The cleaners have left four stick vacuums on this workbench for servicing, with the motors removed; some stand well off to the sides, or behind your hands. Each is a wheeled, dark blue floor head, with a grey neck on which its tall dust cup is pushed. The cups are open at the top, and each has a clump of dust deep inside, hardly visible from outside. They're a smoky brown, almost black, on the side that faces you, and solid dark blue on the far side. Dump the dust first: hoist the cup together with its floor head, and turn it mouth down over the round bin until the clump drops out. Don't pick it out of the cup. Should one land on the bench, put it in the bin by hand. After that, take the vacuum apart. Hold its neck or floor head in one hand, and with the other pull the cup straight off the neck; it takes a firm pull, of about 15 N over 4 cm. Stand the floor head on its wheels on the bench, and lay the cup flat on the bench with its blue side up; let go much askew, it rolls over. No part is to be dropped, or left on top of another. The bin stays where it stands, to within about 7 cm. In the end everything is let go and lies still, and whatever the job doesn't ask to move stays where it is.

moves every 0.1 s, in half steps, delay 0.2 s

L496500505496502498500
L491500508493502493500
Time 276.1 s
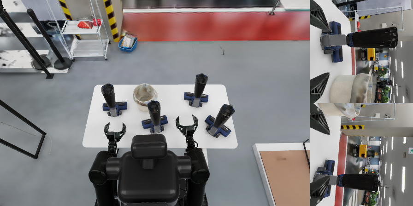C559 R548812415495507600600494505096e546794265 L420824408499517598600504500096e430792260

L476494522485502488500e441504516
L467494530478504483500e419508533
L466486540472502489500
L464486544468498494500
L469478548468496502500e437520599
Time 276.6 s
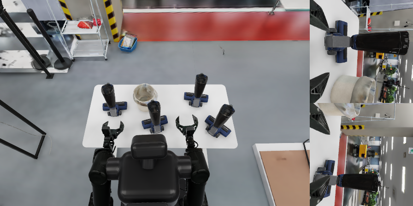C559 R548812415495507600600494505096e546794265 L416826411503529596600494498096e422793263

L471478547469494508500e441516616
L481480541473496510500
L488482534477496508500
L492484524485498507500
L496488519490498504500
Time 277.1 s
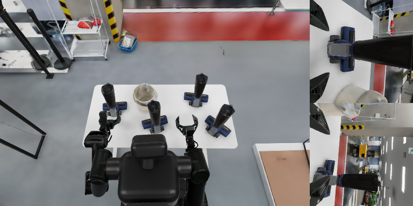C559 R548812415495507600600494505096e546794265 L409826420498560580600497505096e410798289

L500498507494500502500e487496525
L503496505e485496507
hold
hold
hold
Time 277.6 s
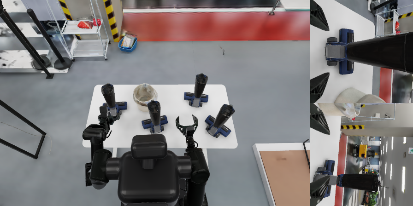C559 R548812415495507600600494505096e546794265 L408824423496565576600499506096e409798300

hold
L500512514
L499522529
L500540548500500500493
L500552564500502500493
L500552559500502500479e483490540
L497542552500500500481e486490537
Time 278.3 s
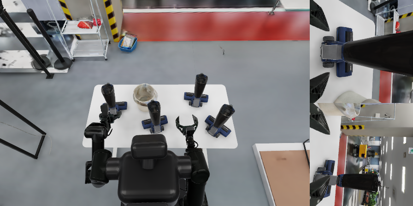C559 R548812415495507600600494505096e546794265 L408830430496564576600499506094e408797303

L498530534498500501469
L501518523498500501477
L501506513500500500460
L502502506502500499460
L501498502502500499460
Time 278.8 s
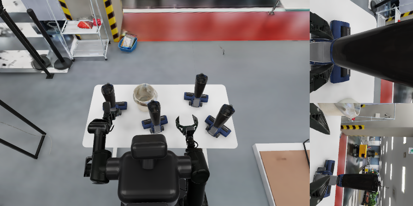C559 R548812415495507600600494505096e546794265 L407839440496565576600500506057e406796310

L500498500500500500462
L502488499500500500462
L502476499500500500462e488494508
L499448503e487492513
L498422508
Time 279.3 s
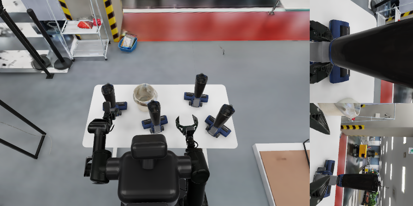C559 R548812415495507600600494505096e546794265 L408838439496565576600500506040e406796310

L496406517507500500490
L492404521509500499490
L494432516507498500490
L495450515507498500490
L499468513506500498490e490494506
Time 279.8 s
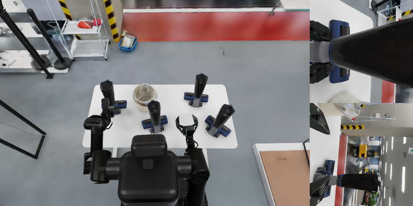C559 R548812415495507600600494505096e546794265 L408827438496567574600500505040e404794314

L497474514506500498490e488494503
L492476514507498500490
L496478512507498500490
L498478511507498500490
L498480511
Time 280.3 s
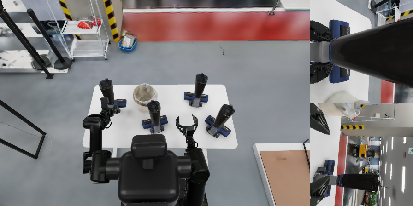C559 R548812415495507600600494505096e546794265 L408824438497567574600499505040e404794315

L496484509
L497490507
L499492506
L499494503
hold
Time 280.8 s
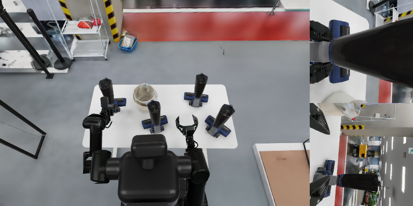C559 R548812415495507600600494505096e546794265 L408822440496565576600499505040e404794315

hold
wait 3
L499496506502502506490
L498492511503504512490
Re544496498 L498478523506508527490
Re558496498 L500468533509512540490
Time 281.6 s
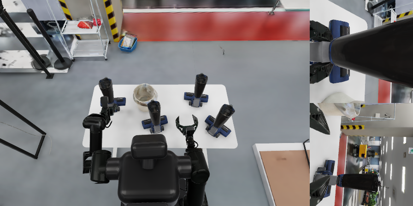C559 R548812415495507600600494505096e546794265 L407821441495564577600502505040e403793316

R494502499 L498454546511516550490
L494448551512516556490
Re554492503 L489444554514516560490
Re571490504 L488444552514514560490
R494504499 L487444551514512560490
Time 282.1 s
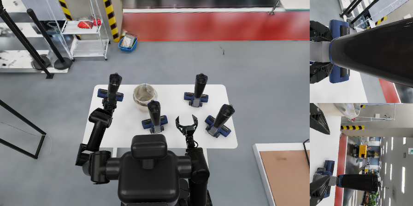C559 R548811415496506600600495505096e552793265 L405811451480552583591541496040e394786322

R499504498 L486442552515512561490
Re558490508 L484440550516512563490
Re569486511 L485440547516510563490
R496502500 L492440543515508561490
L496436543515508561490
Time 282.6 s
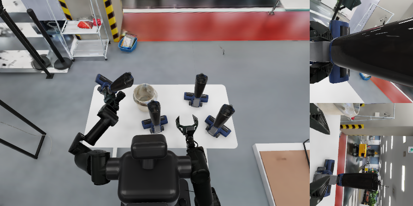C559 R548812415496507600600495505096e562792266 L403797464470526592558581496040e387775332

L504430540518508562490
Re542490511 L506424536518508562490
Re542490511 L515418531516506563490
L517412527517506565490
L527406521519504564490
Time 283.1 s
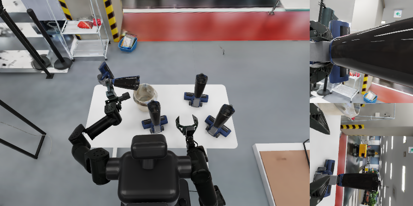C559 R548812415495507600600495505096e568791267 L406781474474498596509599504040e386766342

L533406515519504564490
L544408510519504564490
Re520494506 L551408506521502563490
Re519494504 L560412502520502561490
L567416498520504561490
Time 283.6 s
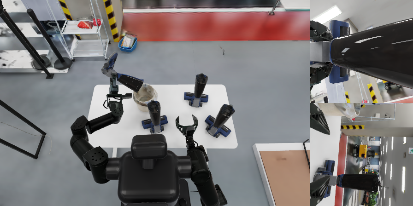C559 R548812415495507600600495505096e570790268 L418762478490475596458589518040e387755351

L561428495520502554490e510468520
L551438494519500545490e510478515
L529460493513500527490
L516468495511500517490
L498472497510498508490
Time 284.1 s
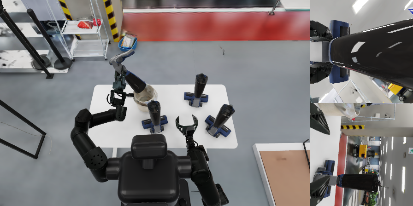C559 R548812415495507600600494505096e572790268 L437748478509464593425559530040e390747357

L491476496508496502490
L479482501503496493490
L477486505501498487490
R493492497500496500500 L465494513494500473490
R486484492501490497500 L456506516487500461490
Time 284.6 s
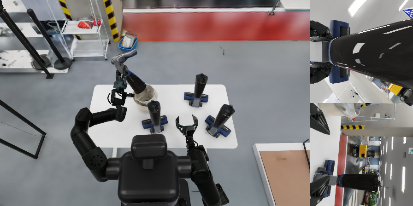C559 R548812415495507600600494505096e573789268 L439748478511465593423556530040e390745357

R467464485501478494500 L454512510480504454490
R454450480502470492500 L458512505477508448490
R433426474502458489500 L468510494474510448490
R419414469503450486500 L474508486472512452490
R409404473508446486500 L484506475469516456490
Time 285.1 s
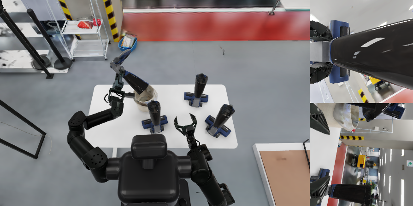C559 R539804412477507597597491523096e580785269 L433758481508485599452586517040e384747351

R405406477506444487500 L485504469469516456490e447490443
R403408486508444486500 L488502463469518458490e451488441
R399404491512444485500 L492506458465520460490
R395410498512444485500 L492508450464520461490
R391414503515444486500 L494506447465522463490
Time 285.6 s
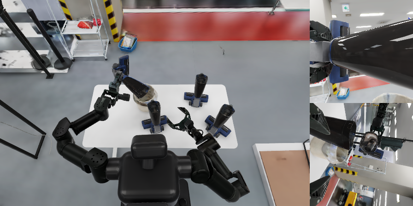C559 R515783405434509575572479566096e597776281 L434766471526513596491599488040e371743338

R390420513516446485500 L497508440466524465490
R389426519516448485500 L494512438464524466490
R386428525519448488500 L490516433461524468490
R383432529520448490500 L491516430460524466490
R384440534519452488500 L490516428461524468490
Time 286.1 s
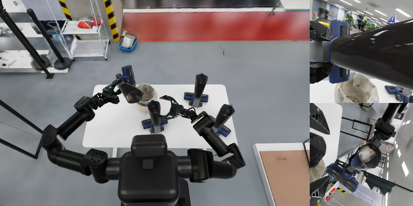C559 R488765406407514535529464589096e597775316 L439772453557532575514586452040e364738327

R384444534520454490500 L489518427461524468490
R402454529518462491500 L486516438467518474490
R420468527514470491500 L486516448470514479490
R448480519508480495500 L487512465480510487490
R465486513505488497500 L489506483487504491490e501514494
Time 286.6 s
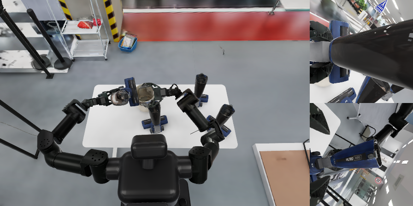C559 R463754413402519501491450586096e576772349 L440775433580536549518563424040e362738322

R485496507 L490502499494498494490e501512497
R494496502 L493498507497496495490
L494496509
L494496509
L494496509
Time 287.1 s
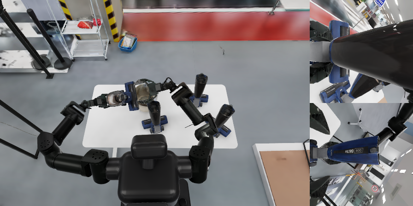C559 R456751416403522492481447583096e568767357 L440778427585535540517553417040e362740321

L493496507
L496496505
L498498504
L498498504
hold
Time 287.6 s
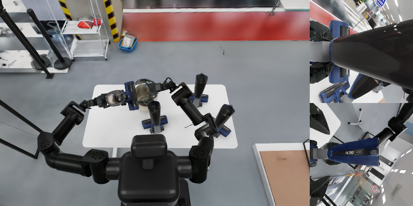C559 R456751415403523492481447583096e567767357 L439777428585535540518552417040e362740321

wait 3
R482506497
R462512496501502502500
R431522492
R413528489
R413526486
R426518492
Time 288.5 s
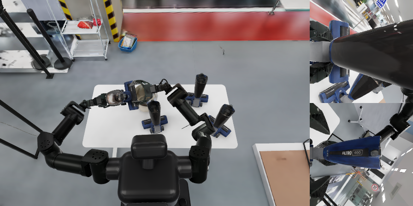C559 R446753415403522494482446582096e562768358 L439777428585535541519552417040e362740321

R451512498498500501492
R470508498498500501492e493484512
R487506501500500500460e509480511
R499508503501500497460
R502504503499500498460
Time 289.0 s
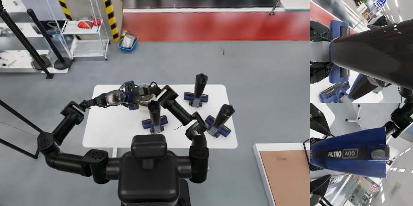C559 R432756413402521493482446583088e554768360 L439777428585535541519552417040e362740321

R502502503499502498460
R504498502500502500460 L499504498
R502494499501500502460e514486508 L497506499
R501488497e515482509 L496510500
R501482494 L496516500498498501490
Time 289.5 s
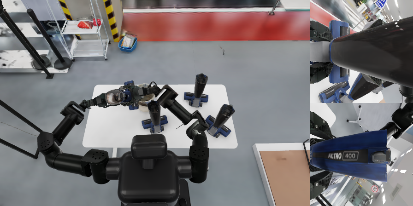C559 R432757413403522493482447583071e555766361 L439777428585534541519552417040e362740321

R501478490 L494520502
R500474488502498503490 L491522501
R500472488 L491524501496500505490
R502472489 L492524503
R502470489e516482506 L492524503
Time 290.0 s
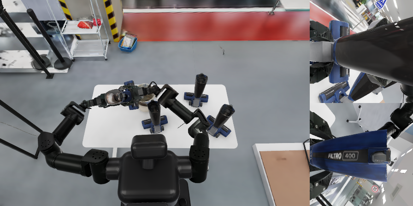C559 R432755411403522493482447583071e557764362 L439778429585533541519553417040e362740322

R502464485e517480508 L489526505
R501464483505496504490 L486530504496496505490
R500462481503496505490 L483536506496496505490
R500462481 L485536507495496503490
R500458478500496504490 L485536507495496503490
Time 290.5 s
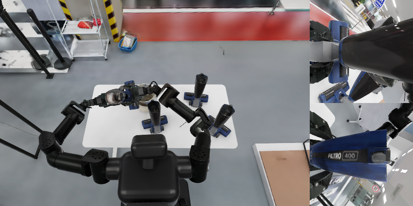C559 R433753411403523494482447583071e560762363 L439778429585533540518553418040e363741323

R503456475502496503490 L484538508496498505490
R504460476 L489536509
R508478490 L504520502
R506482491498502501490 L506512501
R504486495e513488501 L502512499
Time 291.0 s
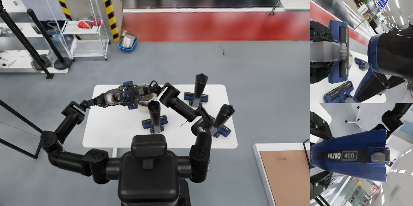C559 R433746407403522492481446582071e562760363 L437782432584535542519553417040e364743325

R502490496e509490504 L502510496
R502496499 L501508494
R501496497 L501508494
R499494498 L501508494
R499494498 L501508494
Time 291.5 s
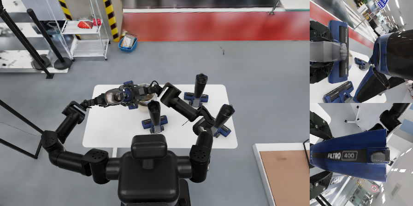C559 R434745406403522493482447583071e563759364 L437783433584535541519552417040e364743325

R500496500 L502506496
L502504499
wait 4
R512504507500502496490 L493504500499496498490
R521510515498504494490 L487508501496494498490
R550522534498510485490 L469520503492484495490
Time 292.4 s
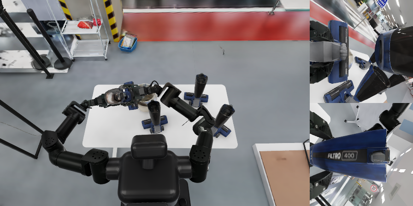C559 R434745406403522493482447583071e564758364 L437784432584535541519552417040e364743325

R573532548495514477490 L457528506488478496490
R596538562494518473490 L444540505483472496490
R606542566493520471490 L442540506483468496490
R611548567491520470490 L442542509482468495490
R610550565491520470490 L444542509482468495490
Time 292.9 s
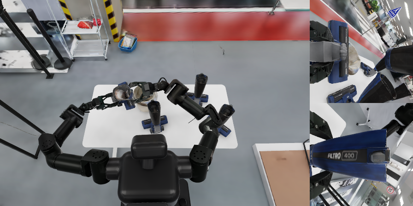C559 R451752416408539502482454587071e573753363 L428789434577536553535545418040e362742320

R615554565488522470490 L449542513484466494490
R617556561488522470490e526480493 L452542514484466494490
R616558556486522471490e521486492 L461542517484468494490
R616560552484524475490 L465542520484468494490
R619564545483524473490 L473540524484468494490
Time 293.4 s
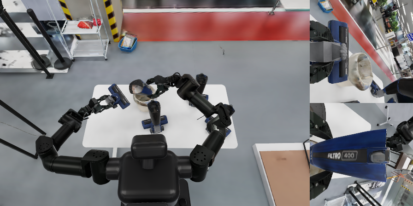C559 R479766431423562512488468594071e582746361 L414799439560541568562531427040e360740316

R619570538481524474490 L481540526487468494490
R614578527480524472490 L489536528488468493490
R613586518477524472490 L492536529487468491490
R604594510479524471490 L495538529486468492490
R599602506480524468490 L497532533487468494490
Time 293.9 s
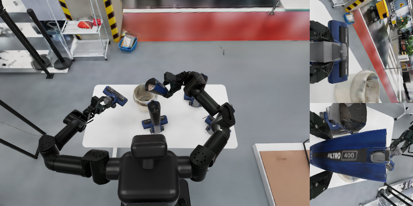C559 R508783440442580513502485599071e585742360 L407810446540547579583518447040e362742318

R588612496481522462490 L500530533488468493490
R578616496481522460490 L500530533490468492490e523538528
R563622491483520459490e452524521 L499536532488468493490e527544531
R560626490484520456490e440532524 L500540531488468493490
R547626484483516459490 L501544528488470493490
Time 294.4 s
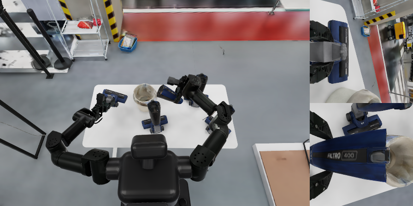C559 R531809441473596508520497598071e581743362 L406820453519555581596507473040e366749326

R541620483485514462490 L502548525490472495490
R532604487490512469490 L499550517493480497490
R524592489491510475490 L499550510496488498490
R515574493495508484490 L496544505499492498490
R511560495497504492490 L497536502
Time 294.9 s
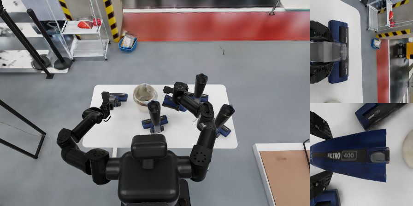C559 R541837439505600499532499595071e564750367 L406832459503562579600500496040e374758334

R508540495 L499526498
R507526496 L499516498
R502512499 L499510498
R503510498 L501508497
R502510496 L500508496
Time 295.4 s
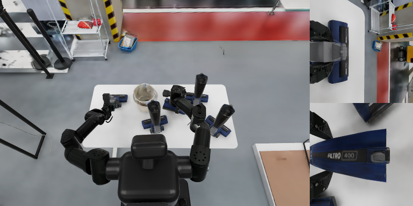C559 R542847439509600497535499594071e556755367 L406838460501561579600499499040e377762335

R502510496 L501508494
R502510496 L501508494
R502510496 L501508494
R502510496 L500506496
R502510496 L501506497
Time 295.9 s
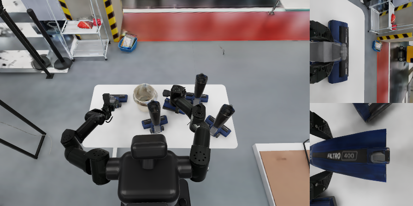C559 R542847439509600497535500594071e555755367 L406838460501561579600500499040e377762335

R502510496 L501504497
R502510496 L501504497
R502510496 L501504497
R502510496 L501504497
R504510495
R504510495499500498526 L499502498498500501540
R504510495499500498526 L499502498498500501540
R503508493499500498523 L500500500500500500540
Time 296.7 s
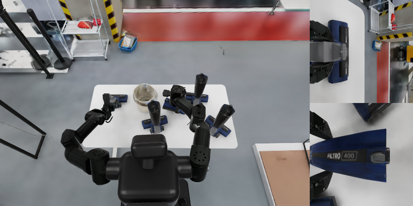C559 R542847439509600497535499594071e555755367 L406838460501561579600500499041e377762335

R502504496499500498513 L500498500500500500537
R501492497 L498494494500500500523
R502480499 L499490487500500500513
R498450504503502501500 L498478471500500500505
R497426507504504502500 L499468458
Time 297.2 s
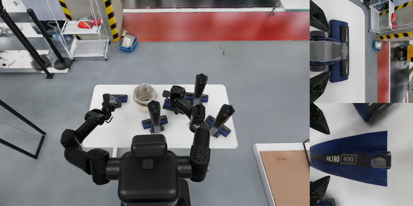C559 R542847438510599496535500594096e556755367 L406838459501561579600500498093e376761334

R500428512519514514500 L497450447
R509442514531524526500 L499438439
R517474504534530531500 L499434451
R515496502536532534500 L502440466
R518510495533534533500 L501456483
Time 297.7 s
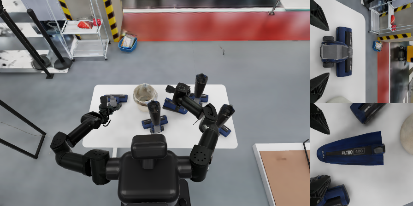C559 R543833441499599512547490587096e571754362 L405827447501562579600500499096e368754326

R531512497534536531500 L499470491
R532510498533538529500 L501484497
R538512497532542527500 L497492499
R543506496529546524500 L498496501
R546502494527550523500 L498496501
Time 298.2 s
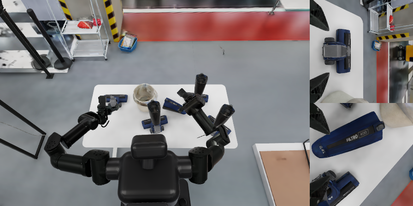C559 R550834443485587547576480562096e583774341 L406820443502562579600500498096e365749322

R553490497524552523500
R557484497521552522500 L498496501
R562472496518554521500
R562466494517554523500
R553464494515544519500
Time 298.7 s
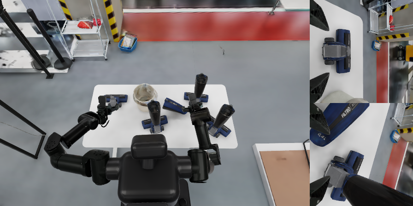C559 R563831443497572570597486518096e571792323 L406819443502562579600500498096e365749322

R546470494510536515500
R531478497506524510500e478504502
R517482501505514508500e497500502
R514490500502506503500
R507496500
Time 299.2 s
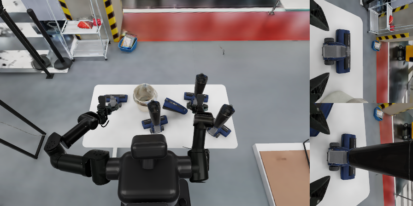C559 R574824443512565575599499485096e557797320 L406819443501562579600500498096e364749322

hold
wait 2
R500510514
R501522528
R506544546500500500492
R509556563499500498492e527482535
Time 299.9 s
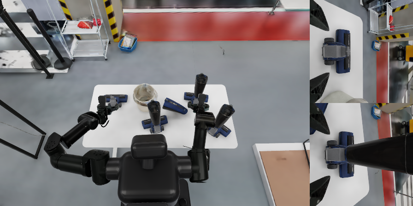C559 R576825444513565575599500484096e557796322 L406819443501562579600500498096e364749322

R510556557497500499478e531478537
R514546548497498499481
R507532533497498499469
R504522521499500498477
R502510511500500500460
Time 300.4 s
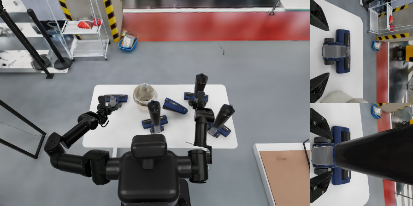C559 R577836458512565575599500484075e561793329 L406819443501562579600500498096e364749322

R501506502499500498460e522494500
R500502500499500498460e525494498
R502502499499498498461
R502488499500500500461
R502476499500500500461
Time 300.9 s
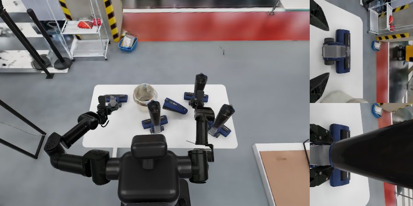C559 R578838460513565575599500484040e564791331 L406819443501562579600500498096e364749322

R501448502
R501422509
R504408517507500500490e522484517
R507404522511500498490e525482517
R510430515508500497490
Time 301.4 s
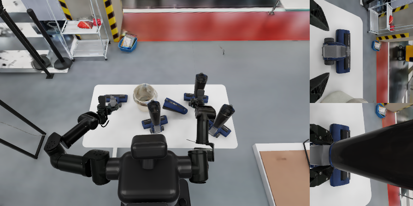C559 R577832457511568572599500484040e565791332 L406819443501562579600500498096e364749322

R503452512506500498490
R500466512
R503470512506500498490
R501474513506500498490
R501474513506500498490
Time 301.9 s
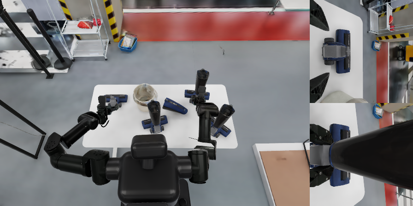C559 R578824458512567573599499484040e567789334 L406819443501562579600500498096e364749322

R501474513506500498490
R503474512506500498490
R502480511
R502490506
R499496503
hold
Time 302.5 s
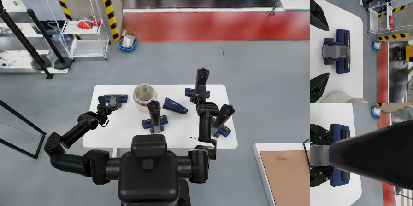C559 R578821459512566574599499484040e567788334 L406819443501562579600500498096e364749322

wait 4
R498496501501500494490
R496494505504498488490
R489484512510492475490
R483480513511488462490
R472468520513486449490
R467458526516484443490
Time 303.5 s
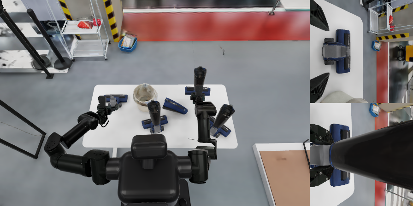C559 R577818462518559579598487487040e569788333 L406819443501562579600500498096e364749322

R458448531517484442490
R458440534519484440490
R453434537519486440490
R453436535518486439490
R447436536518486439490
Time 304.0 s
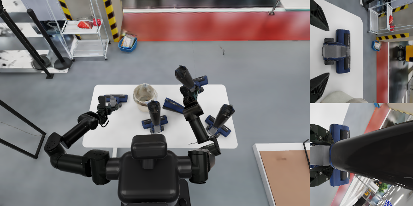C559 R568805469530533589582443494040e573786334 L406819443501562579600500498096e364749322

R445432537518486439490
R440428536520486438490
R437424535520486438490
R436420534520486438490
R438416533520486438490
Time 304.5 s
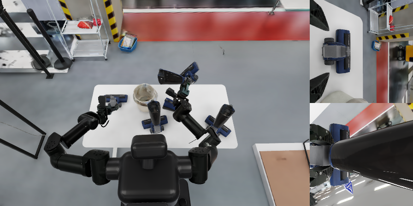C559 R552789478526503597543410491040e573779344 L406819443501562579600500498096e364749322

R439410527522488438490
R437406524522488438490
R435404517525490439490
R435402513527490438490
R432404505528492440490
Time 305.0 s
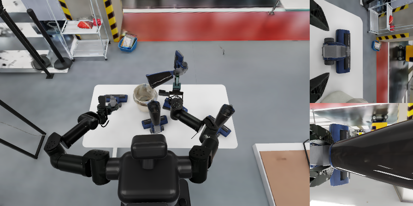C559 R533770485506478597494402479040e572768354 L406819443501562579600500498096e364749322

R427406501528492440490
R426412495529494441490
R420414489530494443490
R427428485525494451490
R440440484524496459490
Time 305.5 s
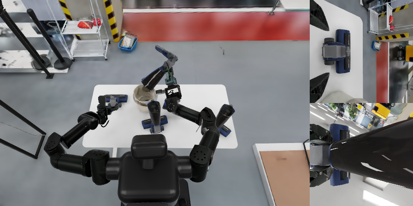C559 R513751486479463590450424457040e571756362 L406819443501562579600500498096e364749322

R465456489519498474490e495484508
R482466495514500484490e498494504
R502474499508502495490 L509494499500504500500
R511478502507504500490 L518488498503508501500
R518480505503504505490 L539468494509518499500
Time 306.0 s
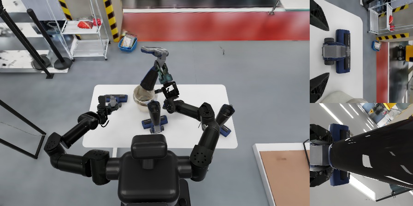C559 R499743483463461584435446446040e570750365 L406819443501562579600500498096e364749322

R523482509499504510490 L557456490512524500500
R535484514487504525490 L579440483514534500500
R544488517479506535490 L597428481517542501500
R548490512471504540490 L601420481520546502500
R549492507464500544490 L606418480522546500500
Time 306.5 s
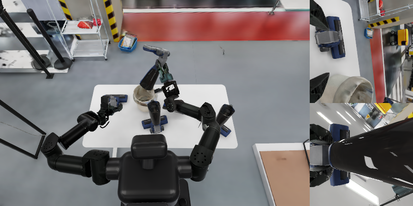C559 R502744485468466588441435453040e572749364 L420809440519554582597501476096e363745319

R550490492462496545490 L603416479522546500500
R548488482463494542490 L605414478522546500500
R542492469461492539490 L603412479523546502500
R539492461461490539490 L606412480522546500500
R540490451461486536490 L606412480522546500500e515520528
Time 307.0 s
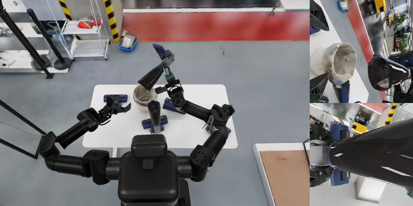C559 R511749483472492596472405484040e584747358 L447788434552540575579510439096e362742319

R542492447460484535490 L604412481522546500500e521526537
R545492440460484535490e563492439 L603414479522546500500
R546494438461484532490e556492436 L601416481520546502500
R544496432461482532490 L601410481522546500500
R549500431460480530490 L601410481522544500500
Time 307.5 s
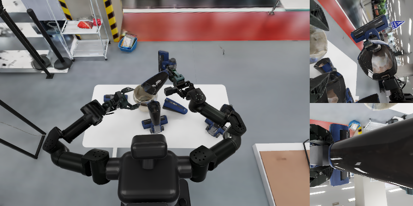C559 R516753467453521586502403524040e601743345 L474767428580530552546525415096e366746328

R554500428459480529490 L601412481522544500500
R559504429457480530490 L602412478522546500500e569514582
R563506431459482529490 L600416479521546499500e579510583
R561508433458482527490 L597414481519544497500
R554508444465484523490 L580430485519536500500
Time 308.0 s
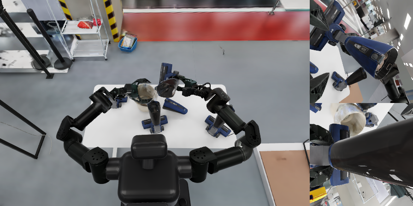C559 R524755443427535559515423563040e612738330 L500746421595524519508541409096e380749346

R549504457471488518490 L567444486514528500500
R536502475480494513490 L545464493510518501500
R527498490488498510490 L530478495507512500500
R514496500494502506490 L513494499503506501500
R512496507 L504502500
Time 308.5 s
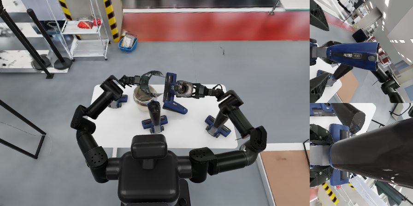C559 R533758429415536538514445583040e615736323 L517731417597522497485552416096e396746360

R508496509
R505496508
R505496508
R505496508
R504496507
R503498505
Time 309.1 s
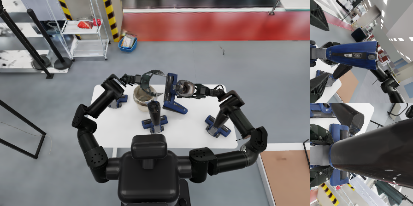C559 R534757428415535538515447583040e615736323 L518731417597522496484553417096e397745362

hold
hold
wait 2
L521506499
L538512497
L571522495
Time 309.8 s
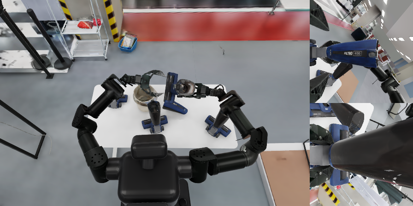C559 R535757429415535539516447583040e615736323 L518731417597522495484553417096e398746362

L589526498499498498500
L587524495
L572520497
L548514500500500500493
L532508498500500500493
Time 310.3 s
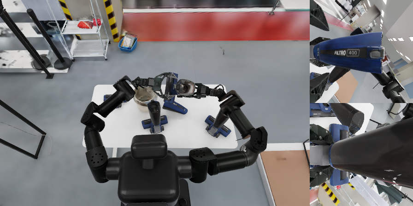C559 R535757429415535539516447583040e615736323 L537736416598521496484553417096e408747366

L514500503500498500460
L506498501500498500460
L499498503500498500460
L498498501500500500460
R500504500 L500494500500500500460
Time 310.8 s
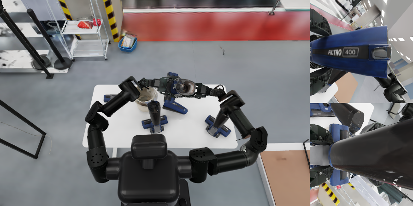C559 R535757429415535539516447583040e615736323 L542737416598522496485553417070e413748367

R502506499 L499490498502500499460
R503510501497500499490 L500484496
R506514501 L502478492
R507516503 L500474488502502496490
R508518505 L500468486
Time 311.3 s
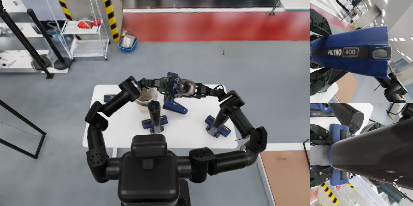C559 R534757429414534538516447583040e615736323 L542737415597523496484553417071e413748367

R508520505 L500468486
R508522505498502497490 L500468486
R508522505 L499468487
R509526506495502496490 L499462484
R513528509495504496490 L500458481504504495490
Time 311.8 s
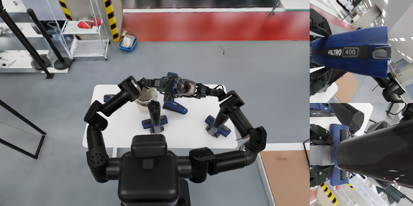C559 R534758430414534538516447583040e615737324 L542735414597523496484553417071e412747367

R514530510495504496490 L499454477503504493490
R514530510 L499454477503504493490
R514532510 L499454477501504494490
R516534514498504497490 L499450472501504494490
R513532513 L496452474
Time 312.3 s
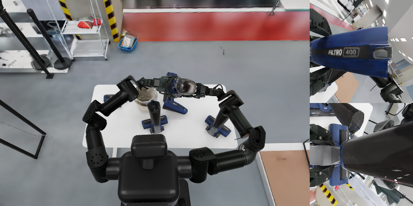C559 R534759431414534537516447583040e614738325 L541733413597523497485553417071e411745367

R502518506 L492472491502498499490
R498510504502498499490 L491480494
R499510503 L496482493
R500508500 L497486499
R500508496 L498490501
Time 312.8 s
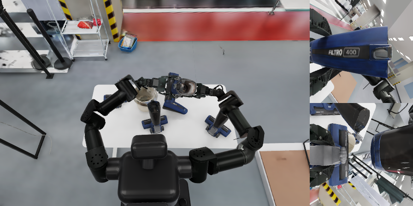C559 R536763434415534539517447583040e613739326 L541726408597522496484554417071e409743367

R500508496 L498490501
R501508497 L498490501
R501508497 L498490501
R501506497 L500492500
L500496500
hold
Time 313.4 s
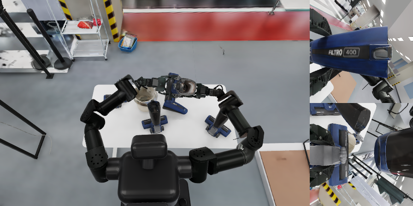C559 R536763434415535539516447583040e613740327 L540725408598522496485554417071e409743367

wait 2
R501506502498504501490 L487508501498500504490
R503510505497508502490 L475516502499498506490
R509522514494518502490 L442534506498496511490
R513532520490526504490 L419552507497494514490
R516544521488532503490 L393570511496492519490
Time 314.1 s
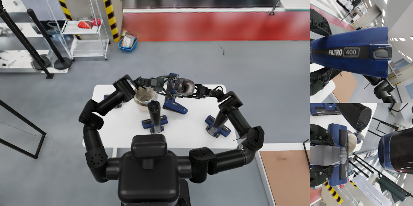C559 R537765435417535543521448583040e614739325 L536727408597524496484553417071e405743366

R517550523486536504490 L383580506495492522490
R518552521487538506490 L377582505493492523490
R519552523487538506490 L378586502493492523490e431512444
R521556522486536504490 L381588502494492525490e438512444
R522554524489536505490 L382588501494492525490
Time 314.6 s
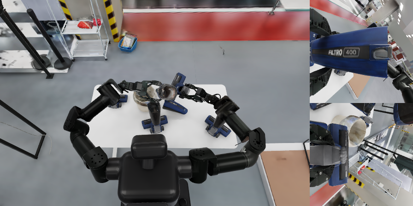C559 R542776442433537564549458576040e615738321 L508744410591541502481547414071e386742355

R524554523490538506490 L381588500496492527490
R525556520488536508490 L382592497496494527490
R527558521488536508490 L384596496495494529490
R534556523490536506490 L386600496495492529490
R537558521489536509490 L391602496493492530490
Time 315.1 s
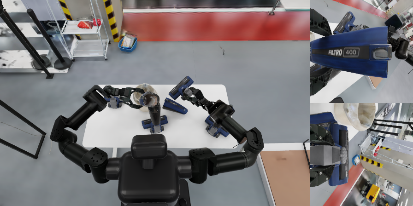C559 R550791448457542580576469557040e614741322 L478766411579561506477539411071e373742341

R544560521489538509490 L391606493493492533490e481506467
R546562520489538509490 L395610498490490537490e489510476
R546558520490536511490e480544513 L398612503489488538490
R546556520490536511490e477546512 L407616510488484541490
R548556519490536514490 L410622512487480544490
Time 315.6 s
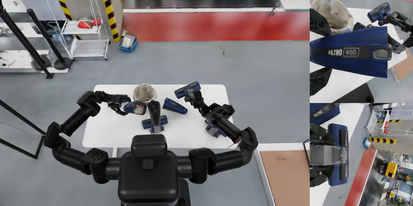C559 R561806453482548586593481530040e611748326 L450791411557582508474527407071e368742333

R547558518490536514490 L424622518487478546490
R548558519490536514490 L431624525485476547490
R542560518491534513490 L446620527486476545490
R537560517490530511490 L453616527486476542490e570548562
R524560511493522507490 L465604520489482535490e568548551
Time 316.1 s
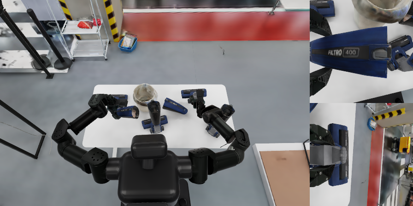C559 R572820457502555583600493502040e606757329 L430818417523597507485511402071e372746339

R515554509496514505490 L474596512489484528490
R506544506499508503490 L482580502492490517490
R504540502e479528501 L492566498496496509490
R498526501 L492546495
R498516501 L497530495
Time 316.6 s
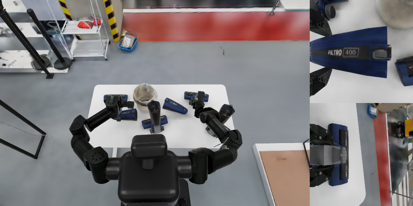C559 R578835459514560579599500483040e599765333 L422844422495600501499501400071e388756350

R500510500 L496514498
R499510498 L498508497
R498510497 L498506497
R498510497 L498506497
R497510495 L498506497
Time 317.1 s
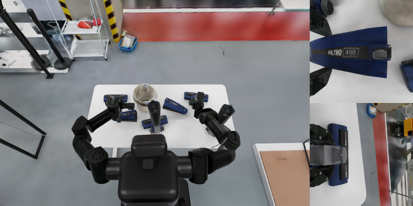C559 R578837460514559579599500483040e597768333 L421848422494600500499500400071e389758351

R497510495 L498506497
R500508496 L498506497
R500508496 L498506497
R500508496497500499540 L498506497498500501527
R500506496497500499540 L498506497498500501527
R498506497500500500540 L498506497498500501524
R499500498500500500537 L500504496498500501513
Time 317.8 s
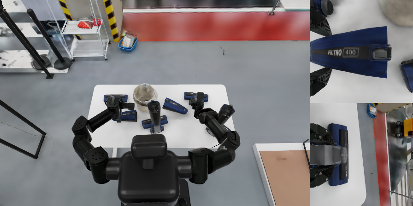C559 R578837460514559579599500483041e597768333 L421848422494600500499500400071e389758351

R498496489500498500523 L500494496
R496486483500500500513 L501482497
R492472462500500500505 L501456502
R485460446 L501436502
R462460422500494500500 L503410505
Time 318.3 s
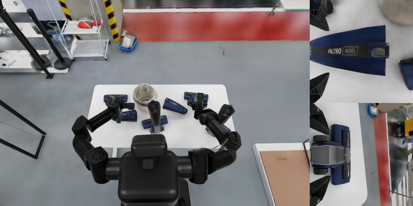C559 R578837458514560579599499483095e598767332 L422847422493600499499499400096e389758351

R438464407500490500500 L505396504
R415474400498486501500 L504402507
R409482402497484499500 L502418506
R406486401497480499500 L499444506
R405488399497478499500 L499462506
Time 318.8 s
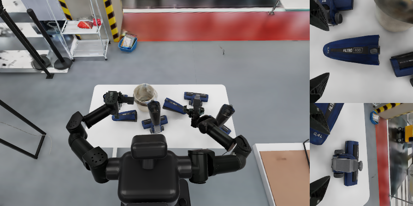C559 R564828437509560579599499490096e608761320 L423825421493600499499499400096e385749352

R407488398496476500500e514490465 L498482501
R403490400496472500500e511492469 L498490501
R405490406496474500500 L498496501e496480505
R402490409496476500500 L498496501e496478505
R393492414497480502500 L494496502
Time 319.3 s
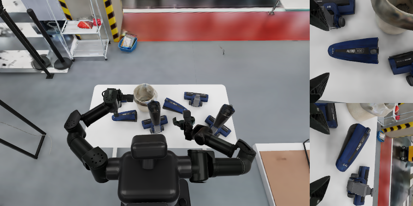C559 R541825412492563577599499511096e611758313 L423819422493600499499499400096e384746352

R386496418497484502500
R380498427497490502500
R379496432499492503500
R393494447500494504500
R412498459e436572496 Le498482504
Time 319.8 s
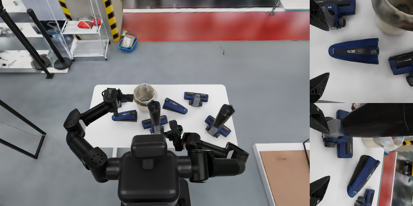C559 R515824392483565574597498523096e605768313 L423819422493600500499500400096e384744353

R442498475e451552493 Le498482504
R463500483 L498496501
R487500494
R495502496
hold
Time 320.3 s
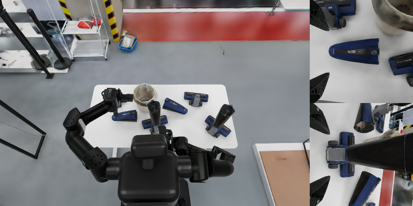C559 R498823384481565574597500526096e593781313 L422819422493600500499500400096e384742353

hold
hold
hold
hold
R498510515
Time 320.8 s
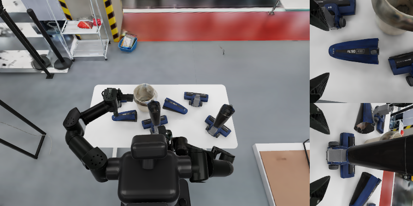C559 R498824384481565574597500526096e593782313 L423819422493600500499500400096e384742353

R495522529
R488538552502500499492
R484550567500500500492
R486548564500500500478
R490540556502502499481
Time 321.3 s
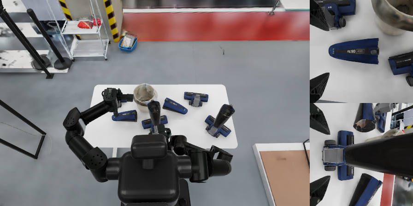C559 R496830391480565573597500526094e590784315 L423819422493600500499500400096e384741353

R492526536500502500469
R493516523500500500477
R496506512500500500460
R497500507500500500460
R497498502501500502460
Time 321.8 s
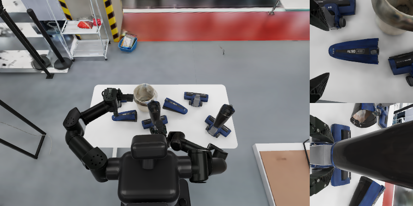C559 R494838401481565573597500526057e585786319 L423819422493600500499500400096e384741353

R499498503500500500461e497504492
R501486502500500500461
R500474500500500500461
R498446501
R497420507
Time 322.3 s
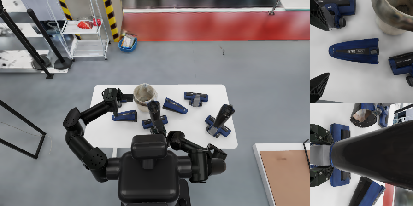C559 R494838401481566573597499526040e584787319 L423819422493600500499500400096e384741353

R495408518508500505490
R496414519508500505490
R499440513507502503490
R497456514507502503490
R498472511
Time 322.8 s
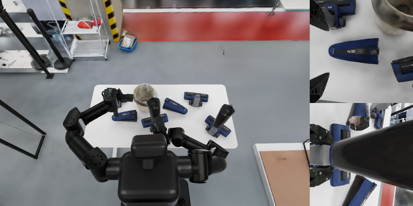C559 R494825400481567572597499526040e585785322 L423819422493600500499500400096e384741353

R495476510
R495480510
R496480509
R496480509
R496480509
R497486507
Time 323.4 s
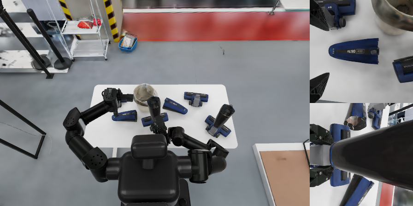C559 R495823400481566572597499526040e585785323 L423819422493600500499500400096e384741353

R498492504
R497494502
R498496501
hold
hold
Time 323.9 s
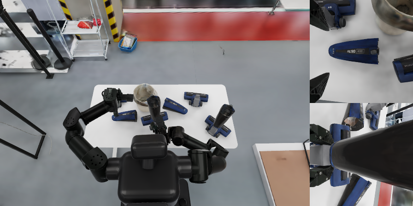C559 R494821401481565573597500526040e585785323 L423819422493600500499500400096e384741353

hold
R511492502503498493490
R520482506507496488490
R545460519517492478490
R564444526522490467490
R582426550529490456490
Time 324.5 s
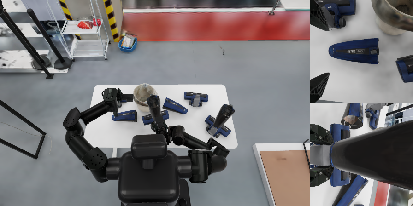C559 R497818402483563575596493528040e586783325 L423819422493600500499500400096e384741353

R584420565531488452490
R583418585532492449490e512460542
R578422593533496448490e501468542
R568428606532500449490 Le499488503
R565434613531500447490 Le499488503
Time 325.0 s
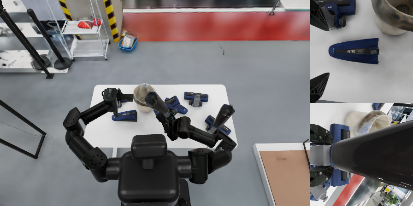C559 R516801416497547588581449530040e592772334 L423819422493600500499500400096e384741353

R554442618531502447490
R548442621531506445490
R540448622529508446490
R531448623532508446490
R524446620534508445490
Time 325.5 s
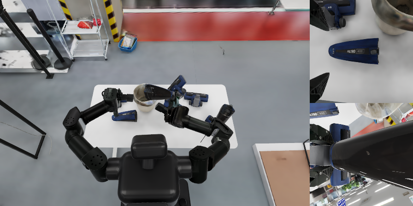C559 R529787445513519597548413510040e587762348 L423819422493600500499500400096e384740354

R518446614535506442490
R507438600536504441490
R499432588536502441490
R482424568536498441490
R472420553535496440490
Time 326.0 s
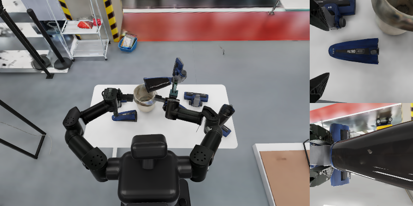C559 R532774473517483597503402482040e574752362 L423819422493600500499500400096e384740354

R458416534535492440490
R448416519533490441490
R435420501532490439490
R426424492532490439490
R428436484528490447490e480470510
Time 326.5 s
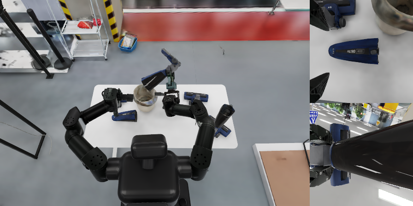C559 R519757482492454588460420454040e561745369 L423819422493600500499500400096e384740354

R440446481524492456490e488472508 Le499490503
R467466485517496470490 Le499490503
R480476491512500481490
R497480495508502490490
R506482498507502496490
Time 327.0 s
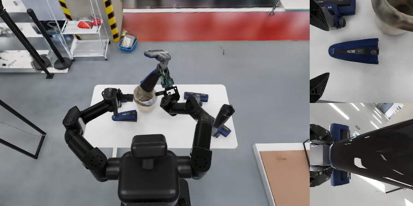C559 R503747478465447578441448438040e557738372 L423819422493600500499500400096e384739354

R520490502502504503490
R528494503501506509490
R544510503494510525490
R555522501488510536490
R560532493480508546490
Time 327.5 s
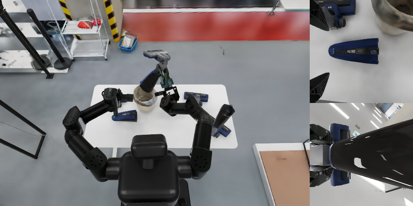C559 R503747477467447578443445439040e557739372 L423819422493600500499499400096e384739354

R559534489476506551490e550542478
R549532481473500550490e561534473 L507494500502502496500
R545532474470496550490 L516488499503502493500
R536526467468490546490 L538468497506504484500
R529520463466484543490 L556454495508506476500
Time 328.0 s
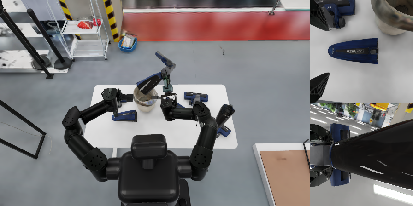C559 R512756475488456589468417455040e566747368 L423818422494600500499500400096e383739354

R524516459465480539490 L575432495512508466500
R523512457466478536490 L591420494515510460500
R519504455464474530490 L598412494518512458500
R519496455465470527490 L599412492517512456500
R521490456467468523490 L598410490517512456500
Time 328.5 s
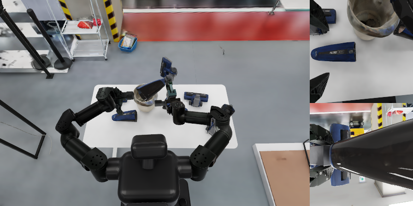C559 R515767463480489597512401492040e589743356 L441803420521597509494511401096e378738349

R524494456466468521490 L596408491515512457500
R525496458466468517490 L598408490515514457500
R527494461466466514490 L596408491517512456500
R530490465466464514490 L593410490517512456500
R536490470466466514490 L595410489516512459500e514542500
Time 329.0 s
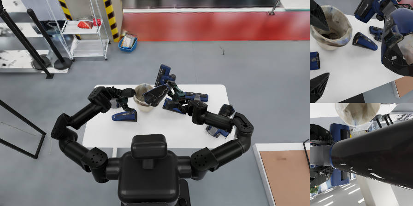C559 R514769448447516584526410534040e608734338 L467781418558579517491528404096e375742344

R537488472467466511490 L595410489515512457500e523548507
R534488471467464511490 L600408486514514455500
R534486476467464511490e493512512 L592412489514512458500
R532484480469466510490e484518527 L591412490514512458500
R525484484473472510490 L576426492512510464500
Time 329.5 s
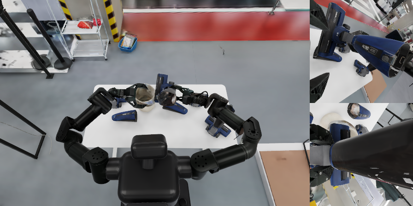C559 R517770435421532552515428567040e612731331 L489760415583552519494542410096e378750344

R520488490478478510490 L562440494510508470500
R516488499485488507490 L540460496507504481500
R512488504492494505490 L525476498504502488500
R509488506496498505490 L512488500503502493500
R505488511499502506490 L503494501
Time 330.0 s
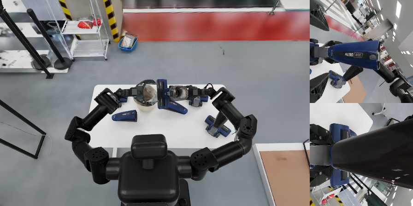C559 R521769428409537520497446584040e608734337 L508742413596524516501552415096e386758348

R505490511499504506490
R505488508499504506490
R505488508500504504490
R506488510500504504490
R505492508
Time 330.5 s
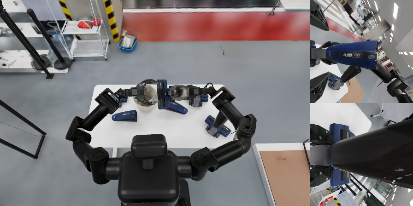C559 R522769428409536519496447585040e608734338 L509741413596522515501553415096e387758348

R503496505
hold
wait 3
L520506502
L539512506
L570522510500498500500
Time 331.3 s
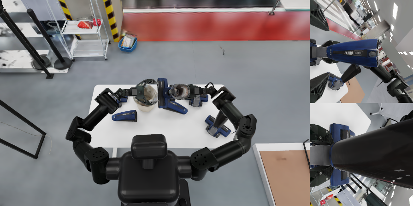C559 R522767429408535520498447585040e608734338 L509741413596522515501553415096e388759349

L590526514
L588524508
L573520510
L549514509498500501492
L532510506498500501492
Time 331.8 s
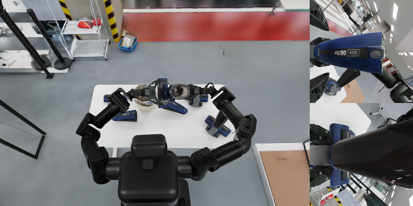C559 R522767429408535520498447585040e608734338 L527745416596521516502554416096e399761355

L513506506500498500460
L506504501500498500460
L500504500500500500460
L499502503498500501460
R502504499 L502498499500500500460
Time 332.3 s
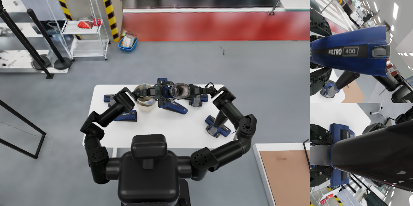C559 R522767429408535520499447585040e608734338 L532747417596521516503553416070e404762358

R502508499 L502494496500500500460
R503510501497500499490 L503488493
R504514502 L503482493502502499490
R505516504 L504476491e506502501
R506520506 L503472486e506504501
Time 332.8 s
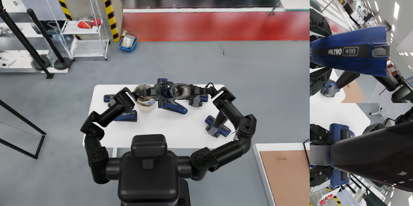C559 R522767429408534520498447585040e608734338 L533747417596522516502553415071e404762358

R506520506498502497490 L503470486
R505522504 L503470486
R506522506 L503470486
R507524507 L504464483504502495490
R508528509495504496490 L504460481506504494490
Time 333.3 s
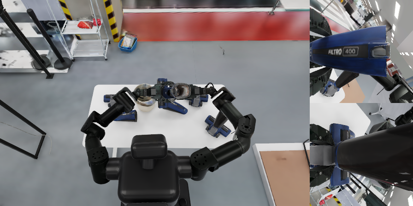C559 R522768429408534519498446584040e607735339 L533745415596523517502552415071e405762358

R509532511495504496490 L504458476504504495490
R509532511495504496490 L506456475504504495490
R511532510497502495490 L506454472504506495490
R510534512497502495490 L505452471504506495490
R510534515 L502454470502504496490
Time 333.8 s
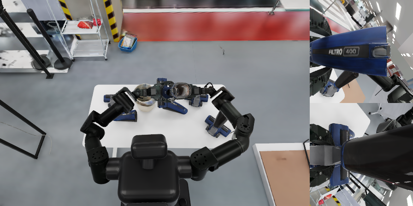C559 R521769430408533519498446584040e606736341 L532742414596523518503552415071e404761358

R508530512 L500458474
R497512507500500500490 L496478490
R497510502 L497486495
R501510502 L499490498
R501506502 L498492501
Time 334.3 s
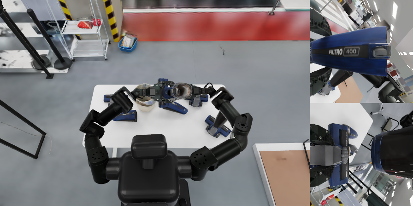C559 R523773433408535520499447585040e605737342 L532736409596522516502553415071e404759359

R500504500 L500492500
R500504500 L500492500
R500504500 L498492501
R500504500 L498494501
R500504500 L500498500
hold
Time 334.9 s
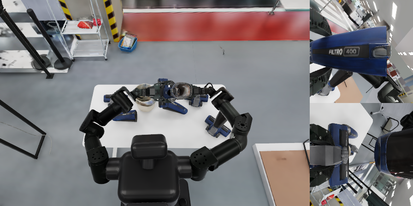C559 R523774433408535520499447585040e605737342 L532735409596521516502553415071e404759359

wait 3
R498506497498504501490 L489510498498498504490
R494512494497508502490 L480520494498498508490
R488524481493514504490 L453544490495496518490
R482534476490522506490 L433564484492494524490
R475546464486528509490 L411582483490490530490
R470552457485530510490 L402592477488490534490
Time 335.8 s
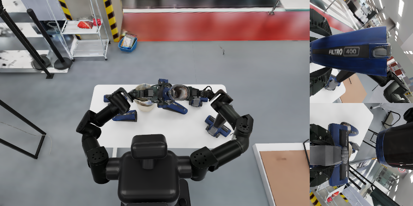C559 R521777432410533528508450586040e607737339 L525741408594530517500551414071e398757357

R467554452482530509490 L397598476488492536490
R467554452482532509490 L398596475488492536490
R466550450482532509490 L397598476488490536490
R465550449479530508490 L398598475486490535490e456484461
R462548448478530507490 L397598476488492536490e462486463
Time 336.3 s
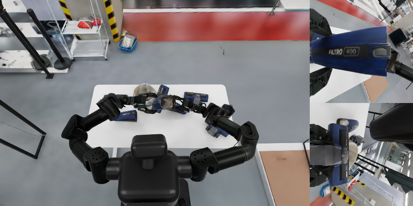C559 R515790425420532550539464585040e613737328 L500764403579558520494540409071e382752348

R461546449480530506490 L397600476488492536490
R460544448480530506490 L396600474485490536490
R459544450480530506490 L394598475485490536490
R457542451482528505490 L394598475488490536490
R457542454482528505490e477546524 L396600474488490536490
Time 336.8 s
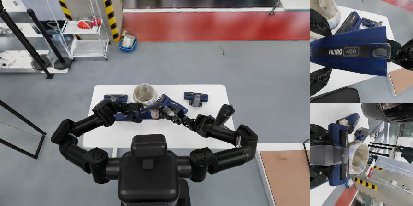C559 R508803415438540567566481572040e612741327 L473789397555582518491527404071e373747339

R457544459482530505490e471554528 L396602471485490536490
R458542463483530504490 L395602472485490536490
R460546466485530502490 L396602474486490537490
R459548469483530504490 L397604473486490537490
R462554474485530502490 L406602472485492533490
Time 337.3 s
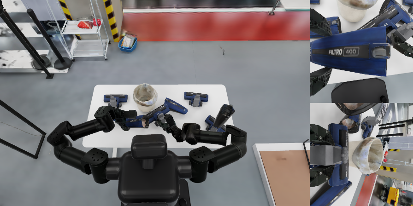C559 R501816407460551576586493550040e605752334 L447813392525596512493514401071e369744335

R467556478487530501490 L413600472486492530490
R473558484489522502490 L432590479488492526490
R479558490495514503490e462554489 L450584482490494521490
R492548498498506501490e479540482 L471572488494496513490e518536505
R496538498 L482562490495496508490e514536500
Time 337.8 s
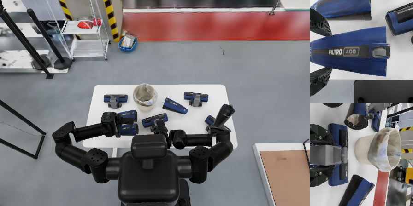C559 R495831401479560577596499527040e592767340 L426837387499600503497503400071e371747336

R497520502 L495544492
R496512500 L499526498
R498508497 L500512500
R500508496 L499506498
R498506494 L499506498
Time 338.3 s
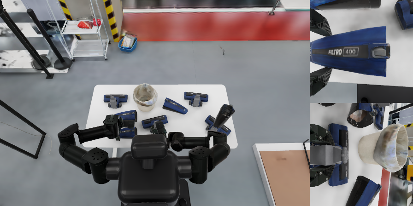C559 R494837402480560577597499525040e589772338 L423847386494600501499501400071e373752337

R498506494 L500506500
R498506494 L499506498
R498506494 L501506497
R500506496 L500506500
R500504496 L500506500
R500504496 L500506500
R500504496 L500506500
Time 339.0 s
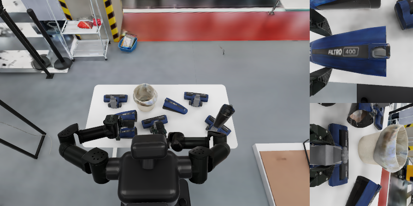C559 R494837402480560577597499526040e589772338 L423847386494600501499501400071e373752337

R500504496 L500506500
R501504497 L500506500
L500506500
L500506500
L500506500
L500506500
L500506500
R500500500500502500540 L500506500501502502527
R500500500500502500540 L499506498501502502527
R501500502500502500540 L501506497500500500523
R502494506501502502537 L498504494500500500513
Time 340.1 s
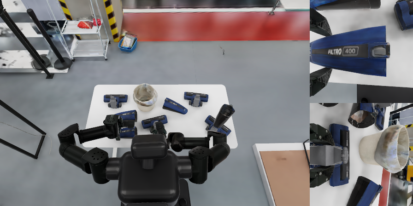C559 R494838401480561577597499526050e589772338 L424848386494600501499501400077e373752337

R503486498501500502523 L500492496
R506480487503500501513 L499480498
R520466464501504502505 L500456500
R529458446498506501500 L502438499
R572460445498518504500 L504414502
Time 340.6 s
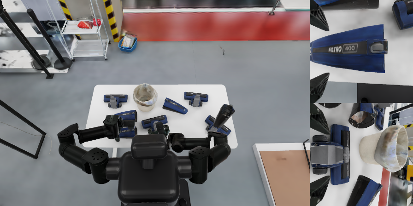C559 R495836399481560577597499525096e591771336 L424845385494600501498501400096e373751337

R608466453496528505500 L506398501
R635482462493532504500 L503404505
R639484473495532508500e571450414 L502420506
R645490481494534509500e566440413 L499448503
R647494485494534509500 L499466503
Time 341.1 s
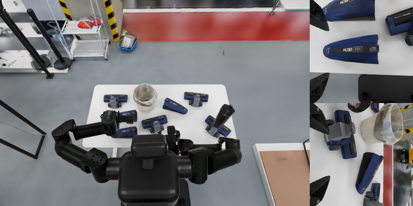C559 R518828388494562578600504505096e604763325 L425824385494600501498501400096e371743338

R647494489494536506500 L497486499
R649494488493536504500 L497496499
R646490490494540502500
R647490489495544496500
R638490490497544492500
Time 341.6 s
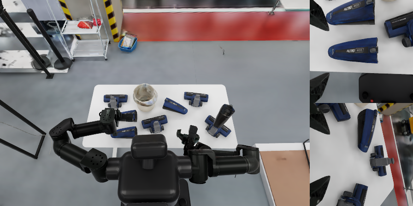C559 R556826385514567573596510473096e616746309 L425818386494600502498502400096e370739338

R637490489498546489500
R615490491500540488500
R596490494500534488500
R563492498499524491500
R539492501501514494500
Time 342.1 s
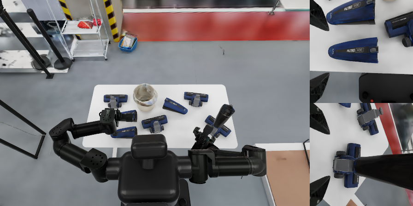C559 R588825382545567560579502439096e619738305 L425818385494600502498502400096e370739338

R517496504502506499500
R506498501
R502496503
R502496503
R501496502
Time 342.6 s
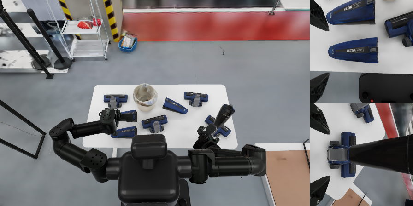C559 R595824382552565555573499432096e619738306 L425818385494600502498502400096e370739338

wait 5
R509510511
R519520523
R536540539499500498492
R546552549500500500492
R545550545500502500478
R538544537499502498481
R524532527500500500469
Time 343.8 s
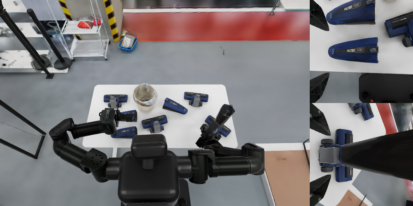C559 R603832390552565555573500432089e618740307 L425818385494600502498502400096e370739338

R516520518500500500477
R507510507500500500460
R501504502500500500460
R500504500500500500460
R500504500500500500461
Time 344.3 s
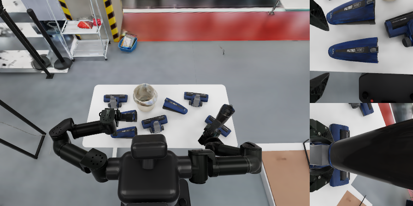C559 R607837395552565555573500431046e617744309 L425818385494600502498502400096e370739338

R500492500500500500461
R499480498500500500461
R500450500
R500424507
R504414517
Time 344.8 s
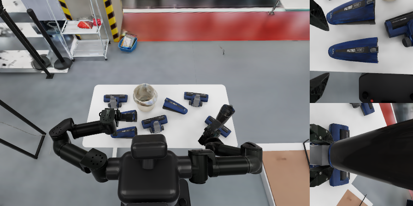C559 R607836393552566554573499431040e617742309 L425818385494600502498502400096e370739338

R501424516
R500448512
R501462513
R502478511
R502484511
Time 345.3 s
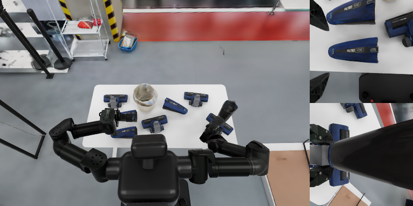C559 R607823394552566554573499431040e619733305 L425818385494600502498502400096e370739338

R502486511
R502486511
R502486511
R502486511
R500490507
R499494506
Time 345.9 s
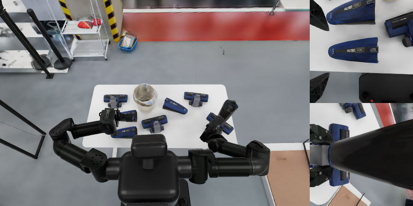C559 R607822394552566554573499431040e619732305 L425818385494600502498502400096e370739338

R499496503
hold
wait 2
R501494513498496494490
R502490525500492488490
R502478558502486477490
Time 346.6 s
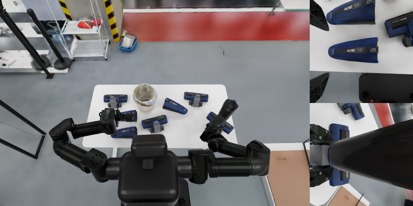C559 R607820395552565555573499432040e619733306 L425818385494600502498502400096e370739338

R503470579501480468490
R501454606504476457490
R502446619504474450490
R493442623503474448490
R489440621503476448490
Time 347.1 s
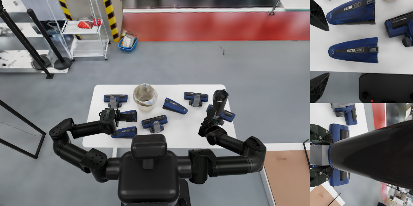C559 R607813413558549565581476446040e617739312 L425818385494600502498502400096e370739338

R475438618503478448490
R468438613502478447490
R445440604503480446490e455546567
R432444595503480446490e448546567
R406454583502482451490
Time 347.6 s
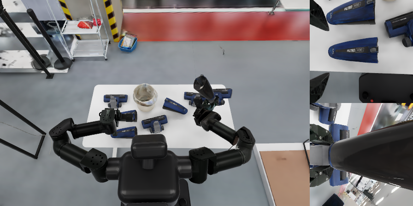C559 R602799442558519579570438463040e609749328 L425818385494600502498502400096e370739338

R395456574502484454490
R377456567502482458490
R371458558502482463490
R368458553504484462490e423524558
R369452550508484460490e418522554
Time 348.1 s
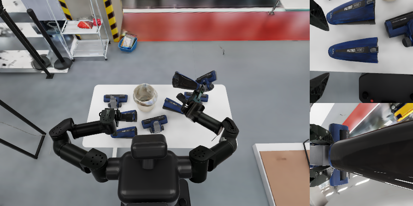C559 R577789461547496588543414473040e594756345 L425818385494600502498502400096e370739338

R374442544513486456490
R382434542516486450490
R393420537521488444490
R402414529525490442490
R409414520526490441490
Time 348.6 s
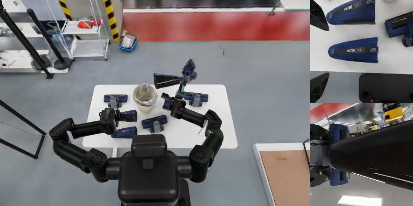C559 R550777472531476592515406470040e578758358 L425818385494600502498502400096e370739338

R411416514527490442490
R411420505529490441490e458476524
R410424500528492440490e463474521
R408436492526492441490
R406440486526492441490
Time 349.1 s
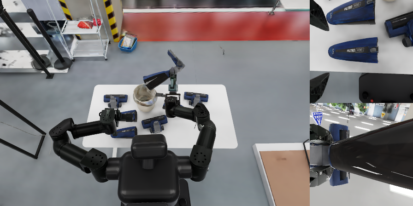C559 R525755477499445584469421448040e564751367 L425818385494600502498502400096e370739338

R414452484523492447490
R425462486521494456490
R451476491516498469490
R470484493510500479490
R489490498506502491490
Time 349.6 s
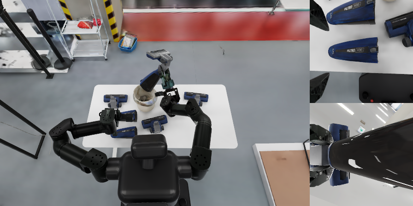C559 R505745475469439572447448433040e556744371 L425818385494600502498502400096e370739338

R499490498
R512496500500502504490
R520506502496504509490
R539524501490506525490e521534489
R554538499483506537490e529546482
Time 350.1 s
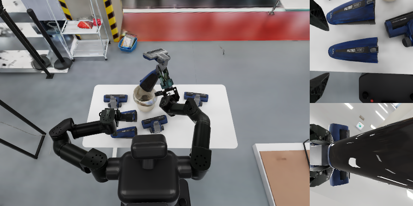C559 R502744474465439570445453431040e556743371 L425818385494600502498502400096e370739338

R566552491473504548490
R569556485468502554490
R554552470466496555490 L509494504500500496500
R545548459467492552490 L519488507502502492500
R535544451465486549490 L541474519505508482500
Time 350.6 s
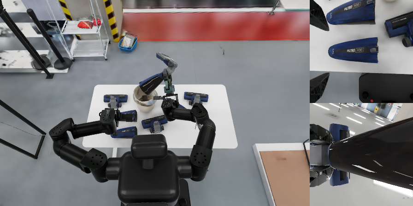C559 R515756472488447584467422447040e566750366 L425818385494600501498501400096e370739338

R531544447462482545490 L558462525507512474500
R522538441459476540490 L580444537510514463500
R518534439460474537490 L595434541512516455500e494522480
R512526438459470533490 L601428547513516449500e496526483
R509520440460468530490 L602428544512518448500
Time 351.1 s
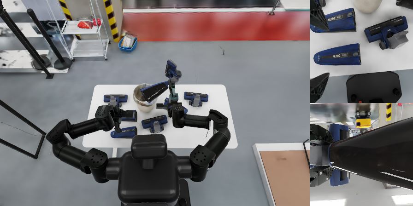C559 R522771460489479597510403480040e588750354 L440809390517598505489507401096e369741335

R508518442462466526490e583460411 L599424548513518449500
R508522445462464522490e571464410 L601424547513518449500
R508520450461462520490 L603426546513518449500
R509516454461462520490 L600426545510516449500
R511512465464462518490 L599426544510518449500
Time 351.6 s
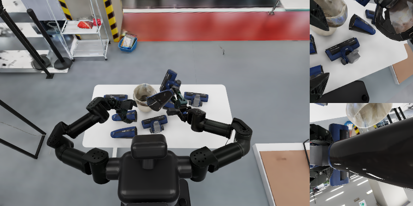C559 R522780444458511590533409527040e609740335 L467790401560579508479525406096e370747335

R512514471463462516490 L600424545512518448500
R511514476462464515490 L599426544510518449500e569566541
R509510480463464516490 L595428541509516451500e583566544
R504506488469468515490 L580440537509514459500
R500504493474474512490 L564450530506512465500
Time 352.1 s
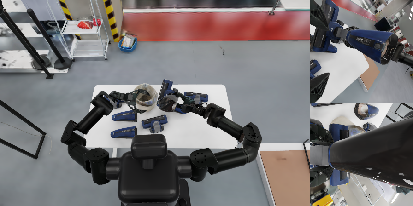C559 R522786431426532559526432569040e614736326 L493771411590544501479544413096e382759343

R499500498482484509490 L543466523504506476500
R497494502491492508490 L527478513503504486500
R495492503495498508490 L512486507503502493500
R493492504499500506490 L503494505
R493492504 L499496503
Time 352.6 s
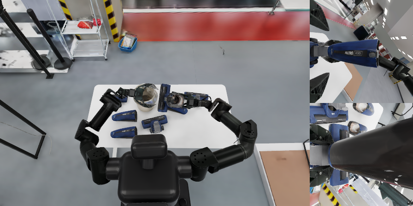C559 R523788429415536539515446583040e611737332 L506762416597523495483552417096e396767350

R495490503 L501496502
R495490503 L500496500
R495492503 L500496500
R497496502 L500496500
hold
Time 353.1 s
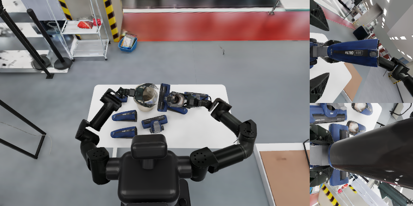C559 R523787429415535539516446583040e611738332 L506762417597523495483553417096e396767350

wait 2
L519504500
L539510499
L572520497500498500500
L592528496
L589526491
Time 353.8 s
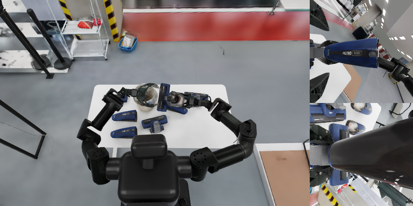C559 R523787429414534539516447583040e611738332 L511762417597522496484554417096e399767351

L575522495
L549516499498500501492
L532512498498500501492
L513508501498498501460
L507506500498500501460
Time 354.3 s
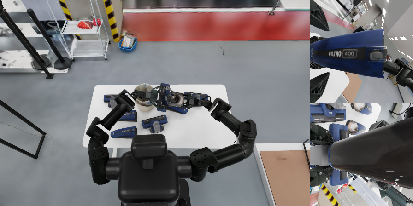C559 R523787429414534539516447583040e611738332 L529766416597522496484554417094e410770355

L502506499500500500460
R498502497 L501504502500500500460
R500504496 L500498500500500500460
R501508497497500499490 L501494497500500500460
R503510498 L501488494
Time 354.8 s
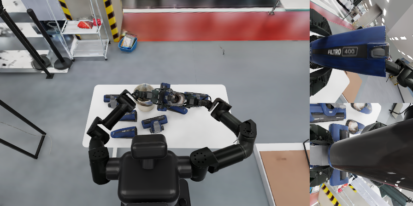C559 R523787430415534539517447583040e611738332 L530767416597522496484554417071e411770355

R504514500 L502482492
R506518501 L504476491
R509520504498502497490 L502472489502502496490
R509522504 L501470487503502493490
R509522504 L502470489
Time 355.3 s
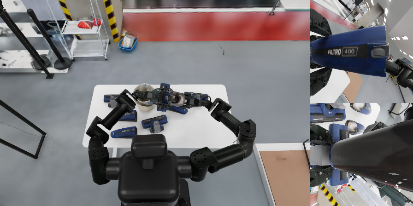C559 R523787429414533539517447583040e611738333 L530766415597524496484553417071e410769355

R508524505 L502470489
R510526505495502496490 L500466486
R512528507495504496490 L501462483
R514528508497504495490 L502464485
R514530508497504495490 L500464486
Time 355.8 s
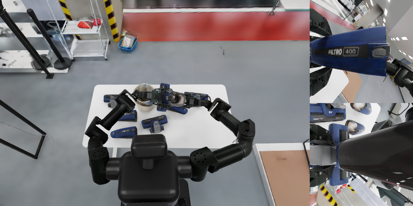C559 R522788430414533538516447583040e610739334 L530763413597523497484554417071e408769355

R513530509 L499464484
R512528511498502497490 L496462483501502497490
R506518510 L492476488
R500514507 L492480491
R502514506500500500490 L495482492500498500490
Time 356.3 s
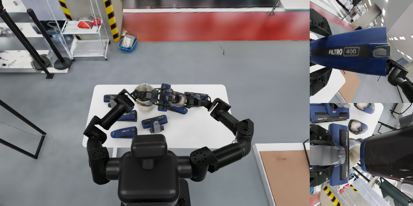C559 R524792432415535539517447583040e609740335 L530757409597522496484554417071e406768355

R502510503 L495486496
R504510502 L498488497
R504506502 L498494501
R504506502 L498494501
R506506501 L498494501
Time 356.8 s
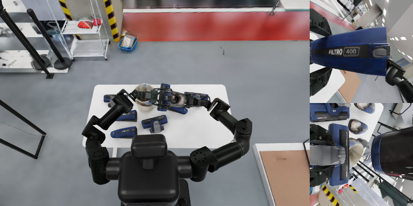C559 R523793433414534539517447583040e608741336 L529755408597523496484554417071e405767354

R506506501 L500496500
R503506501
R502504499
R502504499
hold
hold
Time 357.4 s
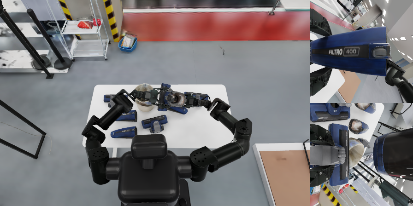C559 R523793433415534539517447583040e608741336 L529755408597522497485554417071e405767354

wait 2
R506502498499504503490 L488506500498498504490
R512506497498508504490 L476512499497496507490
R525514491495520508490 L442530499494490513490
R536518486496528512490 L419544495490486518490
R547526477492536514490 L392558495486482523490
R553532476491540515490 L382564490484482527490
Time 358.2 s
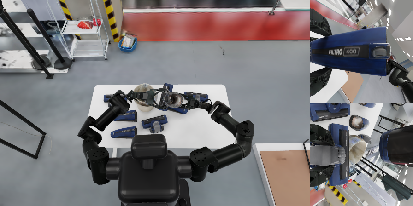C559 R527795433418531548528449581040e610741332 L521759408596529500485550415071e398766351

R553532471491540515490 L376566491483480530490
R553532471492540517490 L378564490485480529490
R553532468492540517490 L376564491485480529490e439474442
R552532467491540515490 L375568490483480530490e447472443
R552530467491540515490 L376566491483478530490
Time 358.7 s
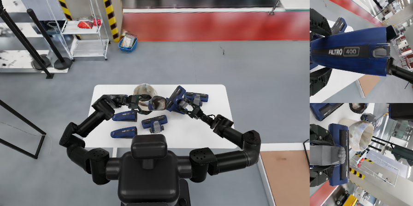C559 R542802429438524574563460566040e616739319 L491774406585551511491535407071e378759338

R552528467491540515490 L373564491483478530490
R555528463491540515490 L373562491483480530490
R553526464491540515490 L373564491483480530490
R555526463490540514490 L373566491483480530490
R554524461491540513490 L371568487482480531490
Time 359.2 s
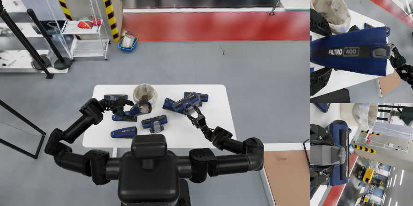C559 R558808422468524592589474538040e618738312 L459790404567573516502520402071e366749326

R554522461490540514490 L369568488482478531490
R554524461487540513490 L370568490482478531490
R554524461487538513490 L373568486482478531490e494494483
R552524462487538513490 L373568486483478530490
R553526464484538512490 L374568485485478529490
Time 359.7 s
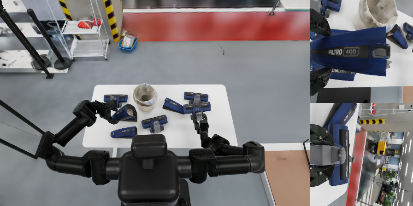C559 R574815413503531595599487501040e618738309 L426806402542590514516508402071e362742319

R551524465483536513490 L372572484483478530490
R549524469483536513490 L376576480483480530490
R550524471484536512490 L378576480485480529490
R544526477484534512490 L387576479486480526490
R539530480484532512490 L394576479485480524490
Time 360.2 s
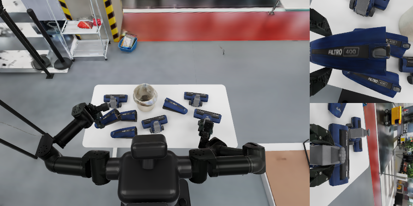C559 R590823403532549581594496466040e618738308 L395822399515598509532503405071e361743317

R526536488490524511490 L417576482487484520490
R517542496495518508490 L435574484490486518490
R509546499497508502490 L462566489493490512490
R503544501e491534508 L479560490494494506490
R499530503e493526500 L491542494
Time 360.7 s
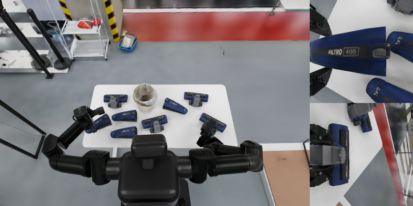C559 R599833398545561565582499443040e617741311 L374840397497600501544502410071e364748320

R498518501 L494528494e509522499
R497512499 L495514496e505516497
R495512496 L496506493
R495512496 L497502495
R495512496 L497502495
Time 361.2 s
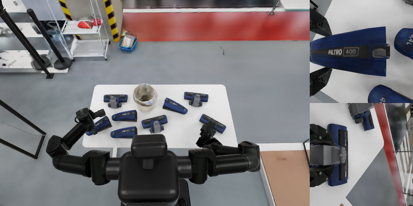C559 R599836399546560566582500443040e616745312 L373847396495600499545502411071e366753321

R496512493 L497502495
R496512493 L497502495
R496512493 L497502495
R496512493 L498502497
R496512493 L498502497
R496512493 L498502497
R496512493497498499540 L499502498500500500527
R497512495497498499540 L499502498500500500527
R497512495497498499540 L499502498500500500524
R498506497497500499537 L498498501500500500513
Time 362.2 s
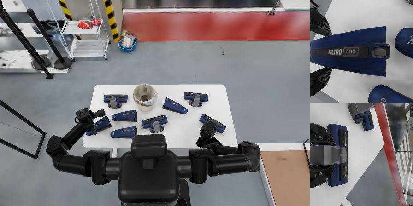C559 R599837399546560566582500443050e616745312 L373847396495600499546501411077e366753321

R492494488498500501523 L501490502
R487484483500500500513 L501480502
R474464462500500500505 L504456502
R460450445 L504436502
R459434443499498503500 L504412507
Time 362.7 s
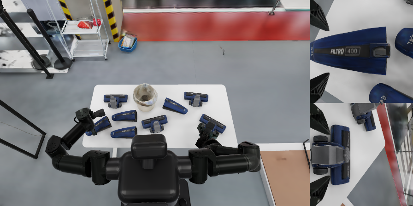C559 R597835396546560565582499443096e617744311 L373845395495600498546500411096e365752320

R466426450500496504500 L505396508
R481440470501498502500 L505402511
R489462483499502498500 L502416511
R494480494 L502444506
R497488502 L499464506
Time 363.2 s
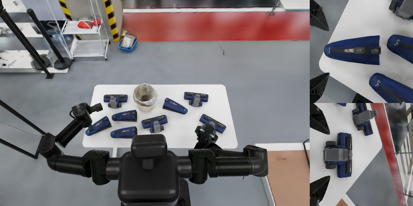C559 R590821385545561565583500444096e619735304 L373824395495600498546500411096e362744319

R501496502 L501484502
R499496503 L499492503
R499496503 L501496502
L501496502
L501496502
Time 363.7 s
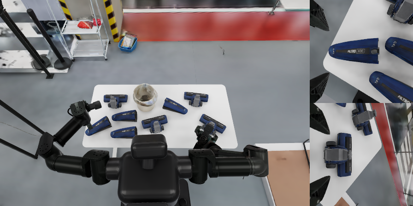C559 R589819384545561565582499443096e619735304 L373818396495600498546501411096e362742319

L501496502
hold
hold
hold
hold
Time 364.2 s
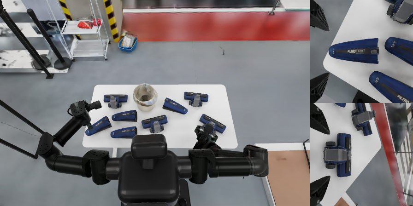C559 R589819385545561565582499443096e619735304 L373818396495600498546501411096e361742319

hold
hold
hold
hold
hold
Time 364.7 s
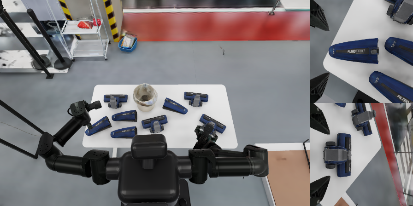C559 R589819385545561565582499443096e619735304 L374818396495600499546501411096e361742319

hold
hold
hold
hold
hold
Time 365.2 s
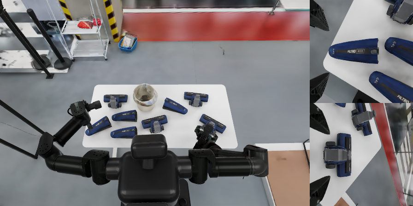C559 R589819385545561565582499443096e619735304 L374818396495600499546501411096e361742319

done
